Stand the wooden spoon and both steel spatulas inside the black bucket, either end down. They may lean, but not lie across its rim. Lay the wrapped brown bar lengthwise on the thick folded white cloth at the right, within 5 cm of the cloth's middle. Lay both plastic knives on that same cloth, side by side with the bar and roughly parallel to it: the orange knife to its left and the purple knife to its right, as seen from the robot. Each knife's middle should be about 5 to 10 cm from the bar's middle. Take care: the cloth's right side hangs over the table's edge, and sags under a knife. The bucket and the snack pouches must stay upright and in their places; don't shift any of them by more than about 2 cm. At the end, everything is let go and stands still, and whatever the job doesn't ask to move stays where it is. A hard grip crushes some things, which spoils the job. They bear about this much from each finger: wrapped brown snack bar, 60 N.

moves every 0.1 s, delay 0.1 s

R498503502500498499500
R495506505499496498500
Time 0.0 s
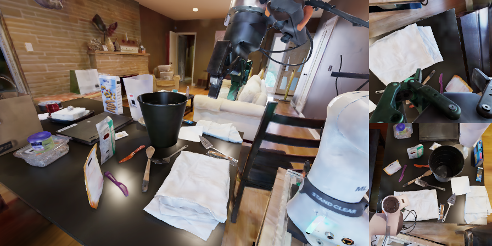C524 R522524334481597487433478429089e647462300

R489514511499490496500
R483520518498484495500
R474529527498477493500
R466535534498472490500
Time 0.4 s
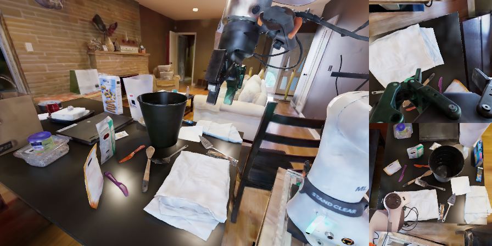C524 R521529336485598485439479424089e642459303

R460541538498468488500
R455545540498466487500
R452547541499464486500
R451547542500463486500
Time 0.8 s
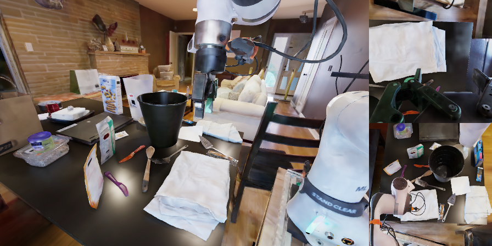C524 R514541346501598482462484409089e622449315

R450547543502463486500
R450546543503463487500
R451546543504463487492
R452545542504463488492
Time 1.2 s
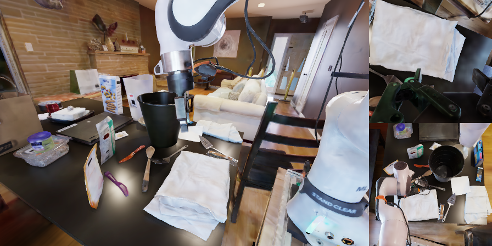C524 R501558360523597491500490400086e592447330

R453545542505463488491
R454545542506463489500
R455546542507463490500
R455547542508464491500
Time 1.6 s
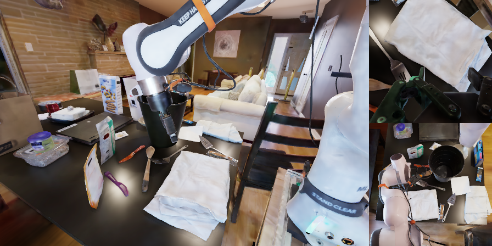C524 R491572372535594507535494407077e571454338

R455547541509465492500
R456547539509466494500
R461544535508470495500
R466541532507473496500
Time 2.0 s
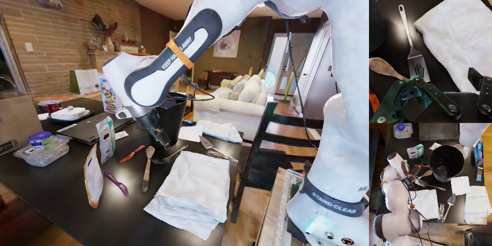C524 R480587383536589528564498423077e556463343

R475536528505480497500
R481533524504485499500
R487525519503490500500
R490518514502493500500
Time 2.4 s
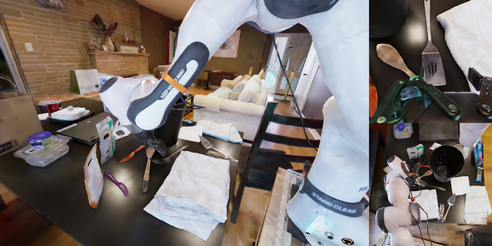C524 R476598389533587537575499434077e549469345

R491508510502495500500
R491501507501497501500
R491497506501497501500
R492495505501497501500
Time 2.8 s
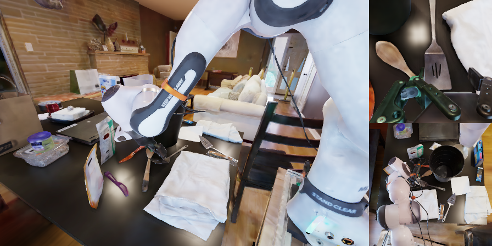C524 R476603390533586538577499436077e547472346

R493496505
R494496505
R495497504
R497498503
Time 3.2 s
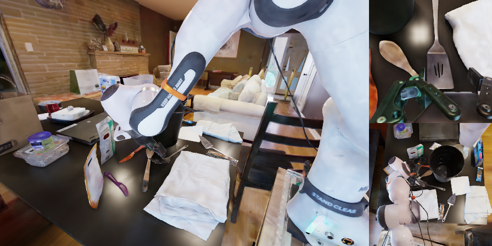C524 R475602391532586539578499437077e547472346

R498499502
hold
hold
hold
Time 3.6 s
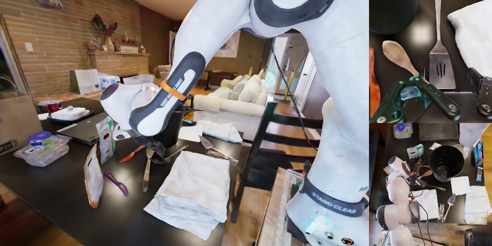C524 R474602392531586540579500438077e547472346

hold
R501503500
R501506500
R501513502
R502520503
R503526505
R503530505
R502528505
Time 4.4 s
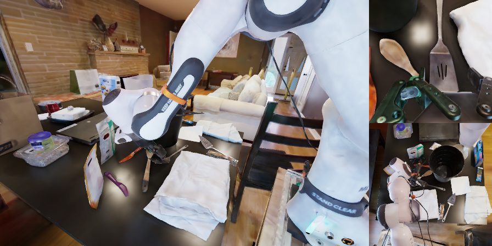C524 R475606393531586540579499439077e545474346

R501525504
R499519503501503501500
R499515503501503502500
R498512502501503502500
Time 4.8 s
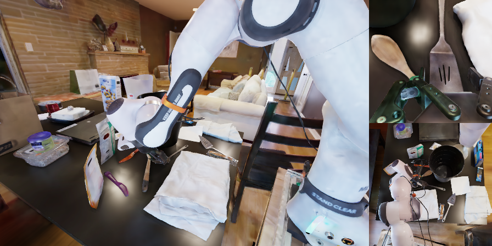C524 R476614394531586539580498440077e543478348

R499510501501503502500
R499508500501503501500
R499507500501503501500
R499506500501503501500
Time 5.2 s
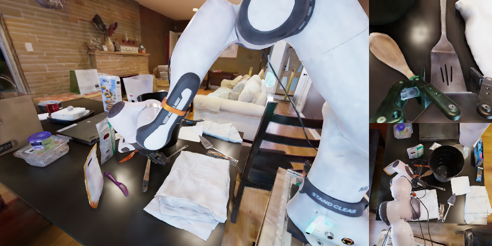C524 R476616394531586539580498440077e542479348

R499505500501503501500
R499504500501503502500
R499503500501503502500
R500502500502503502460
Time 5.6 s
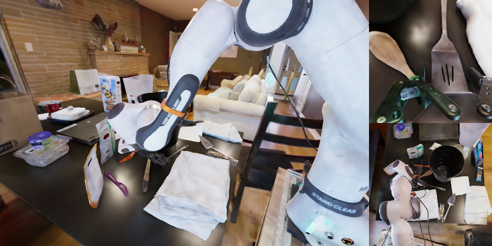C524 R475617394531587539580498440077e541480348

R500502500502503501460
R501502499501503501460
R500501499500502500460
R500500499500501500460
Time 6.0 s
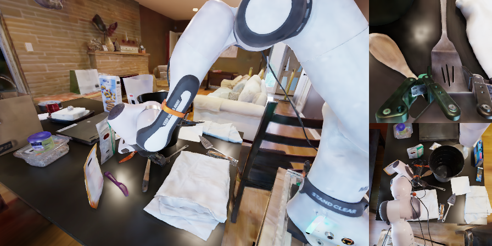C524 R475617395531586540579500438054e541480348

R500500499500501500460
R500500499500501500460
hold
hold
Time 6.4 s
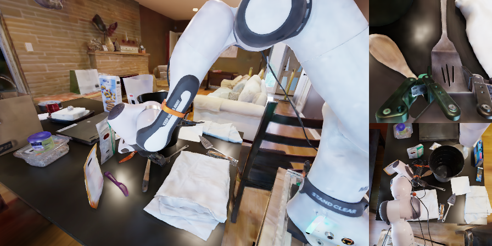C524 R475617395531586540578501438054e541480348

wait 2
R500495498
R499490497
R497477495
R497465494
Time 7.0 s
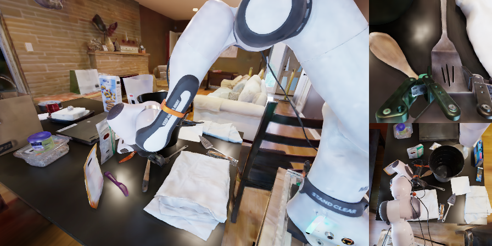C524 R474617394531587540578501438054e541480348

R498457493
R500453492
R503458492
R505466493
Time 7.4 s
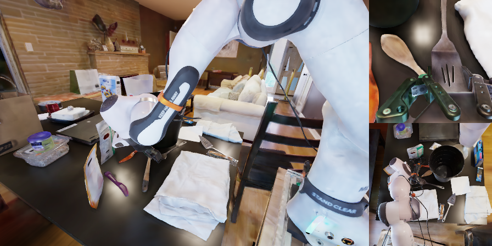C524 R471607392530586541577503437054e543477347

R508477495498499498490
R509485496498498497490
R510490497498498497490
R510491497498498497490
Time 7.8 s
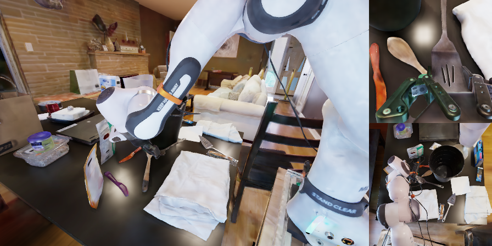C524 R470604392530586541577503437054e545475346

R510491497498498497490
R510491497498498497490
R509491497
R507492498
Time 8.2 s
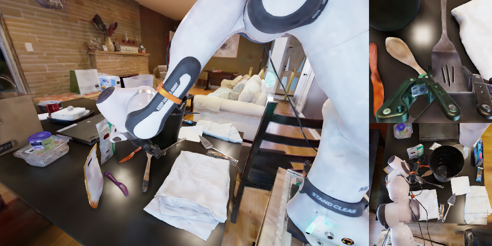C524 R471603391531586540578501437054e545474346

R505495499
R503497499
hold
hold
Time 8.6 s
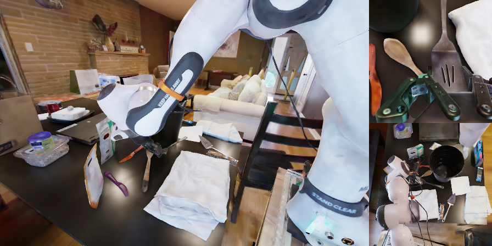C524 R473601391532586540578500438054e546473345

R499502501
R498502502
R498502501
R498502501
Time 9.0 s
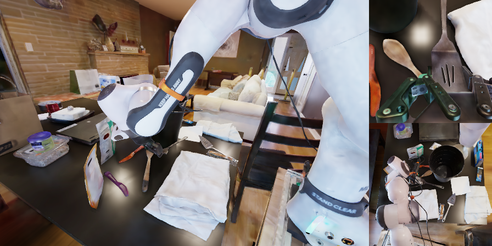C524 R473601391532586540578500438054e546472345

R498502500
R497502500
R497502500
R498502500
R498502501
R498502501
R498502501
R498502501
R498502501
R498496500499501501490
R499490500499502500490
R502474499500504499490
R505460499500505498490
R511438498500507497490
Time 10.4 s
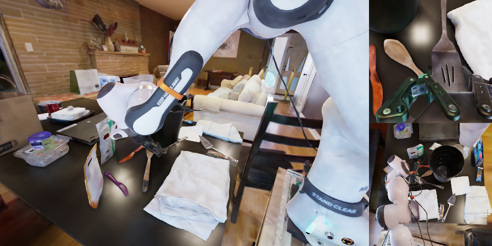C524 R472599391532586539577500436054e547472345

R514421495499508496490
R515407495499508495490
R515400495499507495490
R511399500499505496490
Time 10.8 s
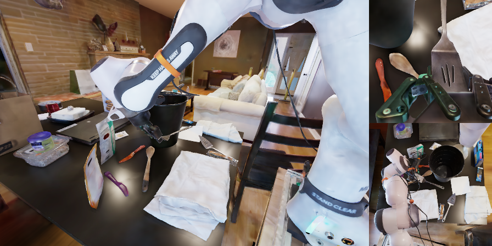C524 R475576391538585535570498429054e553465343

R507402504498503497490
R500411512497500500490
R494420519496498502490
R486436529493495506490
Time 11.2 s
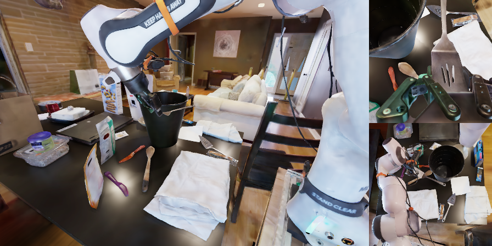C524 R474551393538586533569497428054e559460341

R481448536491492509490
R478464544487491513490
R476476549484490516490
R479489555480490519490
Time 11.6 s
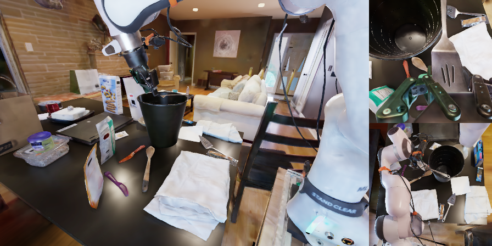C524 R468535403526593527575499433054e562460344

R482498559477491521490
R488511561475494522490
R491519560473496522490
R494531553475497520490
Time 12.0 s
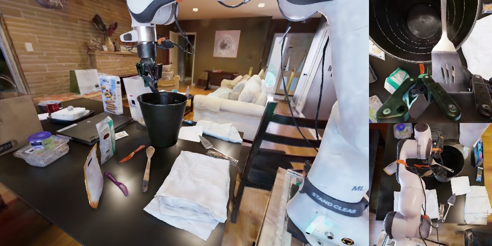C524 R465535422500600501579500439054e564462355

R493538546476498518490
R491550532480499515490
R488557522484499512490
R487559513489499509490
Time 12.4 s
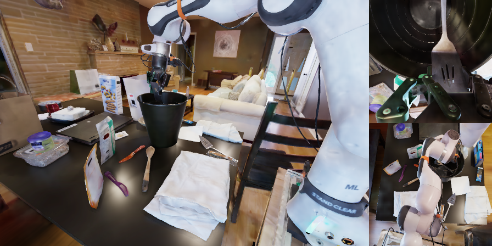C524 R466547434486597480579499439054e564469367

R487557506492500507490
R489548502495500505490
R493539501497500504490
R497527500498499503490
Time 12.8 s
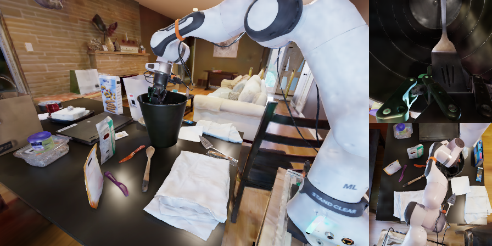C524 R464565437480594473579499438054e561476374

R499519499
R501511499
R501508499
R501504498
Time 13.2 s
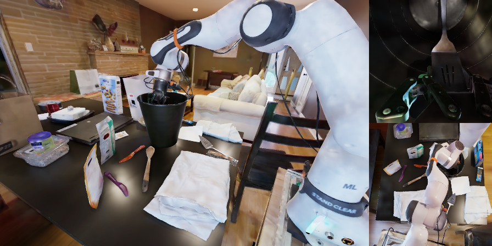C524 R463572438480594472579499438054e560479375

R501502497
R501500497499500502520
R501500497499500502520
R501500497499500502520
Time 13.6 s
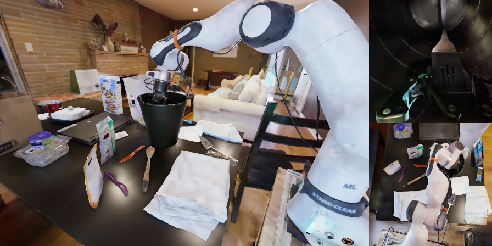C524 R463573438479594472579499438061e560479376

R501500496499499501513
R502500497
R502500497
R502499498
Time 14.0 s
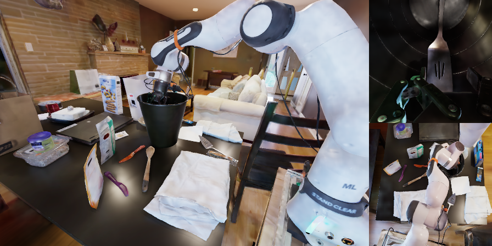C524 R463573437478593471579500439074e561479376

R502499499
R502498499
R502498500
R502498500
hold
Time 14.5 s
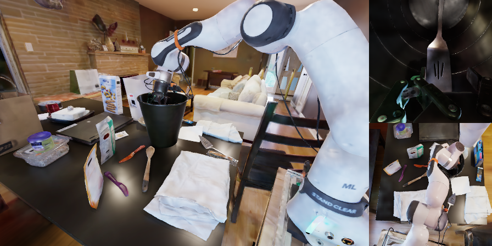C524 R463573437478593471579500439074e561479376

hold
hold
hold
hold
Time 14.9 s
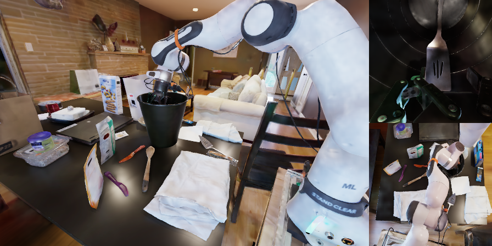C524 R463573437478593471579500439074e561478376

hold
R502495503
R503489504
R508475509501502500500
R513463512501503499500
R525451514502509497500
R536444515502514495500
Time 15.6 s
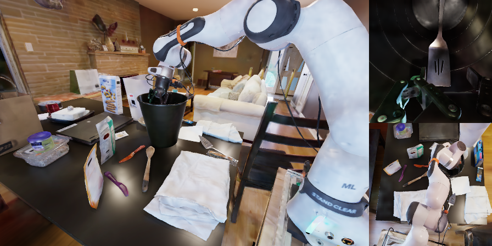C524 R465567440476594474578502438074e563476375

R548445512503523493500
R557449508504528492500
R563458502505532490500
R565465500506535490500
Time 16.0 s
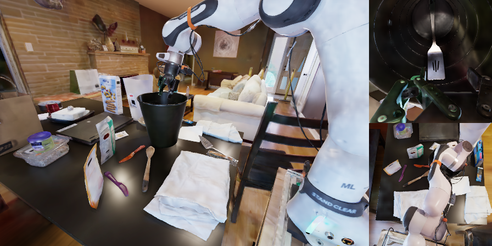C524 R477550447476596483564502423074e571466369

R567476496506537490500
R567485494506538490500
R567497492505538489505
R566506491505538489505
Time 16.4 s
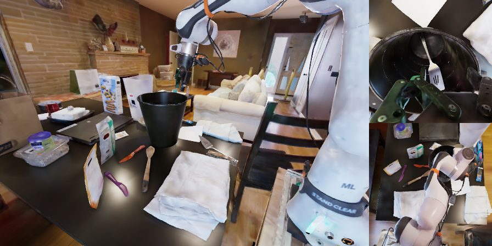C524 R497542448483598496534502406075e581455357

R561520490504538488509
R556530490503538488505
R547542490501537488507
R541550491499536489500
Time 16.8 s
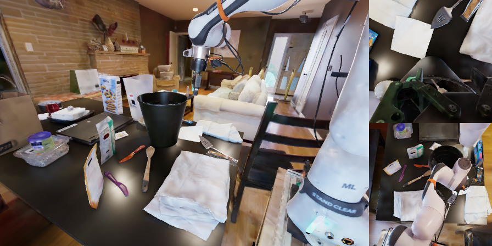C524 R519550445498600503494503400085e587451350

R535556493498534489500
R531560495497534489500
R526565498496533489500
R523568500495532490500
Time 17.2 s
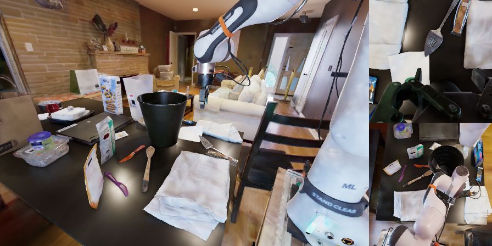C524 R530565441507600498466500406087e587451351

R518569502495530490500
R515568504495529490500
R509563505495526492500
R504559505496522493500
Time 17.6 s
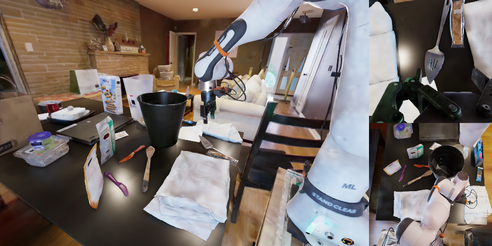C524 R539585438515598488442499419087e582456359

R499551508497517495500
R495544510498514496500
R492533512499510497500
R491525513500507498500
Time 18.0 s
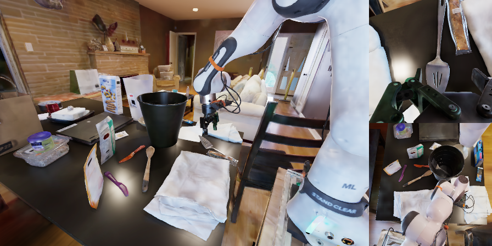C524 R542601436518596481430499428087e576462366

R490515514501506499500
R490508513501505499500
R491504513501505500500
R491503512501504500500
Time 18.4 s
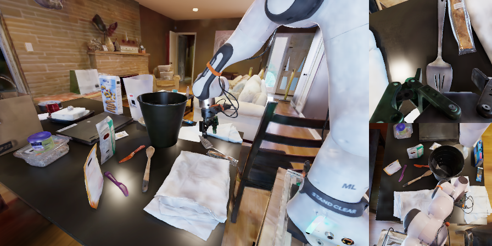C524 R542604436518596481429499429087e575464369

R491503511501504500500
R492503511501504499500
R493503510500503499500
R495503507
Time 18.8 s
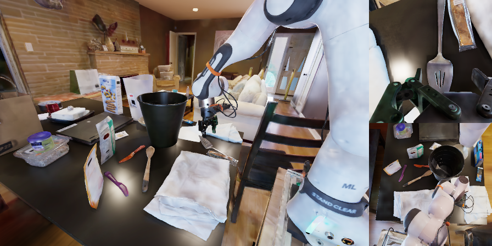C524 R541604438518597481428500431087e574464369

R497502503
hold
R501498497
R501497496
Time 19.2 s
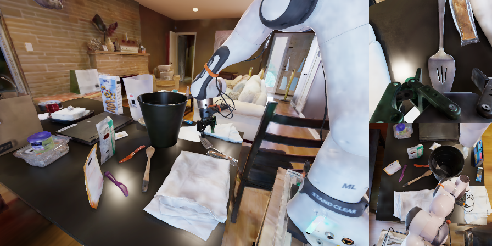C524 R540606440518597481427500432087e573466371

R501497497
R501498498
R501498498
R501498498
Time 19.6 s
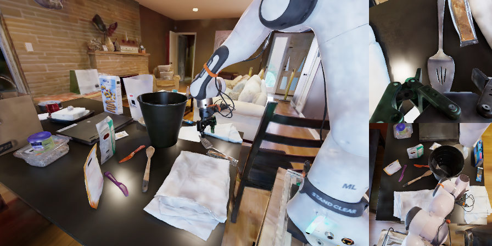C524 R540606440518596480427500432087e573466371

R501498498
R501498499
R501498499
R501498498
R501498498
R501498498
R501499498
R501500498
R501501498
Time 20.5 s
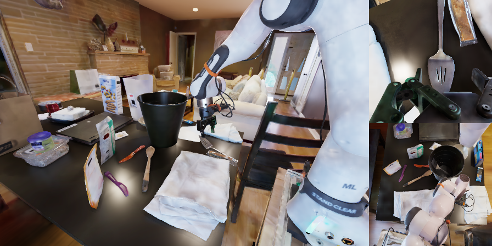C524 R540605439518596480427500432087e573466370

hold
hold
hold
hold
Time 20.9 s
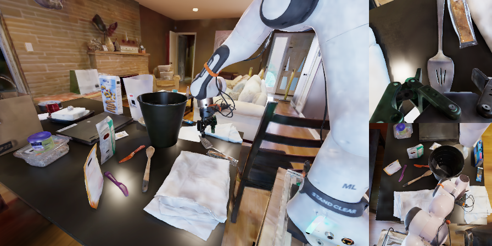C524 R540605439519596480427500432087e573466370

hold
R499503501
R499505501
R499513501
R499521502
R498529503
R497536505
R497537506
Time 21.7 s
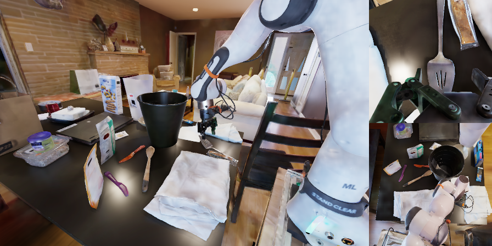C524 R541609438519596480427500432087e572467372

R496535506
R495529507
R494524507
R494520508501500501494
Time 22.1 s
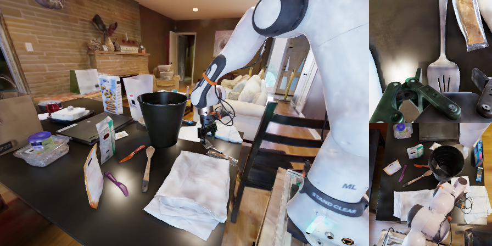C524 R542616437519596480427500432087e570470374

R493518509501500501494
R493516509501500501490
R493515509501500501495
R493514509501500501491
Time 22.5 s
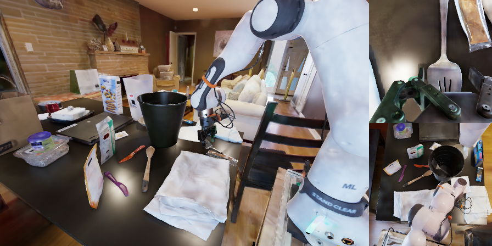C524 R542619437519596480427501432076e569472375

R493513508501500501495
R493511508
R493511508
R493510508501500501460
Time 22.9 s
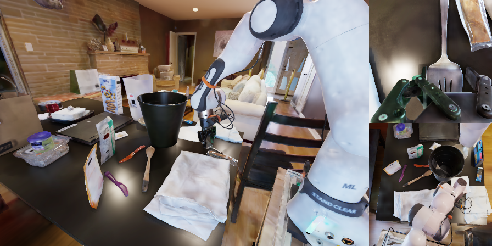C524 R542619437519596480427501432071e569472375

R493510508501500501460
R495509507500500501460
R497509505500500501460
R499508503500500500460
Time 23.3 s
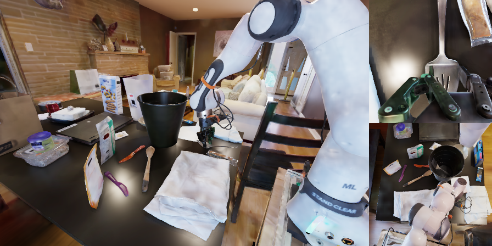C524 R539620439518597481427500432039e568473376

R503509502499500500461
R506510501499500499471
R508510502499500499480
R509510501499500499490
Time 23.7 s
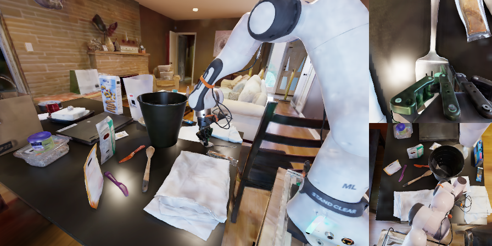C524 R538619439517597481427500432005e568473376

R509508501e500504505
R509508501
R509508501
R508508500
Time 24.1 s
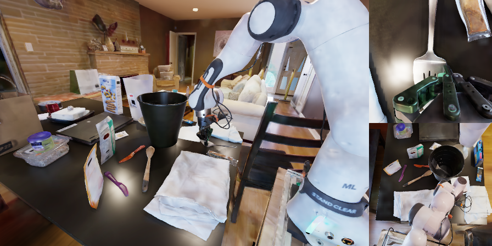C524 R538619440517597481426500432000e568473376

R508508500
R507508499
R507508499
R507503499
R507497499
R507484499
R507471499
R507461499
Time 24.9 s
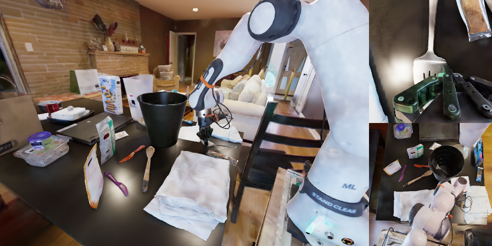C524 R538619440517597481426500433000e569472375

R507452498
R506454497
R507460495
R508471494
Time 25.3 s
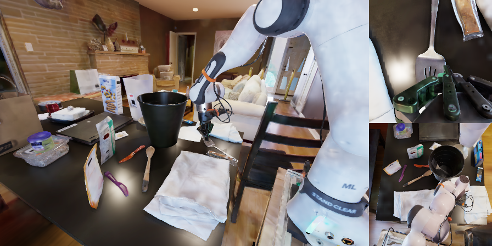C524 R538611441516597481425499433000e571469373

R509480493
R509486493499498498500
R509487493499498498500
R508488494
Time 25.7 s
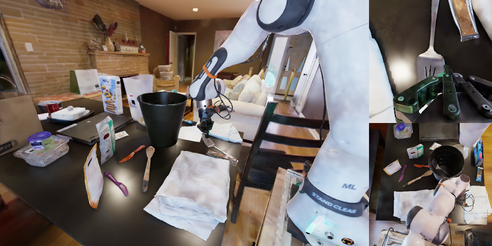C524 R538607441517597481426499433000e572467372

R505490495
R503493496
R501497497
hold
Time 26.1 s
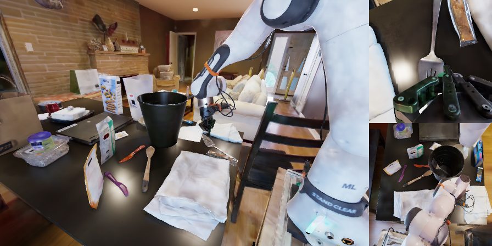C524 R540604439517596480426500432000e573466370

R499503500
R498503502
R498503503
R499502503
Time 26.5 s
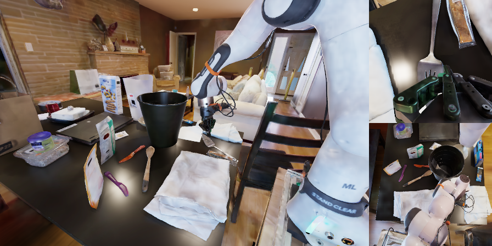C524 R540604439518596480427500432000e574465370

R499502503
R499502503
R498502503
R498502503
R498502503
R498502503
R498502503
R498502502
R499501502
R499501501
hold
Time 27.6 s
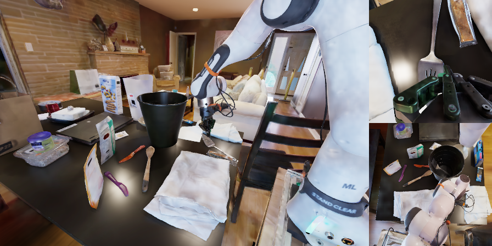C524 R540605439518596480427500432000e573466370

hold
hold
R500500500500500500540
R500500500500500500540
R500500500500500500540
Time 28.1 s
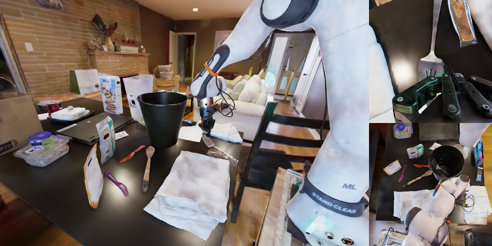C524 R540605440518596480427500432007e573466370

R500500500500500500540
R500500500500500500540
R500500500500500500540
R500500500500500500540
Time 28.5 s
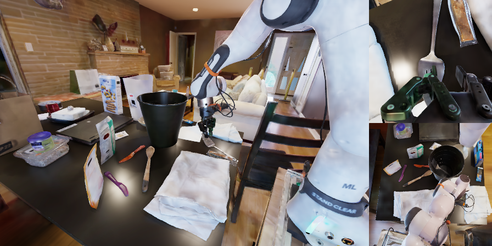C524 R540605440518596480427500432048e573466370

R500500500500500500539
R500500500500500500530
R500500500500500500521
R500500500500500500512
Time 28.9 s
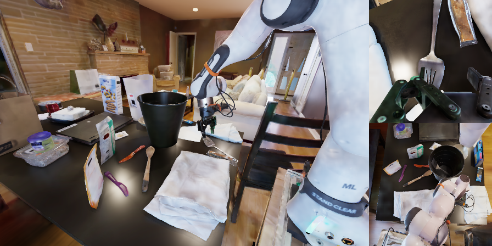C524 R540605440518596480427500432085e573466370

hold
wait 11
R500500501500501500500
R501500503
R502502508500504500500
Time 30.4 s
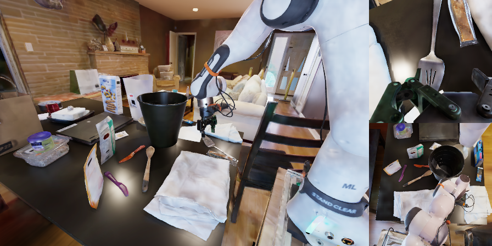C524 R540605440518596480427500432088e573466371

R504503512500506500500
R505507514500508500500
R505510514500509500500
R504516511500508500500
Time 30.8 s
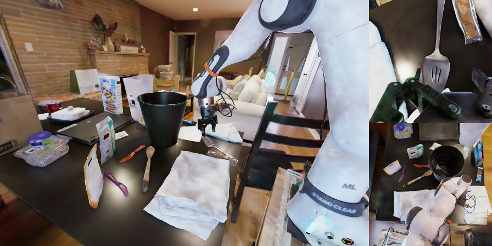C524 R542605443517597481425500434088e573467372

R503521508500507500500
R501526503500506500500
R500528500500505500500
R499526498500505500500
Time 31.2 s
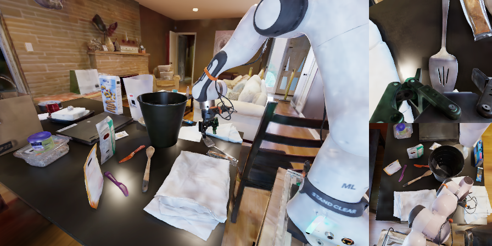C524 R544612445517597480422500437088e571471375

R499523498500504500500
R498518498500504500500
R497514498500504501500
R496511499500504501494
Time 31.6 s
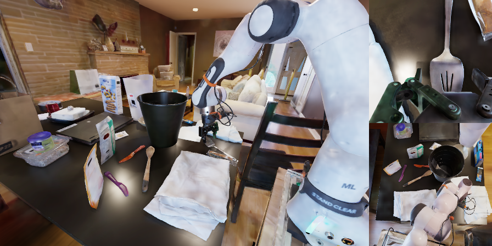C524 R545618445517596480422501437088e570474377

R496509499500504501494
R496507499499504501490
R496506499499504501495
R496505499500504501490
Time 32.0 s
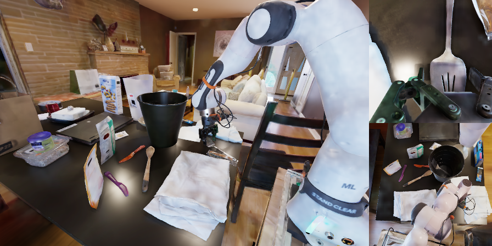C524 R545620445517596480422501437078e569475378

R496504498500503501495
R496502498500503501500
R496502498499503501500
R496502498499503501460
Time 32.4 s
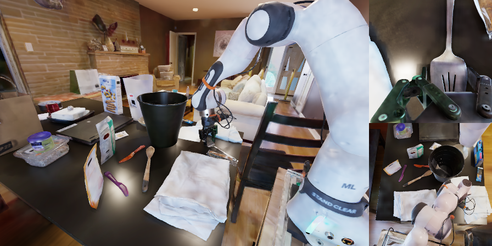C524 R544621445517596480422501437071e569475379

R496502498499503501460
R498502498500503500460
R500503497499503500460
R500503497499503500460
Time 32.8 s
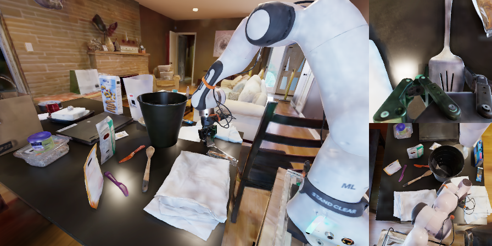C524 R543621445517597480422501438063e569475379

R500503497499503500460
R500503497
R500503497
R500503497
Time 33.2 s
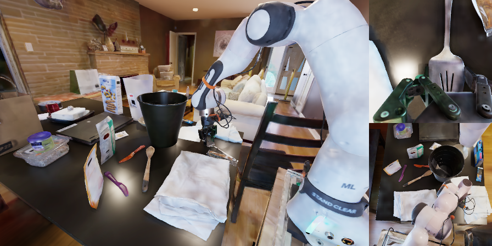C524 R543621445516597480421500439063e569475379

R500503497
R500498497
R499492498
R498479499
R497466500
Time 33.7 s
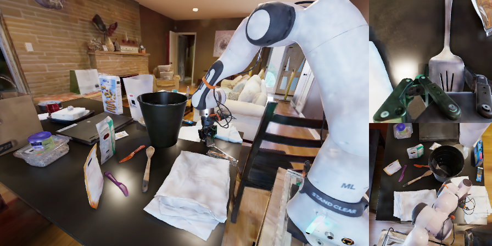C524 R543621445516597480421500439063e569475379

R497457500
R498451499
R500455498
R502462496
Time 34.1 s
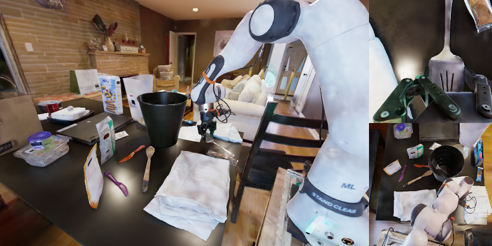C524 R541613447515597480420500440063e571473377

R504474495
R506482495
R507487494
R507489494
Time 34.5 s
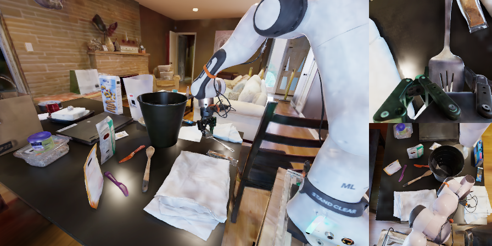C524 R541608447514597480420499440063e572470375

R507489495
R507489495
R506489496
R504491497
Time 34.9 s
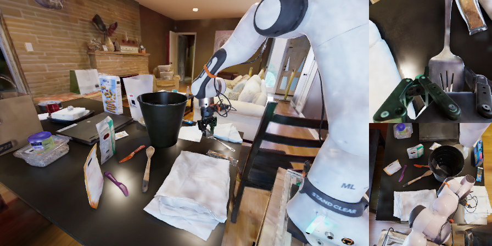C524 R542606447515596479420499440063e572470375

R502494497
R501498497
R501501497
R500502498
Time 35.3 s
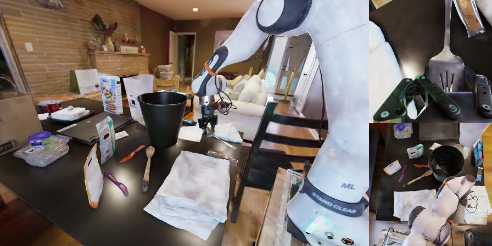C524 R542604446516596479420500440063e573468374

R499502499
R499501500
R498501501
R499501502
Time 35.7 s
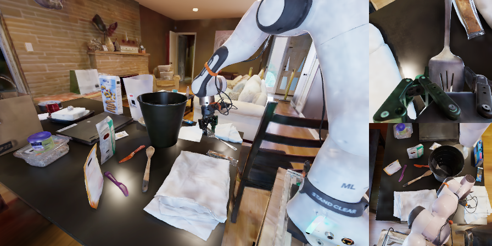C524 R542605446516596478420500440063e573468374

R499501502
R500501502
R500501502
R499501502
R499501502
R499501502
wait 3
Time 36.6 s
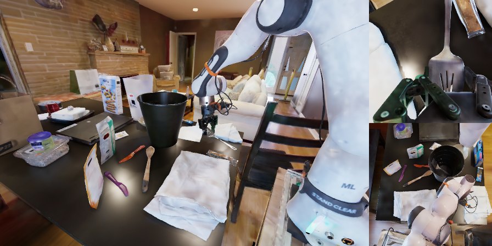C524 R542605446516596479420500440063e573468374

hold
R499496502501501501490
R499490504501502501490
R498476509501505502490
R497463513502508503490
R494444519502512505490
R492430521502515506490
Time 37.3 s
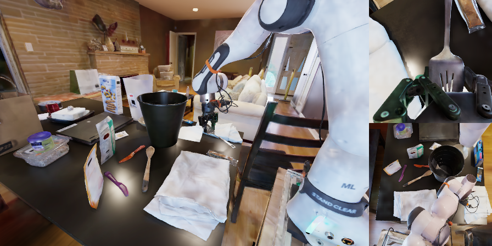C524 R542600450514597482417501444063e575466372

R488419522502518507490
R485414523502519507490
R479414522503519506490
R473416521503519506490
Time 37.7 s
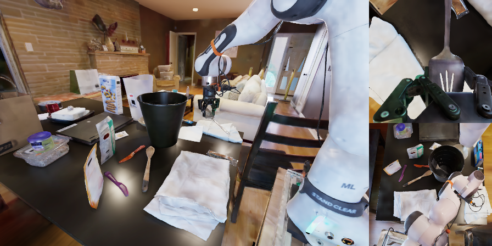C524 R539574459505599487408499461063e580461367

R465421520503520505490
R458424519503520503490
R450430520503520502490
R444435521504519501490
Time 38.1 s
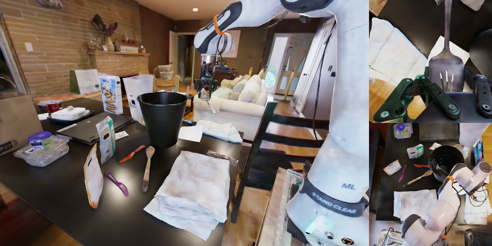C524 R530553466499600494403497477063e581458364

R438443522505520500490
R433452524506520498490
R432466520509519496490
R432478516512518494490
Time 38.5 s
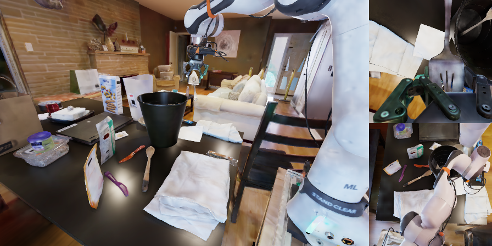C524 R512533470496600502400496498063e576460364

R436494506516516491490
R440505497519514490490
R448521492521512489490
R455534489520511490490
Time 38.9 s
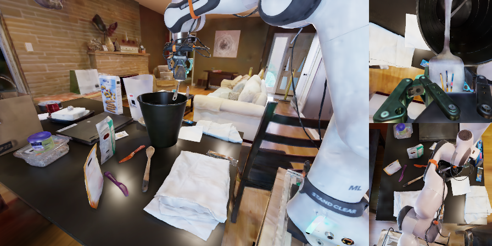C524 R491530470507597523401504515063e565466363

R468552492516509490490
R479565496513508491490
R490572503508507492490
R496575507505507493490
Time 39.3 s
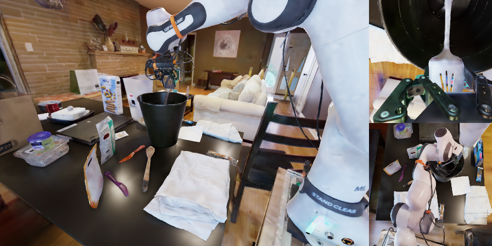C524 R481543466518592535403510524063e557470359

R500572509502505494490
R501568510501504495490
R502563509500503496490
R501558508500503497490
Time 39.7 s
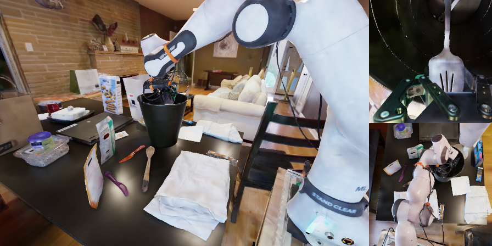C524 R481567467526590536406515530063e549478362

R501551506499502497490
R500545505
R500535505
R499527505
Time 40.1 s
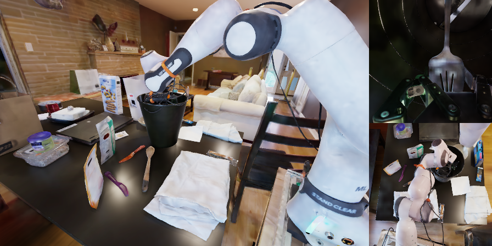C524 R482581467528589535407518531063e546484364

R499520504
R499516504
R499511503
R500509503
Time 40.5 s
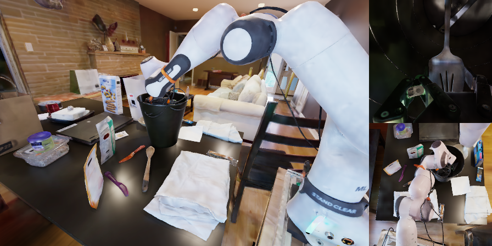C524 R482584467529589535407518531063e545486364

R500507503499501500521
R500507503499501500521
R500507503499501500521
R500507503499501500514
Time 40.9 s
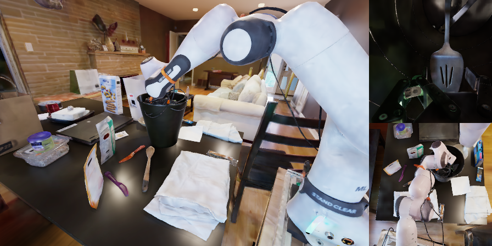C524 R482585467529589535407517531074e545486364

R499506503499501500505
R499506502
R498504501
R498502499
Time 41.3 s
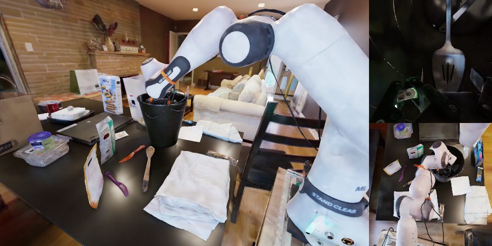C524 R482586468529589535407518532084e544487365

R499500498
R500499497
R501499497
R501499497
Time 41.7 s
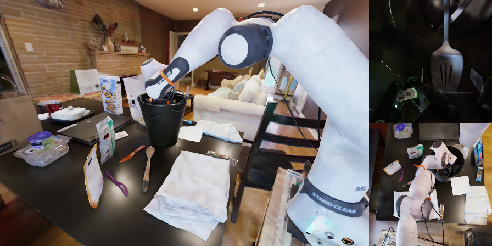C524 R481586469528589535407517532084e544488365

R502499497
R502499498
R502499499
hold
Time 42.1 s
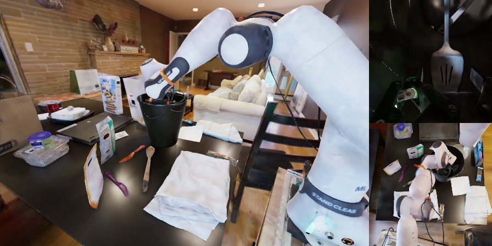C524 R482587468529589535407518532084e544488365

hold
hold
hold
hold
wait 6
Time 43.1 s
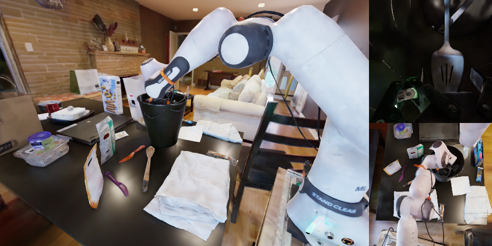C524 R482586468529589534407518532084e544488365

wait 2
R499495497
R497490495
R495477489499499501500
R493465485
R493450476498497503500
R495441469497496504500
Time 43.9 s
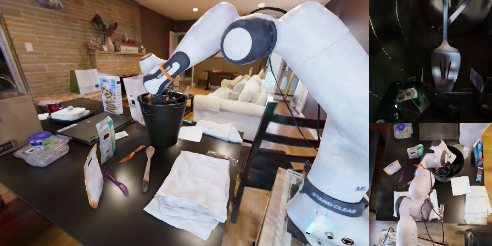C524 R480580466528590534406517531084e546484364

R499434457496494506500
R503430447495493508500
R504434435495492508500
R504440426496491508500
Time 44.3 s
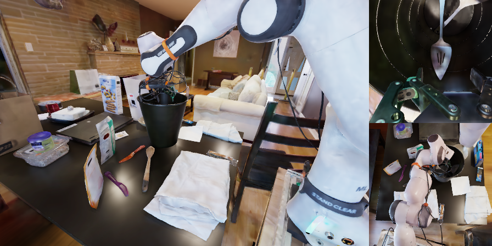C524 R476559456520592533404512525084e553472357

R502454416499491507500
R499466411502490506500
R499485409505491505493
R497500409506492506493
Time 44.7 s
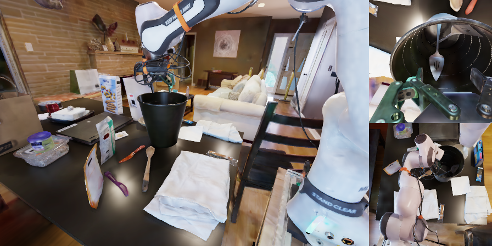C524 R473542429510594533401506512082e567457345

R497521413506492506478
R498534418506493506483
R498548426507494505473
R498556431507495505484
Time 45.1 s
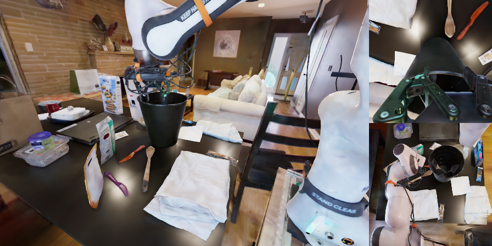C524 R471547404505593538400504504060e575451337

R496562436506495505489
R495565439505496505500
R492566443505496504500
R489569445505496504500
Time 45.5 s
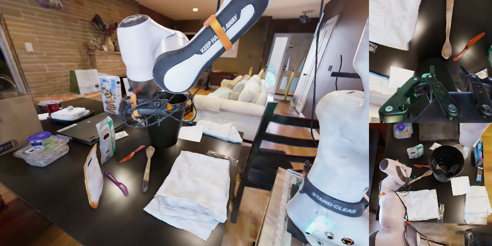C524 R471565383501590543400503496045e574451333

R487570449505497504500
R485571452504497504500
R485567462503498504500
R485563470503498504500
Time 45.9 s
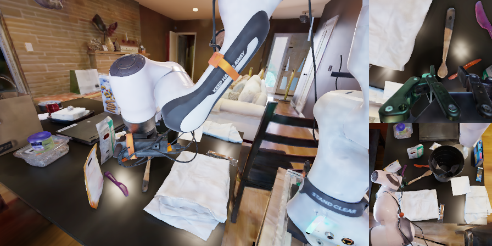C524 R470587364498588548401503490045e565455330

R485555485502499504500
R484549495502500504500
R483537504501501504500
R482528508501501504500
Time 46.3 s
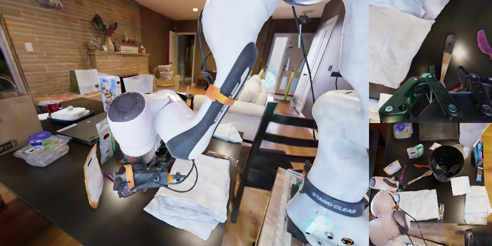C524 R470601359497587549401504488045e557460328

R483518508501501504500
R484511506501501504500
R486507504500501504500
R487506503500501504500
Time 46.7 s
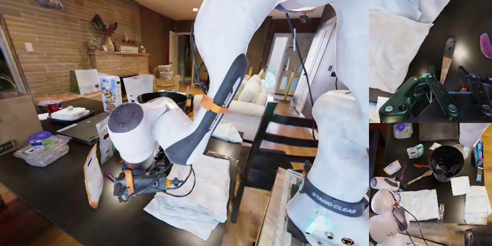C524 R469604360497587549401504488045e553463328

R488506503500501504500
R488507503500501504500
R490506503500501503500
R493506502
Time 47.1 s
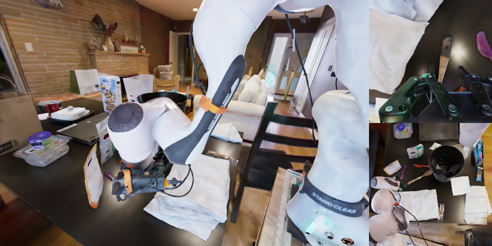C524 R467604361496587549401501489045e553464328

R496503500
R498501499
hold
hold
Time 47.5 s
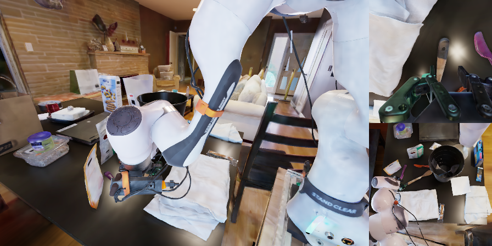C524 R466606361495587549401500489045e551465328

R501498501
R502498501
R502498501
R502499500
R502499500
R502499500
R502499500
R502499500
R502499500
R502499500
R502499500
R502499500
R502499500
R501501502
R501504503
R500511509
R499518513
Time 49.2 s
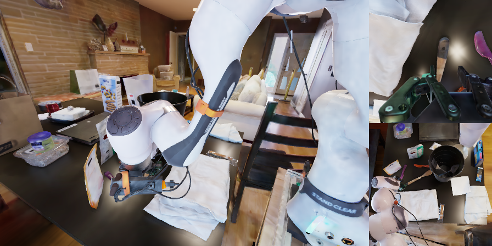C524 R466606362495587550401500489045e551465328

R497526517500499500500
R495533519
R493534518
R491533516
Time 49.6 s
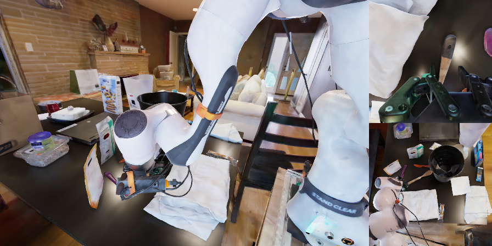C524 R468611367495587549401501488045e548467330

R488527513
R487523510
R488519507
R488517504
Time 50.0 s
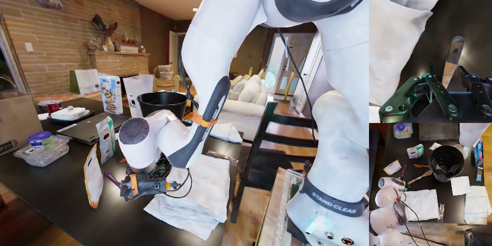C524 R467617370495587549401501488045e545471331

R489515503
R490514502
R491512502
R491511502
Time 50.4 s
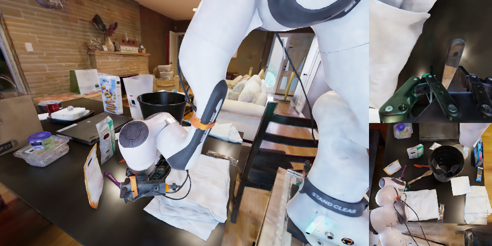C524 R467618370495587549401501488045e544472331

R491510502
R491509502
R491509502500500502460
R492508502500500502460
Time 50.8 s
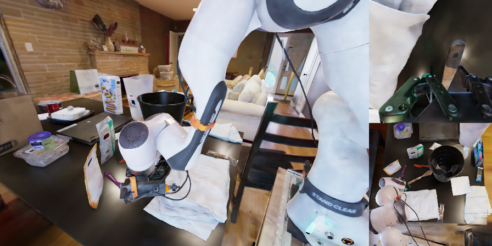C524 R467619370495587549401501488044e543473331

R493508502500500501460
R495506502500500500468
R498506500500500500477
R500506500500500500480
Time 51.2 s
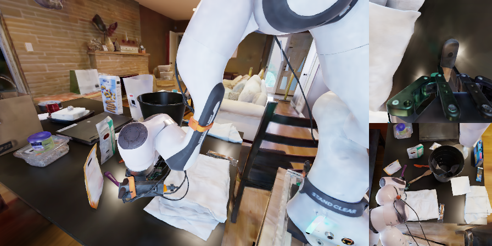C524 R465619371494587550401500488020e542474331

R500500500
hold
R500500500500500500514
hold
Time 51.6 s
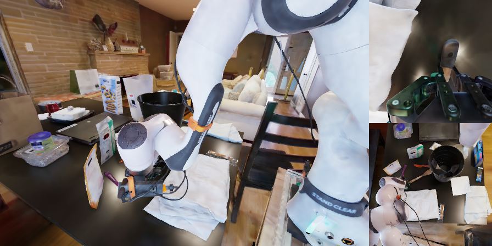C524 R464619371493587550401499488020e542474331

hold
R502500500500500500493
R503499499500500500486
R504495496500500500468
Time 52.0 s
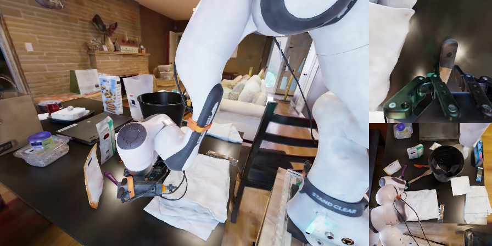C524 R463619371493586550401499488027e542474331

R504491493500500499478
R506480486499500499479
R507469480499500499480
R509461477499501499480
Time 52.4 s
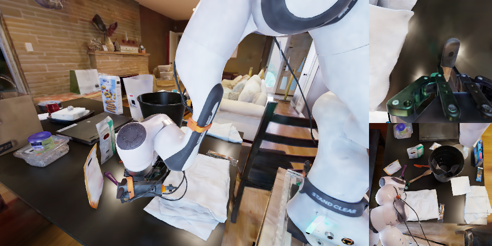C524 R463619369492587549401498487020e543473330

R512456477
R515459482501500497490
R516465486501500496490
R516474491501500496490
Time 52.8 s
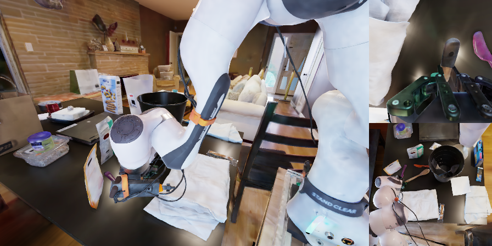C524 R462610364491587549401497488020e546469329

R515481495500500496490
R514485497500499496490
R513487498500499496490
R512487498500499496490
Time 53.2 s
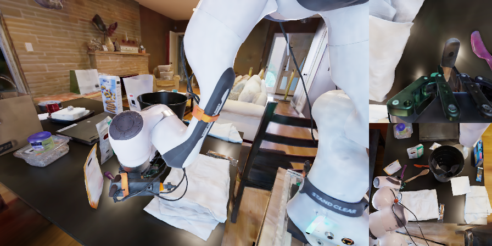C524 R463609363492587549401497489020e548467328

R511486498500499496490
R510487498
R507490498
R505494499
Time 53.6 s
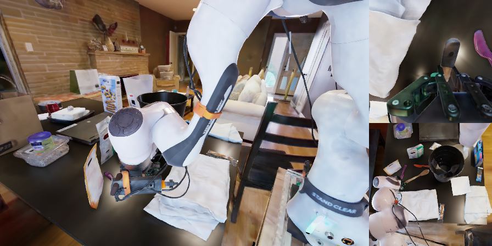C524 R465607362494587549401500488020e550466328

R502499501
R500502501
R499503502
R498503501
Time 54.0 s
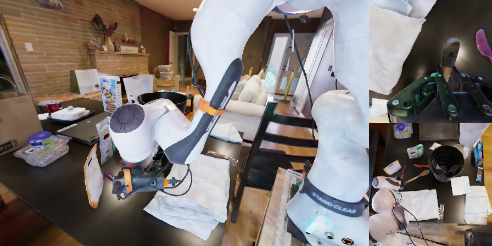C524 R466605362494587549401501488020e552464328

R497503500
R497503500
R497503500
R497503500
R497503500
R497502500
R497502500
R496501500
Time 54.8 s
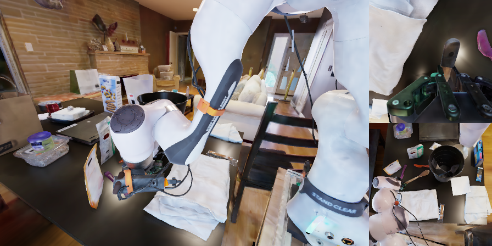C524 R467606362495587549401501488020e552464329

R496501500
R497500500
hold
hold
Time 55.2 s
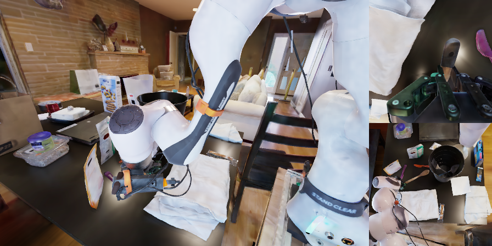C524 R466606362495587549401501488020e551465329

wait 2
R500496496500502500490
R500492493499504500490
R501480487498509500490
R503469483498513499490
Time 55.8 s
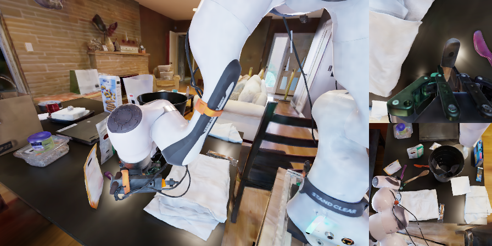C524 R465605361496588548400500491020e552464328

R505451483498519498490
R507438485498523497490
R509427493498527496490
R511422500499528496490
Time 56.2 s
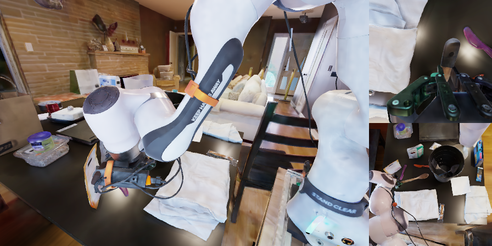C524 R465592356508589544401501515020e556461327

R511420510499529496490
R511420516499530496490
R508421525499530497490
R505423532499530498490
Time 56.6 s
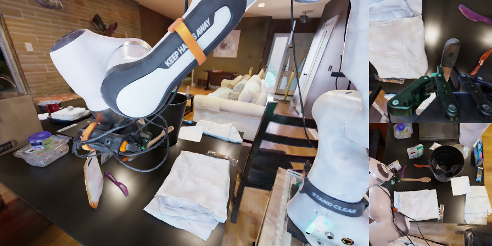C524 R467571358522589539408505539020e560458328

R500428539499527499490
R497432543499525500490
R490439549499521503490
R483446553498518505490
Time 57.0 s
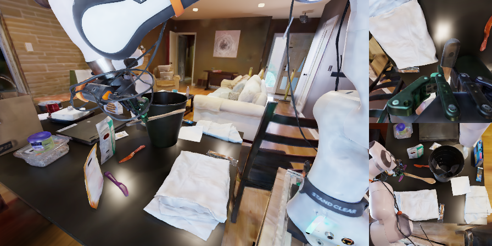C524 R467546372530591530422506563020e561458332

R477456560497513507490
R472462565495510509490
R472471569493508511490
R472477570492507513490
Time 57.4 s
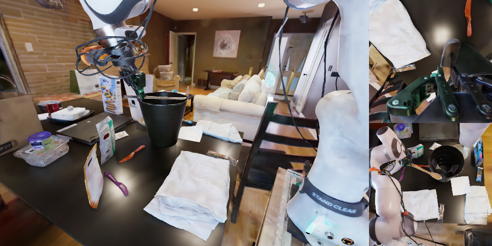C524 R461534389524594523429501571020e559460337

R476485569490507516490
R477491568488508519490
R482499566486510521490
R487504566485512523490
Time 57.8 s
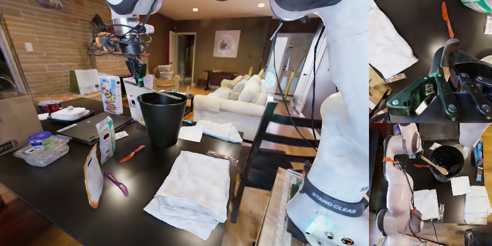C524 R455530409508599510436498577020e556464346

R493512562485515524490
R497518559485517525490
R501527551486520524490
R505535544487521523490
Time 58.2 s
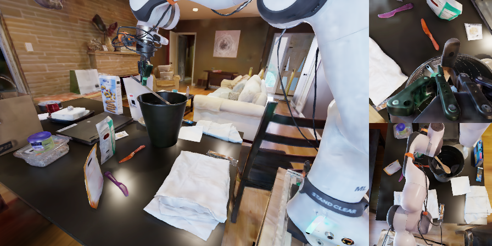C524 R454533430482598495450496587020e559466356

R507545534489522519490
R508551526491522516490
R508554517493520512490
R508554510495517509490
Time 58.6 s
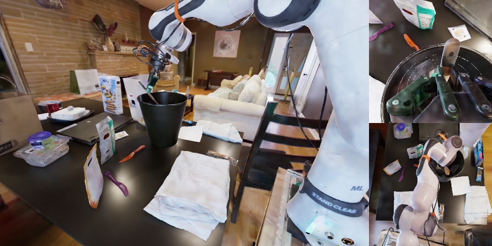C524 R455548444459591491475498597020e561467362

R508548504497513506490
R507542501498509504490
R506530498499506503490
R505522498499504502490
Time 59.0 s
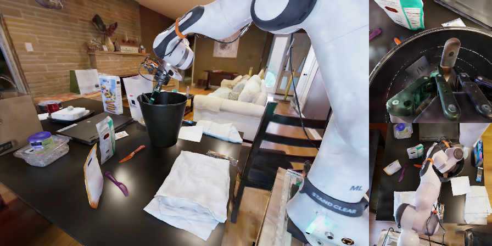C524 R457561446454588493485500599020e561469364

R505514498
R504510498
R503506498
R503504498
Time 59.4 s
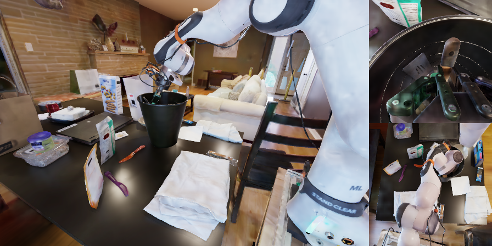C524 R457566447453588493487501599020e560469364

R502502498501500501522
R502502498501500501522
R502501497501500501522
R503502497500500500513
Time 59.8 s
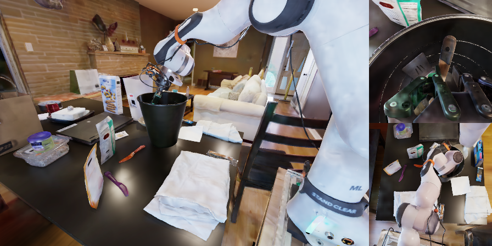C524 R457566447453588494487500599037e560470364

R504501497
R503500498
R502499498
R502498498
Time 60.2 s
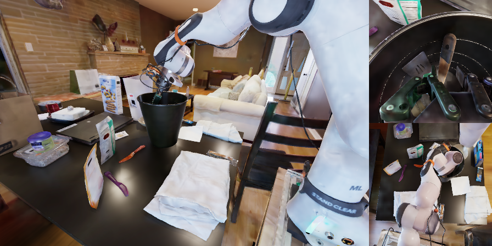C524 R458567446453588494487500599041e560470364

R501497498
R501497498
R501497499
R501499499
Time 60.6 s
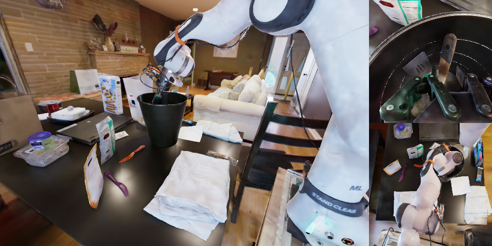C524 R458567446453588494487500599041e561469364

hold
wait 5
R503495500
R506489501
R515477500500498500500
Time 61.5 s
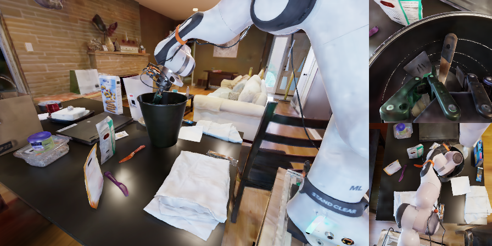C524 R458566446453588494487500599041e561468364

R524466499500495499500
R537458493500487498500
R548453489500480497500
R557457483501473495500
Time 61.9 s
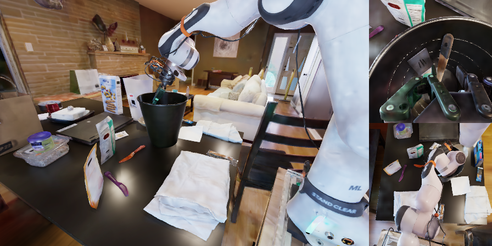C524 R463557446452587491481499598041e566465362

R561462480501468495500
R562470476502464494500
R561476476503462495500
R560483475504462495500
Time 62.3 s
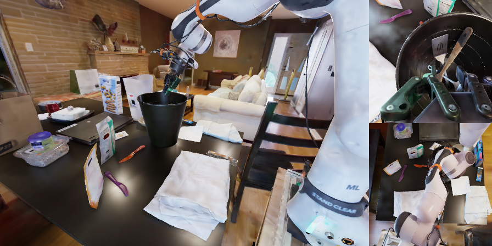C524 R481544439461589476446499584041e575458359

R560487475504461495500
R560493475504461496500
R561497475504461496500
R560505476504460497500
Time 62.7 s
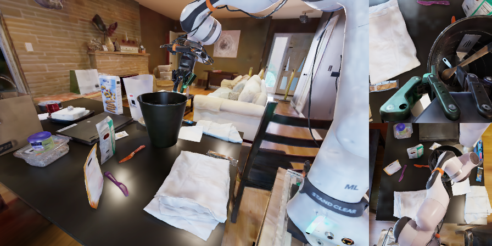C524 R498540432475591467417497555041e581455356

R559511477504460497500
R556520479504459497500
R553527481505459498500
R547535484505459498500
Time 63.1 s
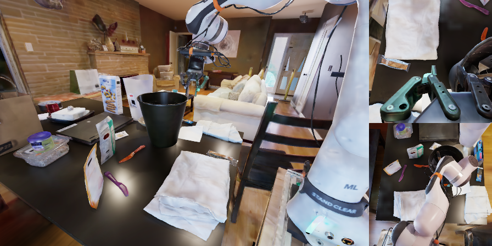C524 R511544426489593464402496521041e584452353

R543541488505459498500
R538547493505460499500
R534551497506460499500
R532553499506460500500
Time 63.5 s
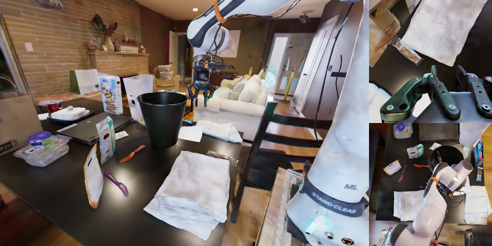C524 R523556420505594465402497479041e585452351

R531554500506460500500
R530555500506461501500
R529556501506461501500
R526555502505462501500
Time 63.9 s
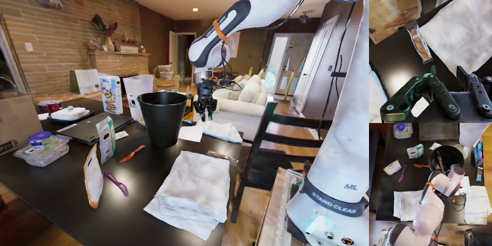C524 R532573418516595473419497441041e585452351

R524553503505464501500
R520550505505468501500
R517547506504472501500
R512542507503479501500
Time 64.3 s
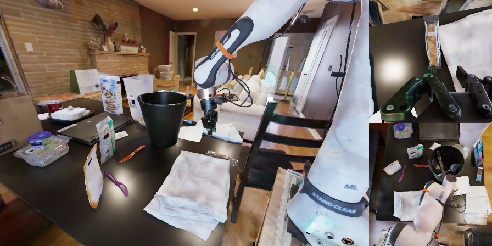C524 R540589416522596483445498417041e584452352

R509538508503485500500
R505530510503490500500
R503524511503494500500
R501515513502497500500
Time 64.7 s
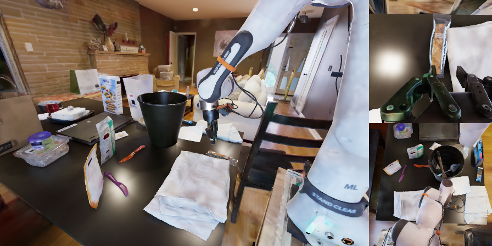C524 R543600414523596487458498409041e581454355

R500509513502498500500
R499504514
R498502514
R498502513
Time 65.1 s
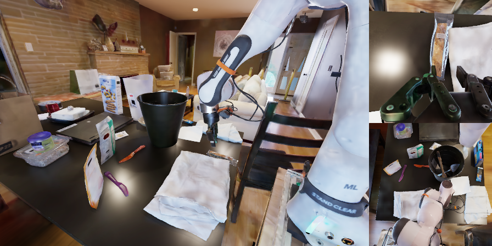C524 R544602414523596487459498409041e580455356

R498502513
R498502512
R498502510
R498502507
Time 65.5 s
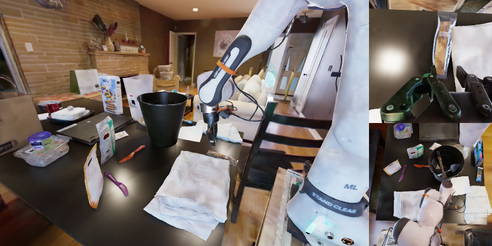C524 R543602416523597489460499408041e580455356

R499502504
hold
hold
hold
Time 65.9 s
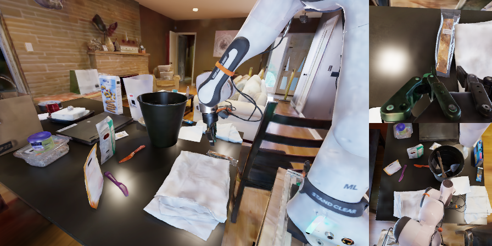C524 R543603418523597489460499408041e579456357

hold
hold
R500498499
R500498499
R500498499
R500498499
R500498499
R500498499
R500498499
R500498499
R500498499
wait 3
R501500498
R501500498
R501500498
R502501498500501499500
R502501498
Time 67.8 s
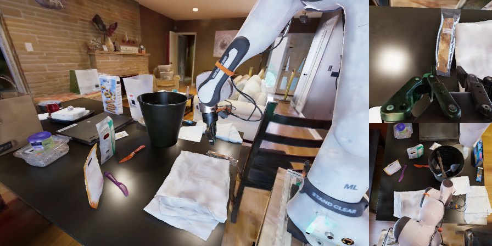C524 R543603418523597490460500408041e579456357

R503502498500504499500
R503503498500507499500
R504506499500508500500
R504509499499509500500
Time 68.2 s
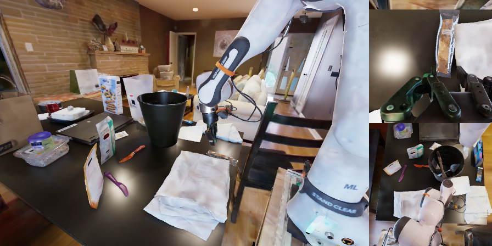C524 R544603418524597489455501410041e579456357

R503516498499508500500
R501522498499507501500
R500529498499505501500
R499534499499503502500
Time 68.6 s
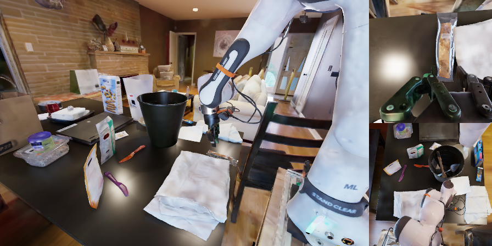C524 R546605417525596488451502413041e579456358

R499535500499502502500
R498534501
R497529502
R496525503500502502500
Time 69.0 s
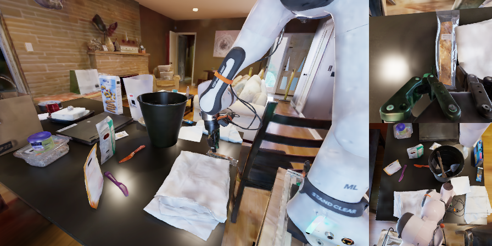C524 R547613415525596487450501413041e576459362

R495520504500502502500
R495516505500502503500
R494513505500502503500
R494510506500502503500
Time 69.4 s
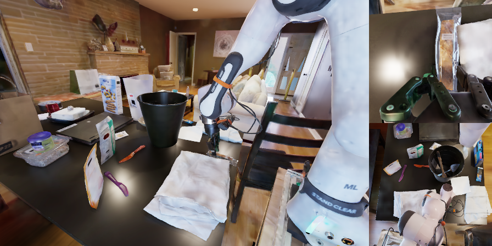C524 R547616415525596487450501414041e574461364

R494509506500501502460
R495508506500501502460
R495508506500501502462
R495508505500501502472
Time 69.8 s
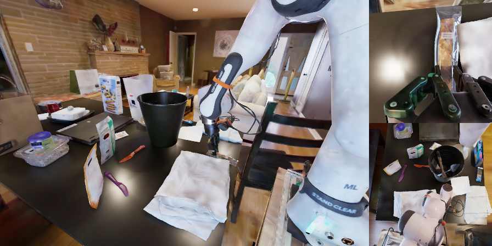C524 R547617415524596487449501414025e574461364

R496507504500500502477
R497507503500500501477
R497507502500499501478
R498507501
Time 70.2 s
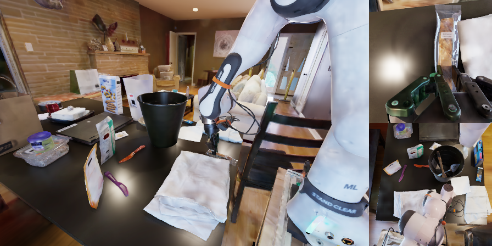C524 R546617416523596487448501415022e574461364

R498507501
R498507501
R498507501
R497502501
R497496502
R495483502
R495471502
R495462500
R497454497
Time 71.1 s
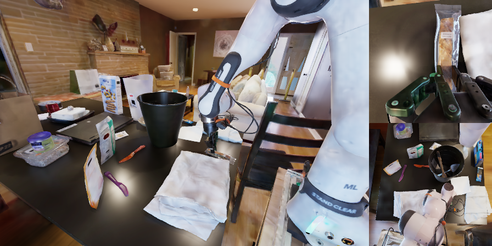C524 R545615418522597488448501415022e574461364

R499457494
R500462492
R502473490
R503482489497498499490
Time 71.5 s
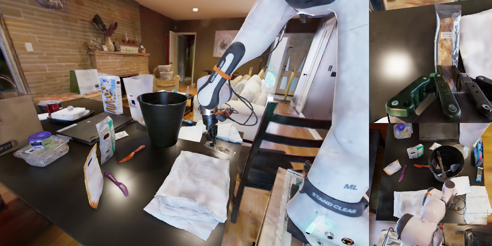C524 R543606420522597489447502415022e577458360

R503487489497498499490
R504489489497498499490
R503490490498498499490
R503490490498498499490
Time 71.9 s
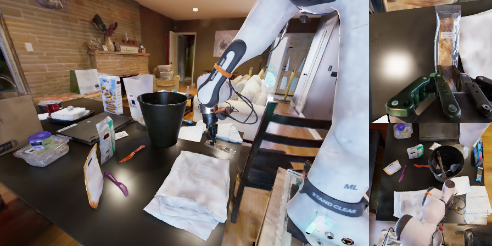C524 R543605420522597488447502415022e578457359

R503490491
R502491493
R502494495
R502498497
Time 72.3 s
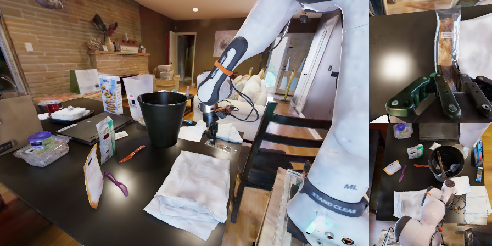C524 R544602418523596487448501414022e579456358

R502501498
R501502499
R500502501
R499502502
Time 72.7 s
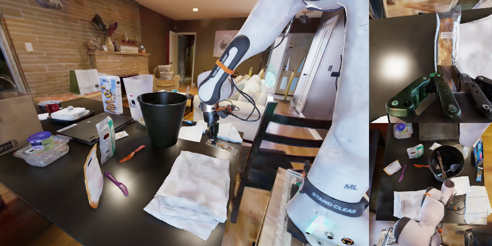C524 R544602417523596487449500414022e580455357

R499501503
R499501503
R499501503
R499501503
R499501503
R499501503
R499501503
R499501502
R499501502
R499501502
R499501501
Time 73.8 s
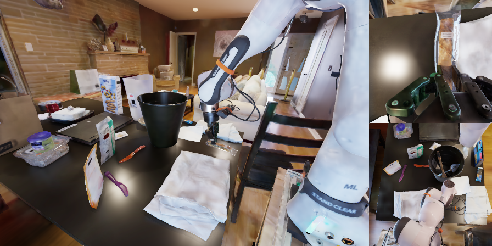C524 R544602417523597487449501414022e580455357

hold
R501500506
R502499512
R505495525499498500490
R508492536
R513488553499496499490
R516484565498496499490
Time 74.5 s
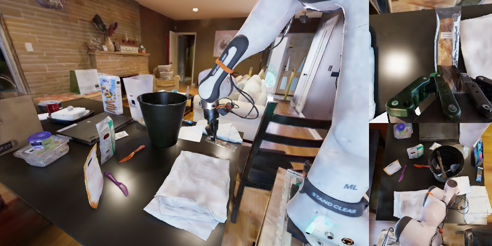C524 R545599427521597489450501413022e580456360

R519482576498495498490
R520481583497495498490
R520484587497494497490
R518487588497494498490
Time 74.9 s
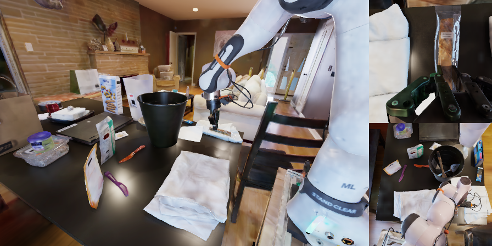C524 R552592450522597491454502411022e580461367

R517494588497494498490
R516500587496494498490
R514512580496495498490
R511522573496496499490
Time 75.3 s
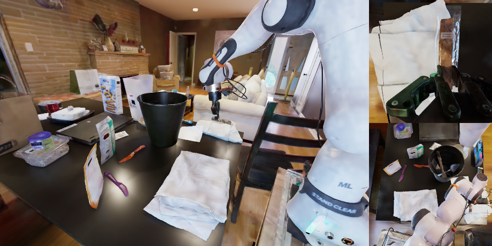C524 R558589476523597493460503409022e578471379

R508535558496497499490
R505544546496497499490
R502546530497498499490
R500544519497499500490
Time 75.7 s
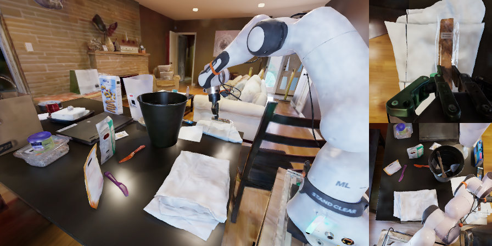C524 R561597490524597493463502407022e577483389

R499534511
R499525508
R499517506
R500512505
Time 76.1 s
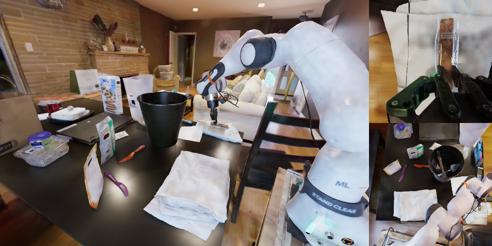C524 R561608493526596491463501407022e575492394

R500508504
R500506503
R500506502499500502526
R500506501499500502526
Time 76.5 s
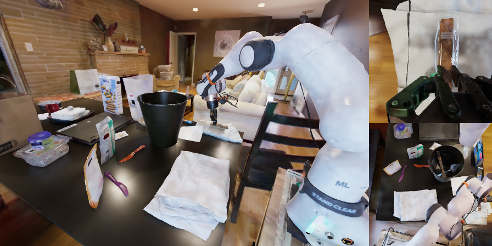C524 R561609493526596491464502407022e575493395

R500506501499501502525
R500505501499501501517
R500503501499500501508
hold
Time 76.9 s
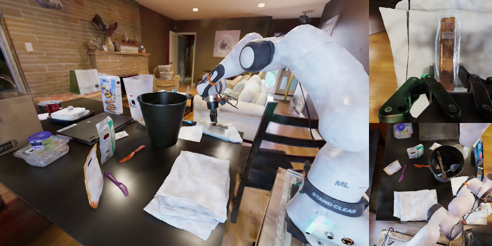C524 R561610493525596491463500407048e576494395

hold
R499498499
R500498498
R501499498
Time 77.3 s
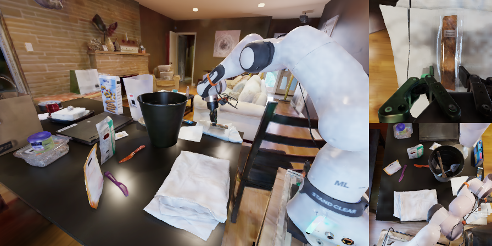C524 R561610494524597491464500407048e576495396

R501499498
R501499498
R501499498
R501499498
hold
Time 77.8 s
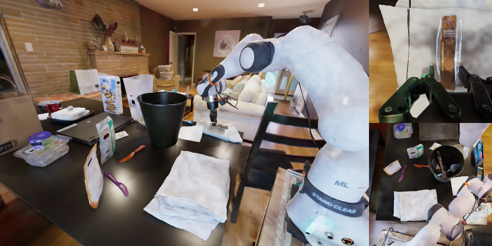C524 R561610494524597490463500407048e576495396

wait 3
R500493499
R499487499
R495475492501502501500
R492464485502503501500
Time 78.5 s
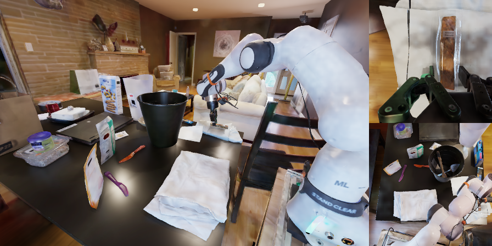C524 R560609494524597490463500407048e576493395

R483458466503507503500
R477456448505511505500
R471460429506515506500
R469465418508517507500
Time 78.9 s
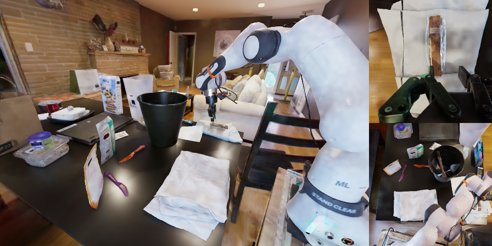C524 R553597487520598492458501409048e576483388

R468471410510519507500
R469475407511519508500
R470478405511520508500
R471479406511520508500
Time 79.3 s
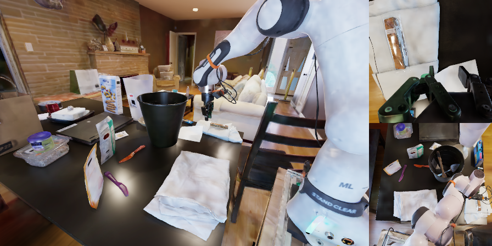C524 R540590465513599498443506418048e576466373

R471480408512520508500
R471480411513520507500
R468482415513520506506
R465483419514520506506
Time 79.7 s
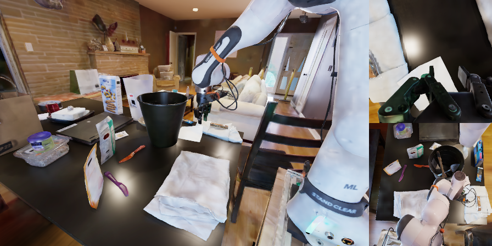C524 R527585441508600506428510431050e580456357

R458486425514520506510
R453489430513520507505
R445494439513521507507
R440498447513521508500
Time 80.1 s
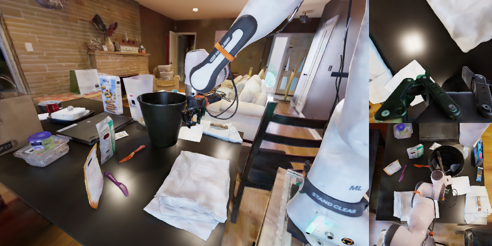C524 R514582423507599515418514445060e582451347

R433504458512520508500
R428509467511519509500
R421517480510518509500
R415523490510517509500
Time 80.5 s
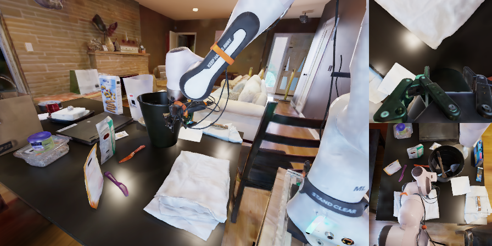C524 R492581407504596526407513466063e575453344

R411530500509516509500
R409535506508515509500
R411537513507514509500
R415537518507513508500
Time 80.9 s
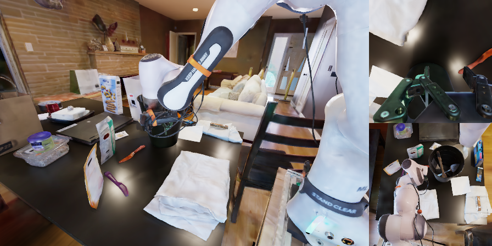C524 R467588406500595532402507480063e560462347

R425537521506511507500
R434536522505509505500
R449534521504507504500
R460533519504506503500
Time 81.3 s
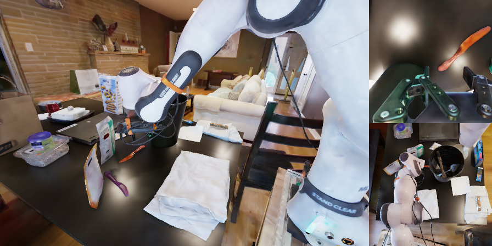C524 R450596410498594535401502488063e547474350

R473527515503505502500
R482522511502504501500
R489514506502503501500
R493507502501503501500
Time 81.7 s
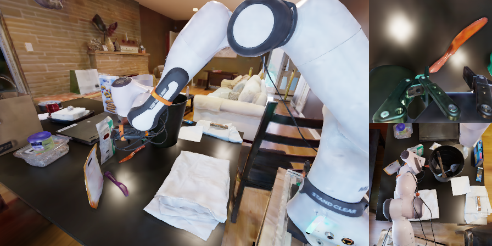C524 R443604415497593537400501491063e540484352

R496503500
R497501499
R498502498
R499502498
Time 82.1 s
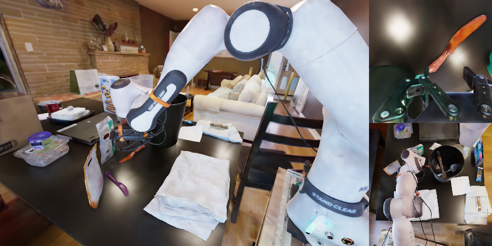C524 R442605416497593537400500491063e539485352

R500503498
R500502499
hold
hold
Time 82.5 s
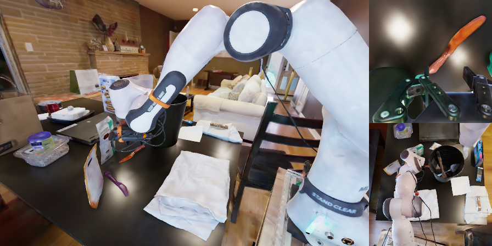C524 R442605415497593538400500493063e539486352

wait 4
R500503500
R500505502
R499513506
R498519509
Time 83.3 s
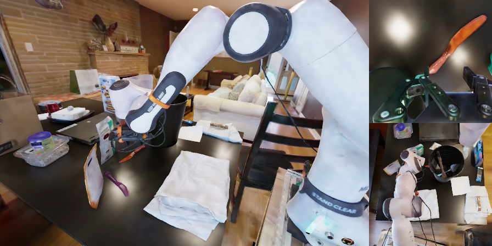C524 R442606415498593538400500493063e538487352

R497525513500499500500
R496529515
R494528515
R493525514500497502500
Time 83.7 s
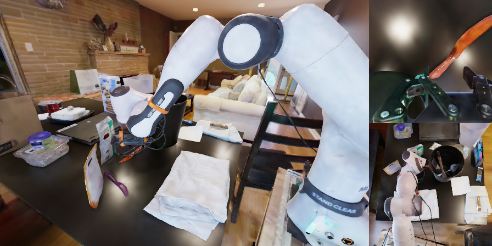C524 R443613418500592538400502494063e536491353

R492520512500497503500
R492515510499496503500
R493511507499496502500
R493509505499497502500
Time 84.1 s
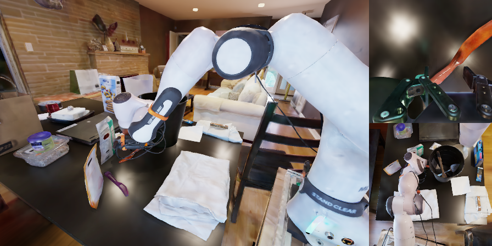C524 R443619421500592538400502495063e534496355

R493507503499496502500
R494506502499496502500
R495505502499496502500
R495504502499497502500
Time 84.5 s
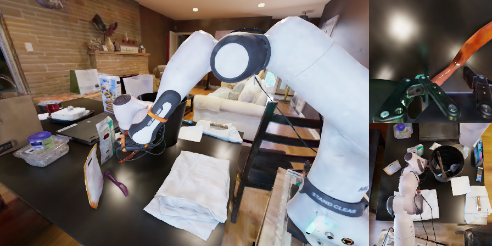C524 R442620421500592539400502494063e534497355

R496504502499497502500
R496504502499497502500
R496504502499497502460
R497504502499497502460
R497504502499497502460
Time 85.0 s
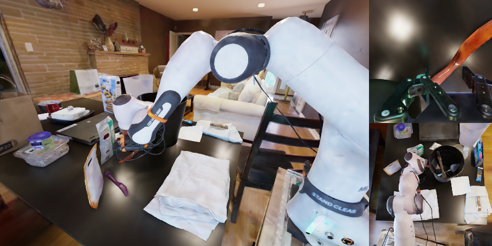C524 R441620422499592539400502494055e534498355

R499506501499497501460
R502507501499497500460
R504507501499498500469
R504508500499498499477
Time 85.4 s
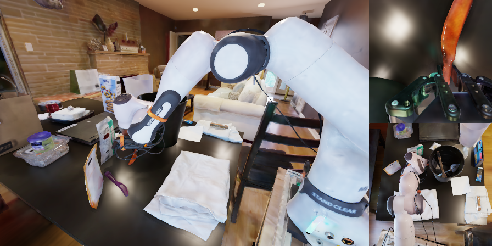C524 R440619422497592539400500493023e534498355

R504508500499499499477
R504508500499499499477
R504508500
R504508500
R504508500
R504508500
R505502498
R505497496
R505485491
R506472486
R506462482
R507454479
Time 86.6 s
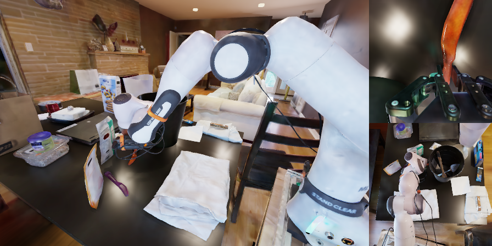C524 R439617421496592539400499492023e534496355

R509456479
R511463481
R513474485
R513482488
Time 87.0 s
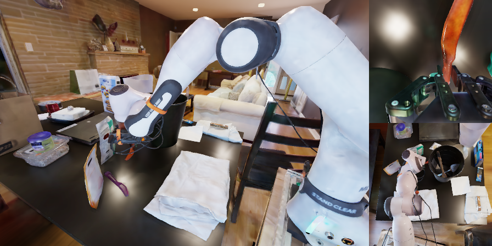C524 R438609418496592539400499492023e536491353

R512487490
R510488491
R509488492
R508487492
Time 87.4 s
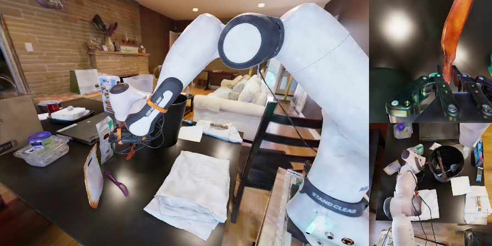C524 R440609417497592539400500492023e537489352

R507487493
R505490494
R503495496
R502499498
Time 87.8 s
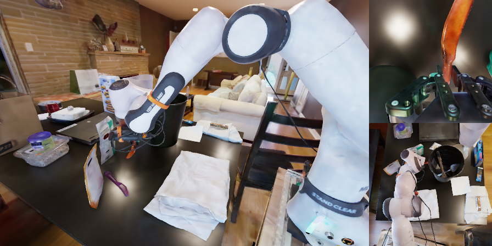C524 R441605416497592538400501492023e538486352

R500503500
R499504502
R498503502
R497502503
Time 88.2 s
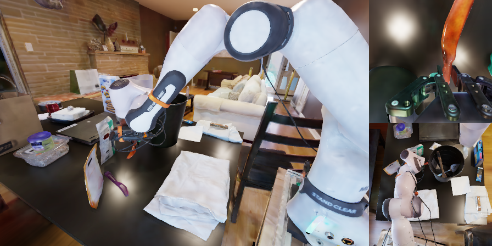C524 R442605415498593538400501492023e538485351

R497502503
R497502503
R497502503
R496502503
R496502503
R496501503
R496501502
R497501502
R497500501
hold
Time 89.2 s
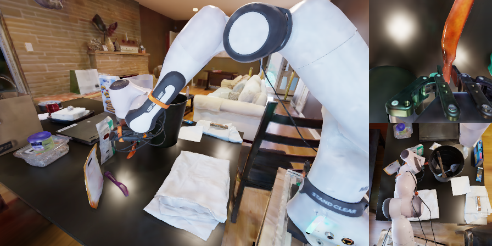C524 R442606415498592538400501492023e538486351

hold
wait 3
R505498496500499500490
R510495493499498499490
R522490485499496497490
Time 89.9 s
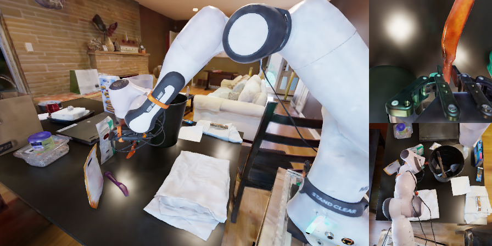C524 R441605416498592538400501491023e539485351

R535484477498495496490
R554474469496492494490
R570466463494490493490
R583461464492487492490
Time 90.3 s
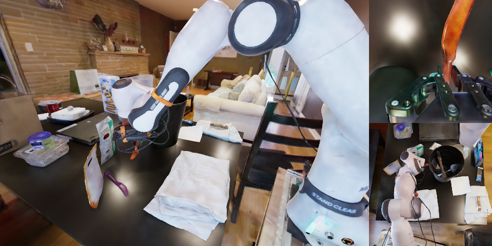C524 R449603411500593536401506486023e543479350

R592459465490486492490
R596461473488484494490
R597463480487483495490
R595466491488482496490
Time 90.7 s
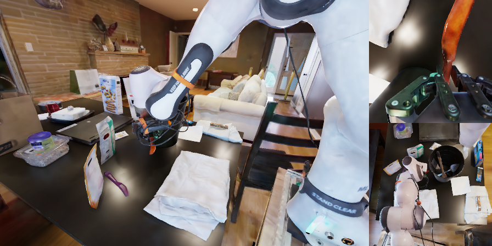C524 R468594407503596528404511473023e556465349

R593468498489482497490
R589472508489481499490
R585475515490480500490
R581480526491479502490
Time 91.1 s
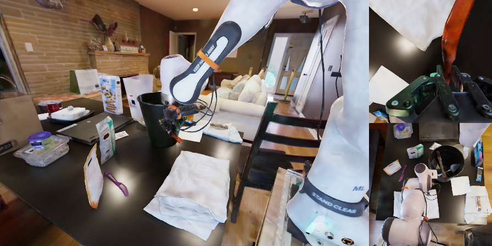C524 R493587411503599516411509455023e573455348

R576485535492478503490
R570491544494478505490
R565496550495478506490
R559502554497478508490
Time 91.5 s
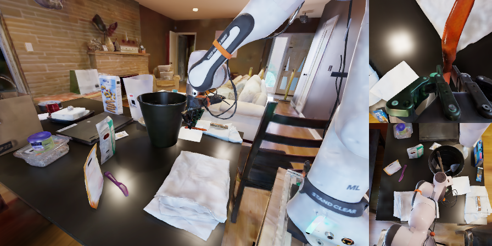C524 R515583425497600506422501437023e584451349

R555506557497478509490
R549512561499478510490
R545517565499478511490
R542523567501479511490
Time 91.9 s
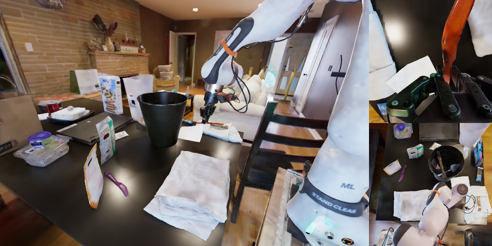C524 R534584443485599502438492422023e587453355

R541528567503480511490
R538534562506483510490
R533537558508485510490
R525540549510489508490
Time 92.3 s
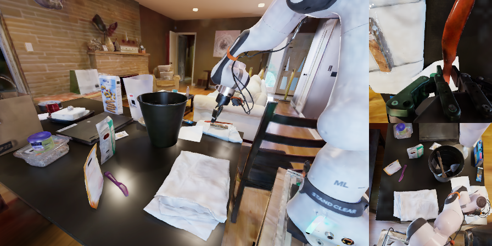C524 R550591463474596503454491412023e589459368

R519542543512492507490
R510541531510495505490
R504540522508497504490
R499531513505498503490
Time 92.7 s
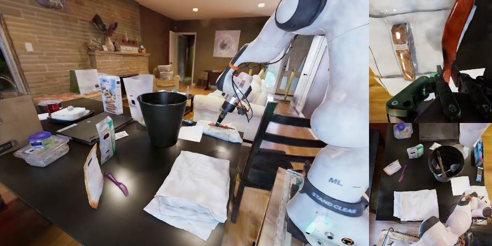C524 R559604475467594511460497408023e592467380

R496524509503499502490
R495515506
R494510504
R494504503
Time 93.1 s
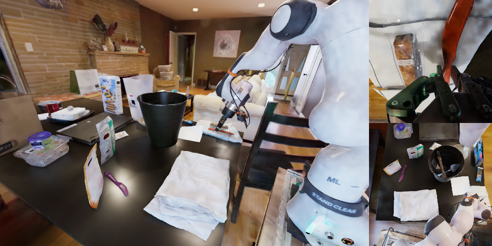C524 R560612477466593513461499408023e593472385

R495502502
R495501501501499500519
R495501501501499500519
R495501501501499500519
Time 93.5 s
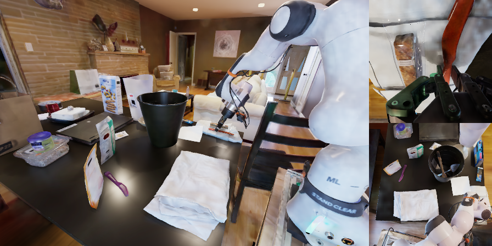C524 R559613478465593514461499408030e593473386

R496501500501500500511
hold
hold
hold
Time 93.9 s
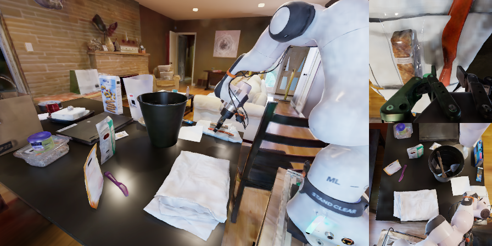C524 R558613478465593515461500408042e593473387

R501499499
hold
hold
hold
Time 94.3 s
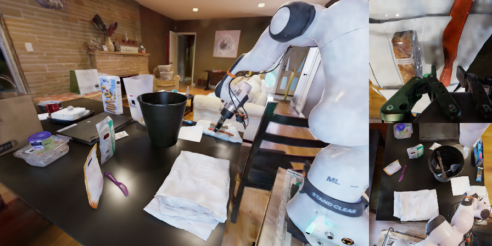C524 R558613478465593515461500408042e593473387

hold
hold
hold
hold
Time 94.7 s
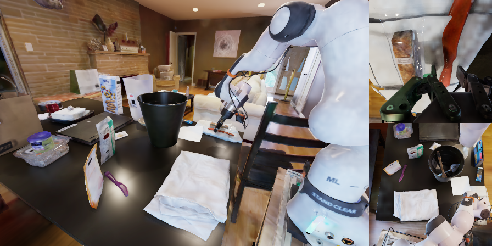C524 R558613478465593515461500408042e593473387

hold
hold
hold
hold
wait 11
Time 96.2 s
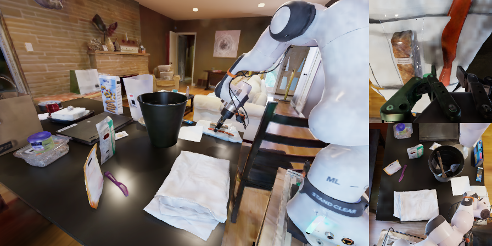C524 R558613478465593515461500408042e593473386

hold
hold
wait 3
R500494500
R501487499
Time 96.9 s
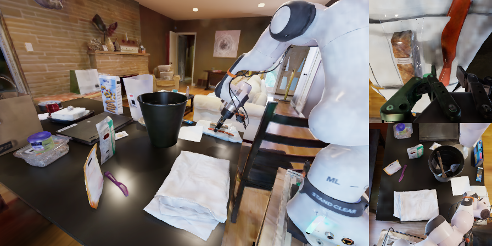C524 R558613478465593515461500408042e593472386

R497474492497498500500
R494463485494497499500
R483457468489496498500
R474455454485497496500
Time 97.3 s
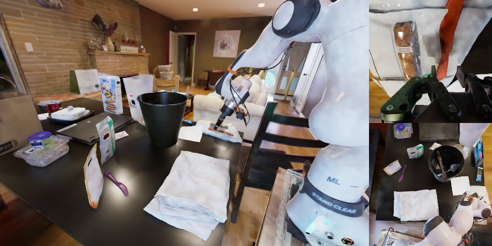C524 R557607476465593513464499407042e593469383

R464460437484499494500
R459466427484501491500
R457473420487505489500
R457478418491507488500
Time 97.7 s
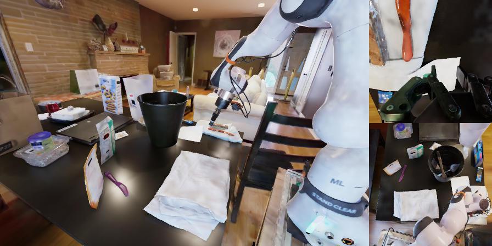C524 R542594458470595498467487407042e589460370

R458482418493509487500
R460484419495510487500
R460486423497511488500
R459488425499511489500
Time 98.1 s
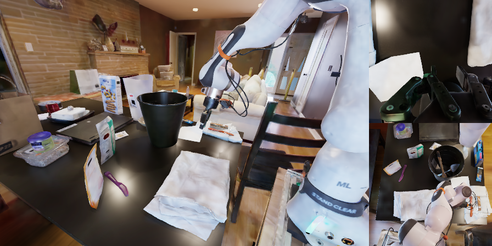C524 R527590436480598493461485409042e585455359

R456490428501512490500
R452492430502512490500
R448495433503512492500
R445497435503512493500
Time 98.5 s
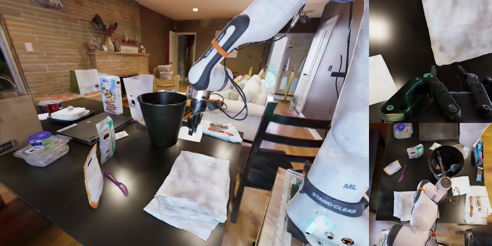C524 R509587409490599494451490414042e583451348

R443500438504512494500
R442502440505512494500
R439505442506512495500
R435508444507513496500
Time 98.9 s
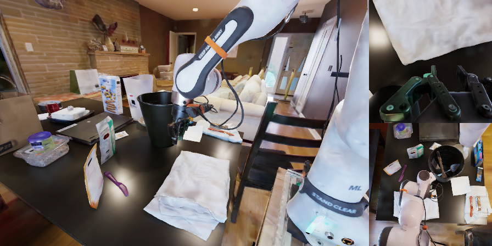C524 R494587390495600498444495417042e579451343

R430515446507513498500
R427520448506512500500
R426525454506511503500
R426528458506511505500
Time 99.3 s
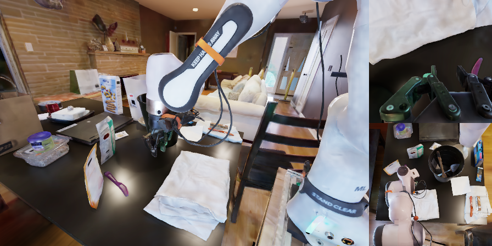C524 R473589367495600505436501423042e569455340

R432531467505510506500
R438533475505509506500
R448535487505507505500
R457536495504506504500
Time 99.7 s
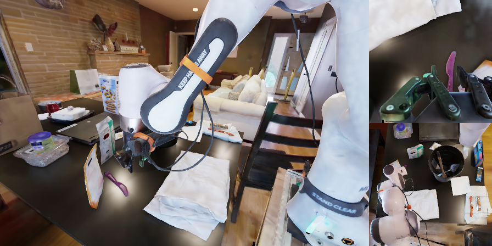C524 R457595354489599510432500427042e558461339

R468533503503505503500
R476528507503505502500
R483520510503504501500
R487513510503504500500
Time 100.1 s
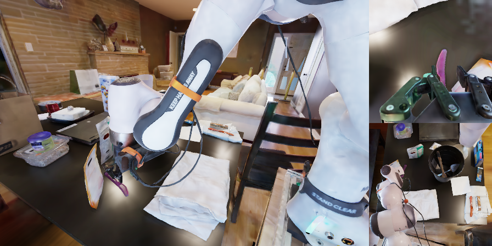C524 R452602353487598511431499428042e552465338

R489508509502503500500
R490506508502503500500
R491506508502503500500
R492506508502503500500
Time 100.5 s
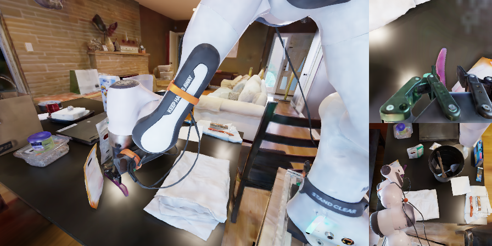C524 R450603353486598512430499428042e550467338

R494507506502503499500
R496506504
R498504502
hold
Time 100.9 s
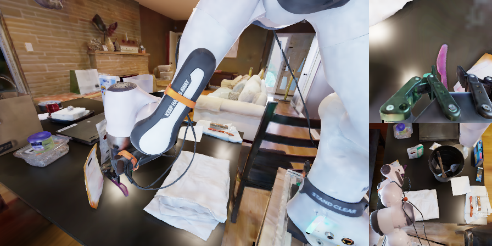C524 R449605355486598513429500430042e549468338

R502498501
R503497501
R503497500
R503498500
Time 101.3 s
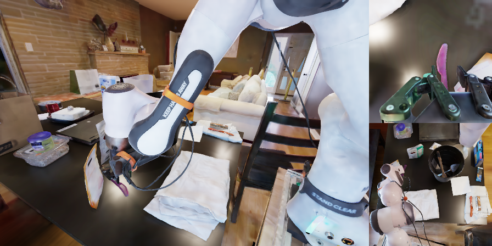C524 R448605355487598514428501430042e548469338

R502498499
R502498499
R502497499
R502497500
R502497500
R502498500
R502499500
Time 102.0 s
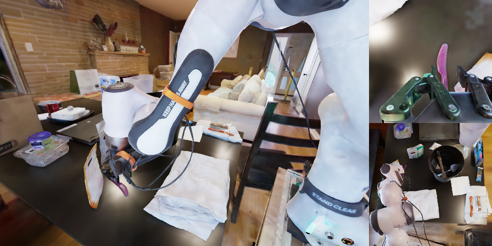C524 R448605355487598514428501430042e548469338

R502500499
R502500499
R502501499
R502500499
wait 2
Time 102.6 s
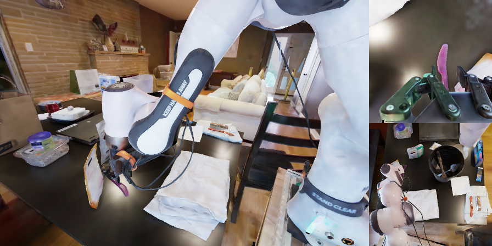C524 R449605355488598514428501430042e548469338

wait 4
R499504500
R499506500
R497514501
R495521503
R493530504
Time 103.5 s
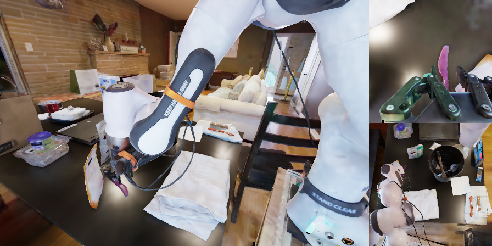C524 R450605355488598514428501430042e548469338

R490536505
R487536506
R484534506
R483528505
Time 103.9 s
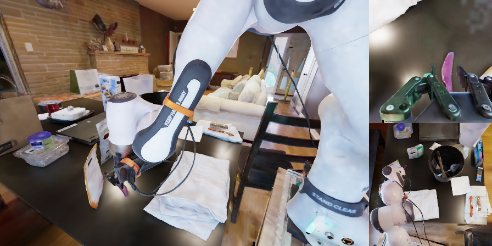C524 R451614356490599513428502430042e545472339

R482523505
R484519504
R485517504
R486515503
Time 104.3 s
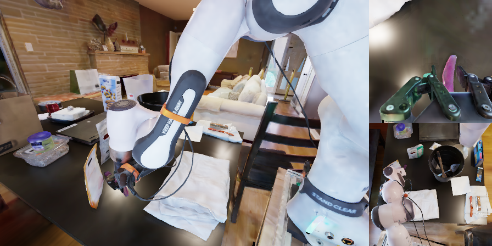C524 R450618356490599513428502430042e542475339

R487514503
R487512503
R487511503
R487510503
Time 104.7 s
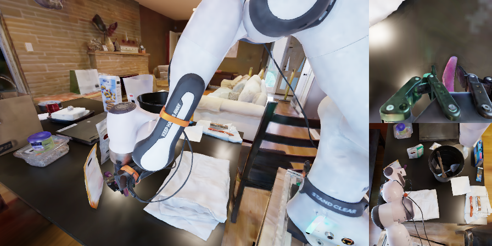C524 R450619356490599513428502430042e541476339

R487509503
R488509503500500503460
R488509503500500503460
R490509503500500502462
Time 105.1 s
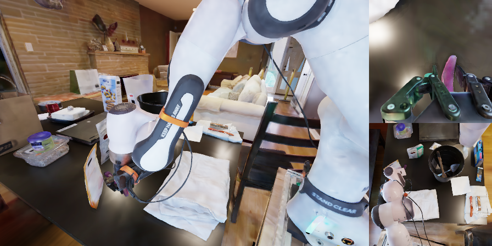C524 R449620356488598513428501430033e541477339

R493507502500500501471
R495504502500500501478e496505500
R495504501500500501478
R497504501500500500478
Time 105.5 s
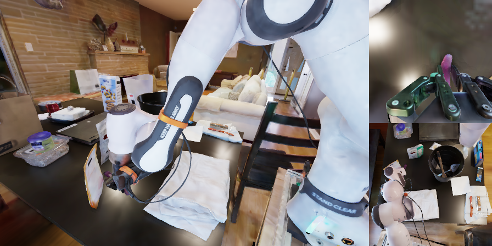C524 R448620357487598513428500430021e540478340

R497504500
R497504500
R498504500
R498504500
R499499500
R499494500
R506491503
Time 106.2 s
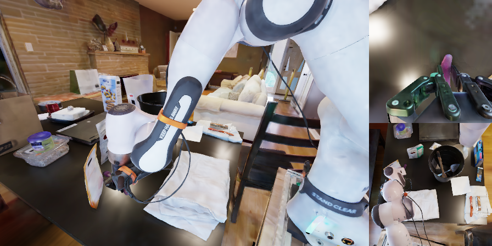C524 R447620357487598514429500430021e540478339

R513489506
R520482505500500499481
R526474504500500499490
R526462499
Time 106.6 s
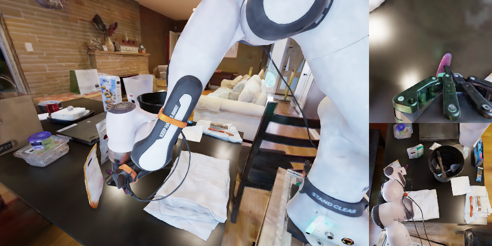C524 R448618358487598514428501431000e542476339

R524452495
R500500500500500500500
R500500500
R501509500
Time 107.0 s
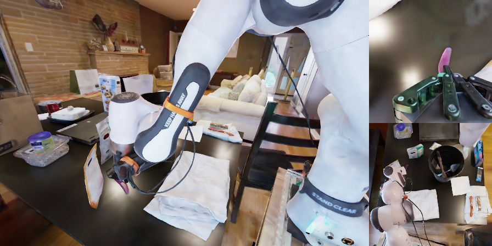C524 R448612358485598515428500431000e545472339

R500504500
hold
R499496500
R500496500
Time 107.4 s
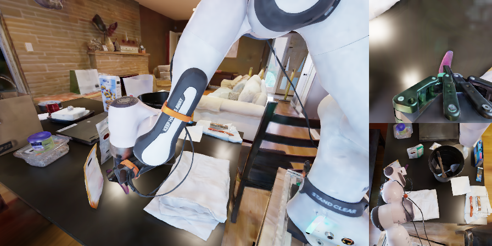C524 R448614358486598515428500431000e543474339

R501496500
R502497500
R502497499
R502497499
R505495501499498499500
R507492502499495498500
R512486506497488495500
R517480509496483492500
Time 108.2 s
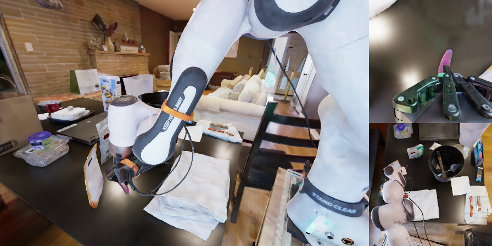C524 R449614359487598514431501428000e545473341

R519472512495474490500
R519467514494466490500
R513465511494458493500
R509466509494454496500
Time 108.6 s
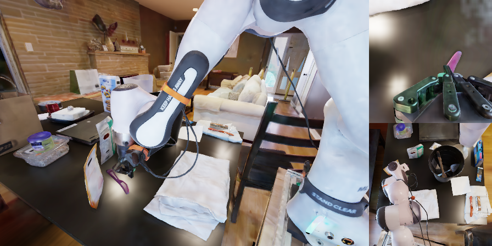C524 R453606363494600506455502411000e550470348

R502471504494451501500
R498475501493449505500
R495479498492449509500
R493482497491449511500
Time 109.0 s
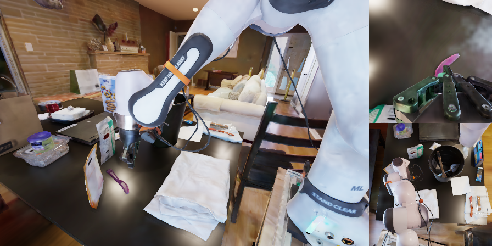C524 R452597364491599495504496400000e556468355

R493487496490450514500
R493493494489450516500
R488502489489455518500
R483508486488459520500
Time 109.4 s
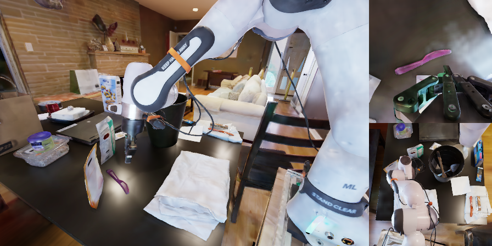C524 R451593363484597482547491412000e561469363

R475515481489468520500
R466518479490476521500
R464523480492485518500
R466525482493490516500
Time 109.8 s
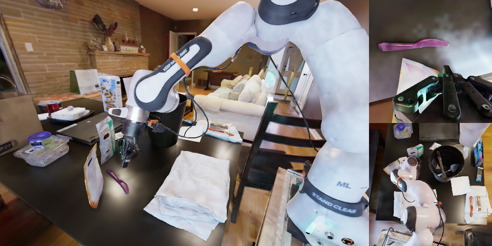C524 R446597358477591465576495435000e562477374

R473523487496494511500
R479520493498497508500e487523508
R483512499500499506500
R486506502501499505500
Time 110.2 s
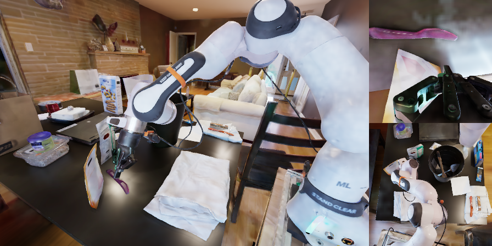C524 R442603353473587460579496439000e559484379

R489503504501500504500
R490502505502500504500
R492502505501500504500
R492503504501500503500
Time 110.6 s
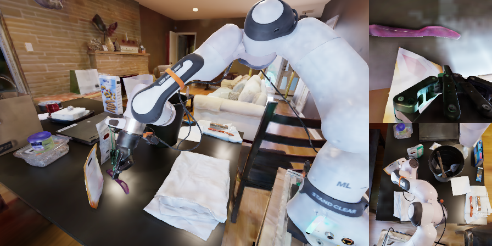C524 R441603353472587459579497439000e558485379

R494503503
R495503502
R497502501
hold
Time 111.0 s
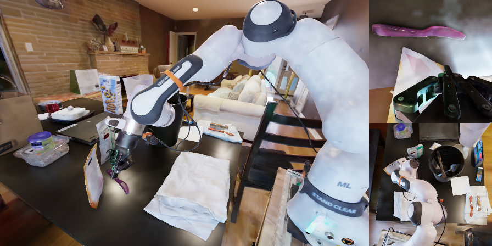C524 R439604354470587460579500439000e557486379

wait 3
R501504500
R500510500
R500519500
R498527500
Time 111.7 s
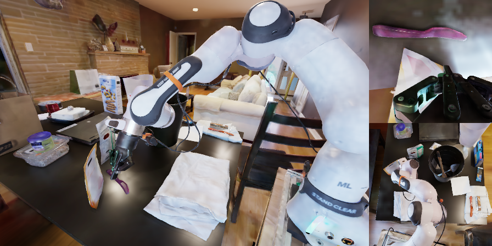C524 R439606354470587460579500439000e556487379

R498528499501501500500
R497527499
R497523499
R498519500
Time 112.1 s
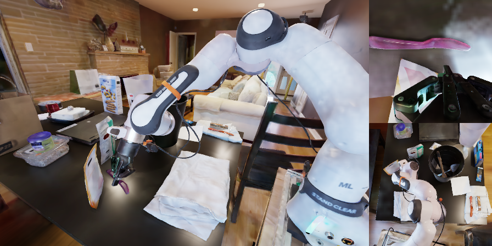C524 R439613354470587461579499438000e554491379

R498516501
R498514502
R498510502
R499506501
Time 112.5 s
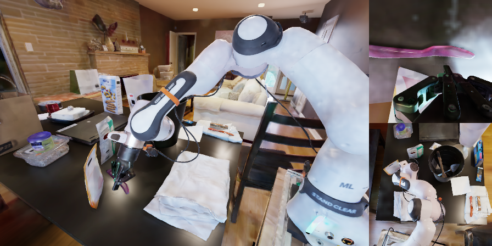C524 R439619354470587461578499438000e552494380

R503503503
R507501506
R515501512
R524500518
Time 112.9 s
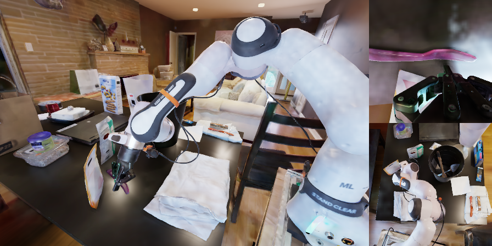C524 R439619355469587461578499438000e552495380

R532500521
R539500522
R541500521
R542500519
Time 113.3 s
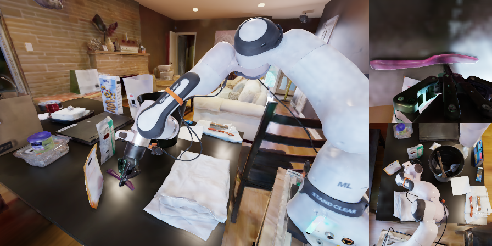C524 R444619362468586461578500437000e557494384

R537500513
R533500508
R526500503501498498500
R521500499501498498500
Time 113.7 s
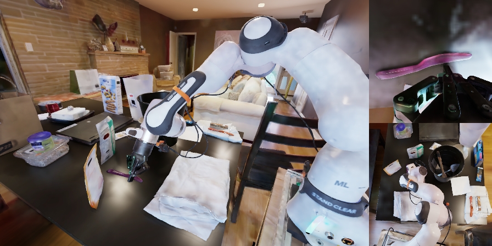C524 R450619366467586461578501437000e561492386

R517494497501498498500
R515487496501498498500
R513476495501498498500
R511465493
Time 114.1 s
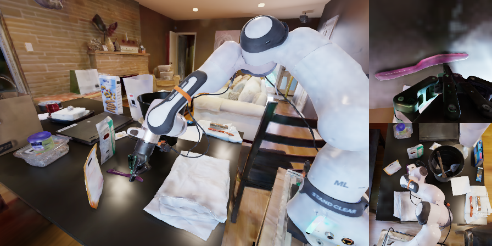C524 R450619366467586461578501437000e562491387

R510463493501498498500
R512467494501498497500
R515477494500499496500
R516486495500500496500
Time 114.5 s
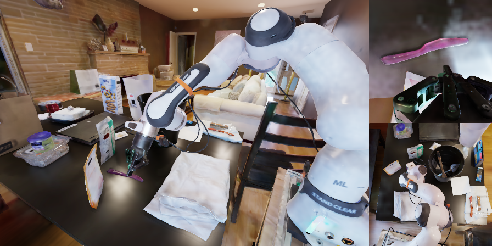C524 R449610366466586461579503439000e564487385

R516492495499501496500
R516494495499501496500
R514494495499501496500
R513493495499501496500
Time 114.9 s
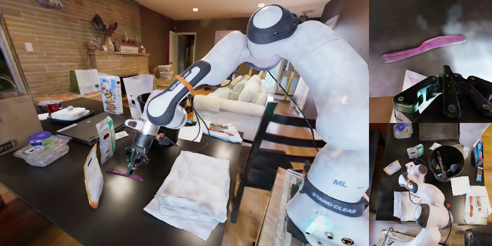C524 R450610366467586461579503439000e565486385

R511493496500500497500
R508494498
R505496500
R503499500
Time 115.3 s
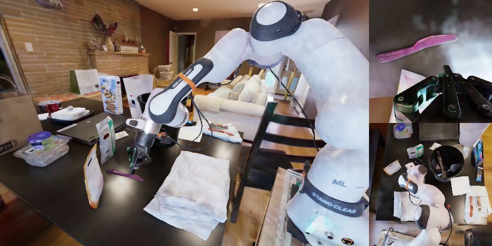C524 R453608365469587461579500439000e567484384

hold
R499502500
R498502501
R498502501
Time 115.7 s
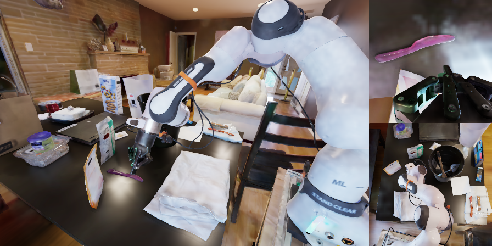C524 R453608364470587461579500439000e567483384

R498501501
R498501501
R497501501
R497501501
R497501500
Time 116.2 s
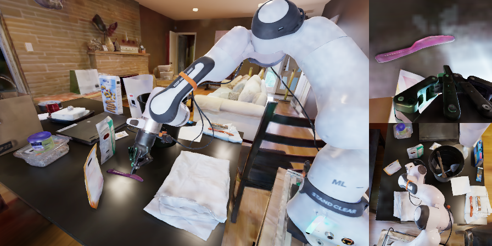C524 R453608365470587461579500439000e567483384

R497501500
R497501500
R497501500
R497501500
R497501500
R498501500
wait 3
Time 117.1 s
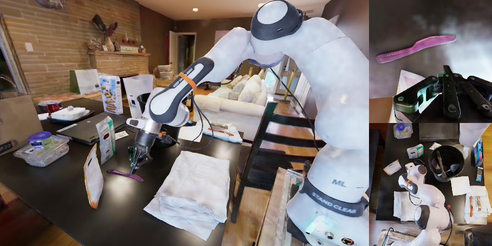C524 R453608365469587461579500439000e567484384

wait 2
R498497500501502498500
R497495501501503496500
R495490502502506491500
R494486505504509487500
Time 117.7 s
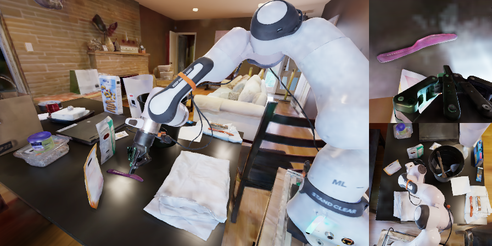C524 R451607364469587461578499437000e566483383

R493479508506517482500
R492472509509524479500
R493467511510533480514
R494465512511539481510
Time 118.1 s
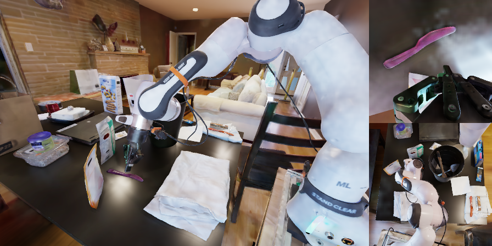C524 R447604365477592468564489424001e560480376

R498467516511543484540
R502470521510546487532
R503480526510545490531
R503488528509543492522
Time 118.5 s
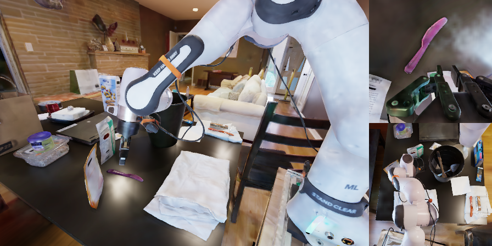C524 R443595369482598488519491402032e555472361

R497502525508536493513
R491512520506530494500
R489522514505521495500
R488530510503515496500
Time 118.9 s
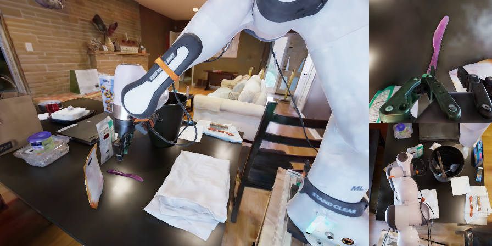C524 R441596375485599500486498401045e551472355

R491531507501509497500
R494527507501505498500
R497517507501503499500
R498509506
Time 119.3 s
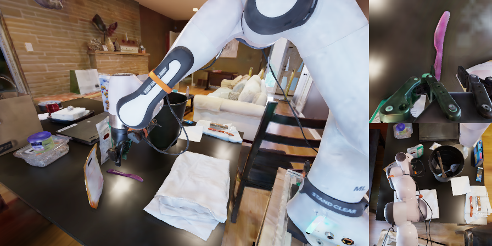C524 R439604375487599502479499402045e546477354

R498503505
R499501504
R500501504
R501502504
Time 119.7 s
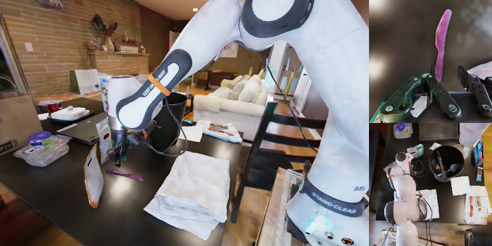C524 R439604376487599502478500402045e546478355

R501502503
R500502501
hold
hold
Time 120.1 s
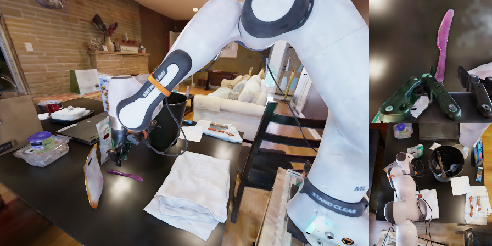C524 R439604376487599503478500402045e545478354

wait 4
R500502500
R500505501
R499513501
R498520501499501500500
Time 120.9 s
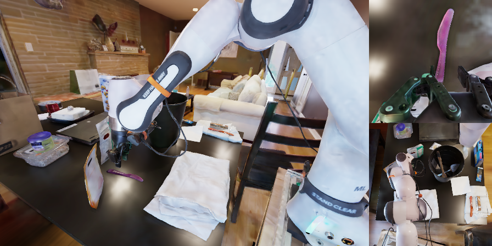C524 R439605376487599503478500403045e545478354

R496526502
R494530502500502500500
R493528502
R493525502
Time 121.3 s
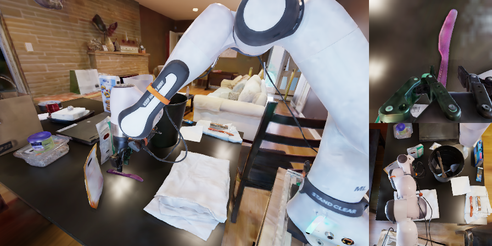C524 R439614377488599503476500403045e542483355

R493520502
R493515503500501500500
R494511503
R495508502
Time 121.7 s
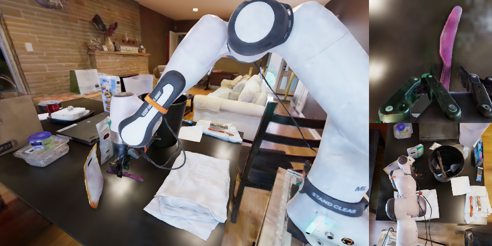C524 R438619377488599503476500403045e540486356

R496506501
R497505501
R498505501
R498505501
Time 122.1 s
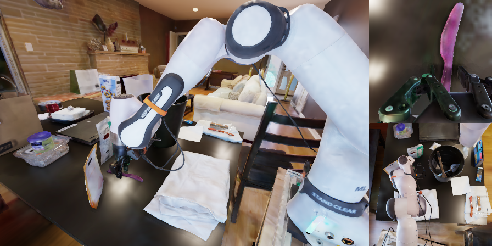C524 R437620377488599503475499403045e539488356

R498505501
R499505501
R499505501500500500460
R499505501500500500460
R500504501500500499460
R502505501500500499468
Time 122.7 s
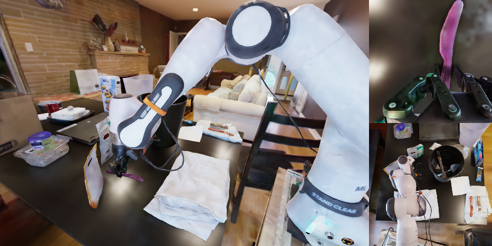C524 R436620377487599503475499403027e539488356

R503505502500500499478
R503505502500500499480
R503505502500500499480
R503505502500500499480
R503505502
R503505502
R503505502
R503505502
R504500502
R504494502
R506480501
R508467501
R509457500
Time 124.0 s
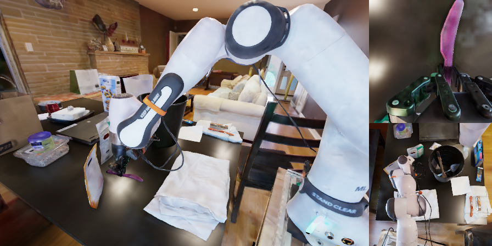C524 R436619377486599503475500403020e540487356

R512450498
R515454496
R517462493498500497490
R517473491498500497490
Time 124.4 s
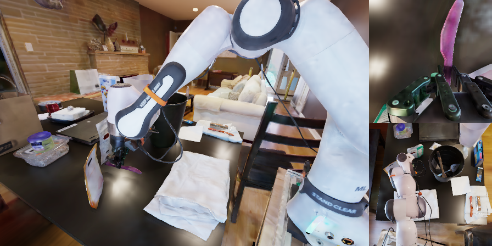C524 R435609379486599505475501403020e542483355

R516482491497500497490
R514487491497500498490
R513489491497500498490
R512488491497500498490
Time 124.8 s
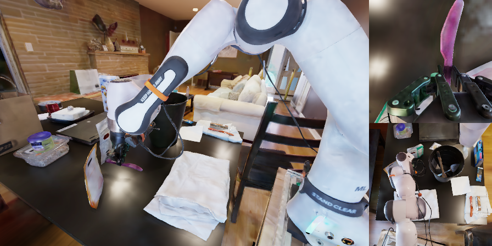C524 R436607379487599505475502403020e543480354

R511488491497500499490
R510488493
R508490496
R506494498
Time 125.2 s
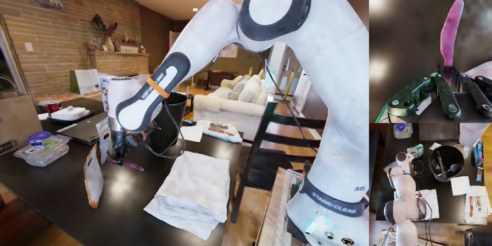C524 R439604377487599503474500403020e545478354

R502499499
hold
R498503501
R497503501
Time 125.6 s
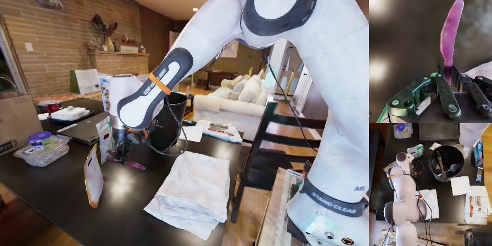C524 R440604376488599503475500403020e546477354

R497502501
R496502501
R496502501
R496502501
R496502501
R496502501
R496502501
R496501501
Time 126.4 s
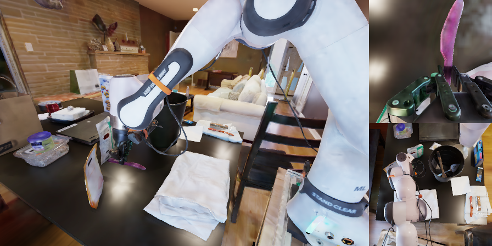C524 R440604376488599503475500403020e546477354

R496501501
R497501501
hold
hold
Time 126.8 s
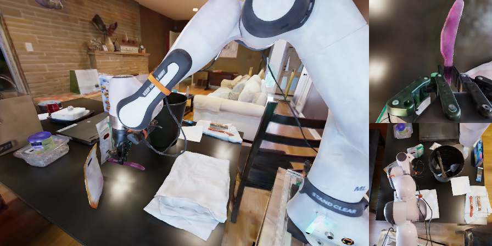C524 R439604377488599503475499403020e546477354

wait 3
R506498502501501499490
R511496504
R526492510501501497490
R540488516502502496490
R562481523503503494490
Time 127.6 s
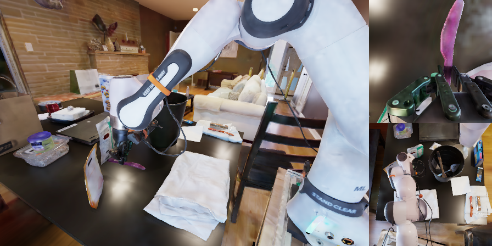C524 R440604378488599503475500403020e547477355

R579474527503503492490
R593469529504503492490
R602466529504503491490
R607466529504503491490
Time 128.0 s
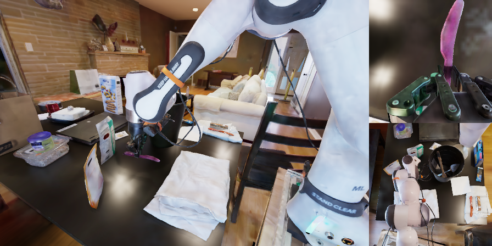C524 R460599389494600506471504404020e556468354

R609467529503503492490
R608470531502502493490
R606473533502502494490
R601477538501502495490
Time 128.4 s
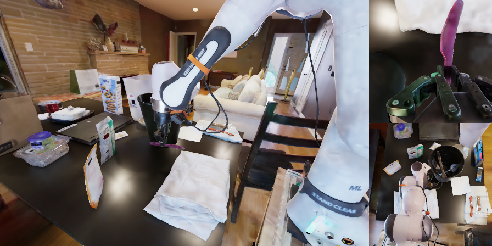C524 R487592401500600508469508405020e570458352

R597481541500503496490
R588485547499502498490
R582489553498502499490
R573493559
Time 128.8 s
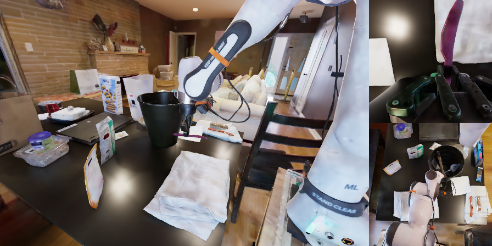C524 R512588418503600508467508406020e581453351

R565497564498502501490
R557501567498502502490
R550504572498501503490
R544509577498501503490
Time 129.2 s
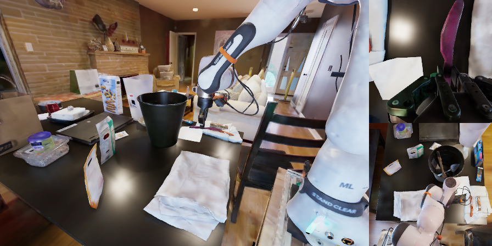C524 R530587436501600507465507406020e586453355

R542513580498501503490
R540516582498501503490
R540517583497501503490e496532551
R540518583497501504490e498537553
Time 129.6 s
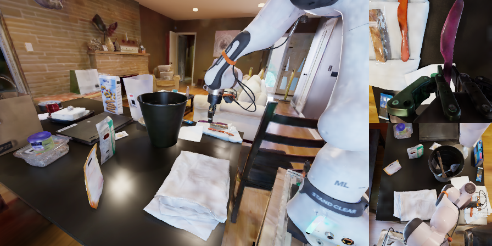C524 R545589460497600507464505407020e587458366

R539519583497501504490
R537521580498500504490
R535524578498500504490
R529529568497500504490
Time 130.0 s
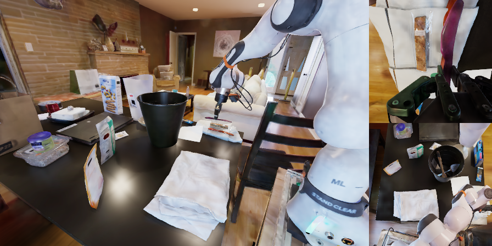C524 R560595487492599507462504407020e589470382

R524532560497500503490
R515535546497500503490
R508536535498500503490
R502530522498500502490
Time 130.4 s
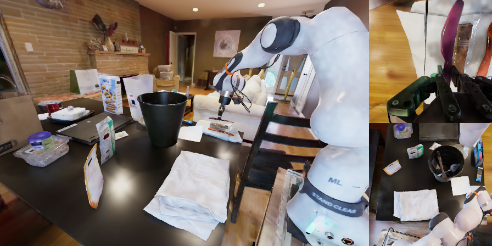C524 R568604502490599506462502408020e591482393

R499524513
R497516507
R497510503
R499505502
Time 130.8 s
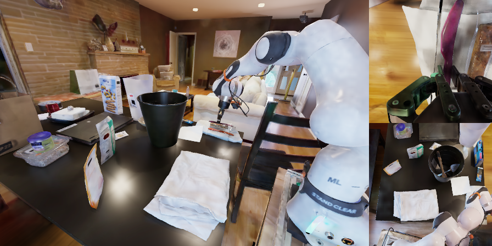C524 R568611505490599506462502407020e591489397

hold
R500501500498501502520
R500501499498501501520
R500501499498501501520
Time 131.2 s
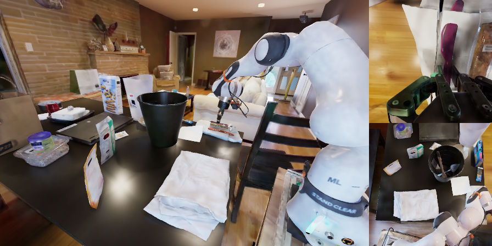C524 R568612505489599506462502408024e591490398

R500500498498500501512
hold
hold
hold
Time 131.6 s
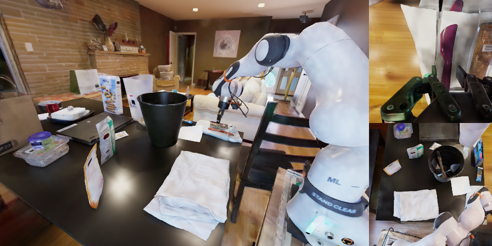C524 R568612505488599505462500408040e591491398

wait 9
R500495500
R501489500
R501475499
R502461498
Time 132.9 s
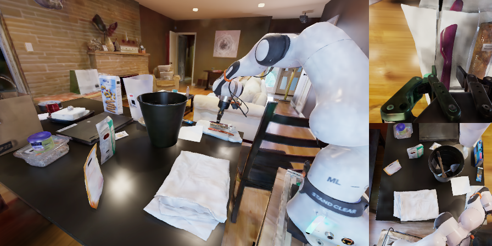C524 R568611506488599504462499408040e592490398

R503444496
R505432494
R506431491500501498500
R508435487500501497500
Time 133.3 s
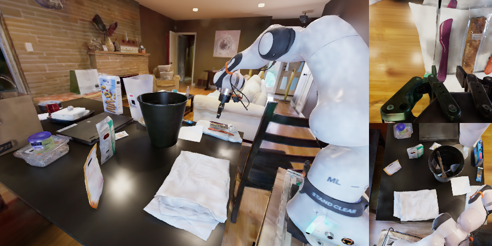C524 R567597506487599505463499407040e592485395

R509449483499501496508
R510462479498502495508
R512480474498502494527
R512493470498503493521
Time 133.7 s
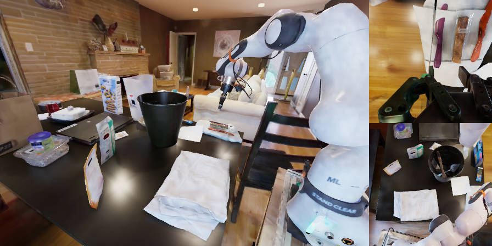C524 R568581505487599504464499407050e593477390

R512496467498503492518
R512494467499503493509
R510488473500503494500
R510484479501503495500
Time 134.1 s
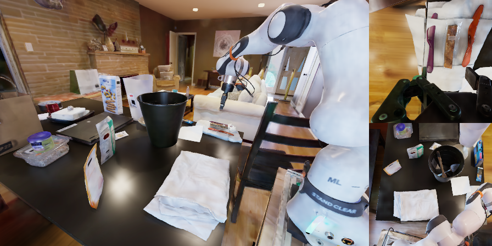C524 R569580497491600501464497407069e593473386

R509486485501503496500
R508490488501503496500
R508495490501503496500
R507497491501503496500
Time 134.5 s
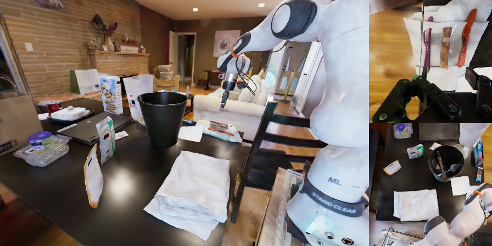C524 R570577496491600501464498407069e593470384

R507497492501503497500
R506497493501503497500
R505496495501503497500
R502497497502502498500
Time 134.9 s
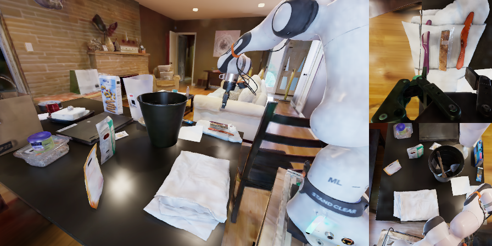C524 R571577494493600501463498407069e593469383

hold
hold
R501501502
R501502502
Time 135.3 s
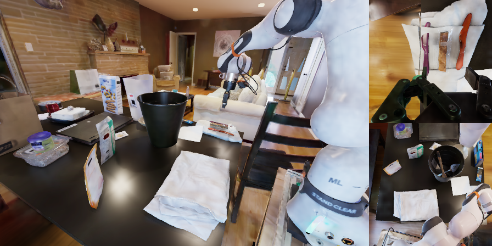C524 R571576493494600502462500408069e593468381

R501501503
R500501502
R499501502
R499501502
R499501502
R499501502
R499501502
R499501502
R499501502
R499501502
R499501502
R499501502
R499501502
R499500502
R499500502
hold
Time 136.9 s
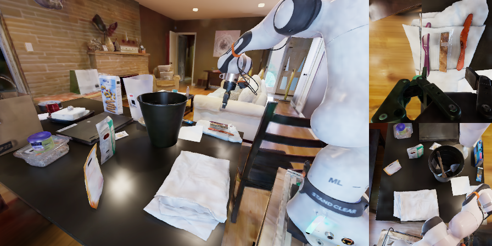C524 R572577493495600503461500408069e593468381

hold
hold
hold
hold
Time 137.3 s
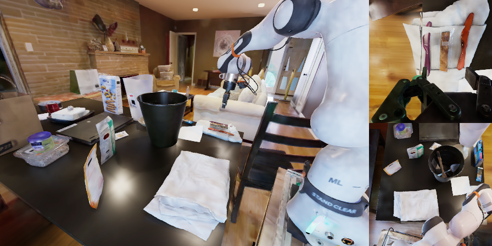C524 R571577494495600503462501408069e593468382

hold
hold
hold
hold
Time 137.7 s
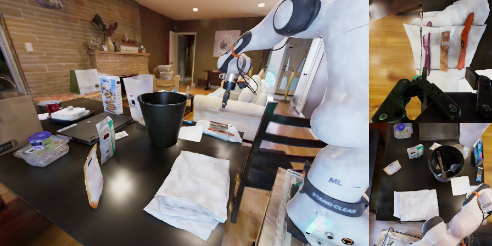C524 R571577494495600503462501408069e593468382

done
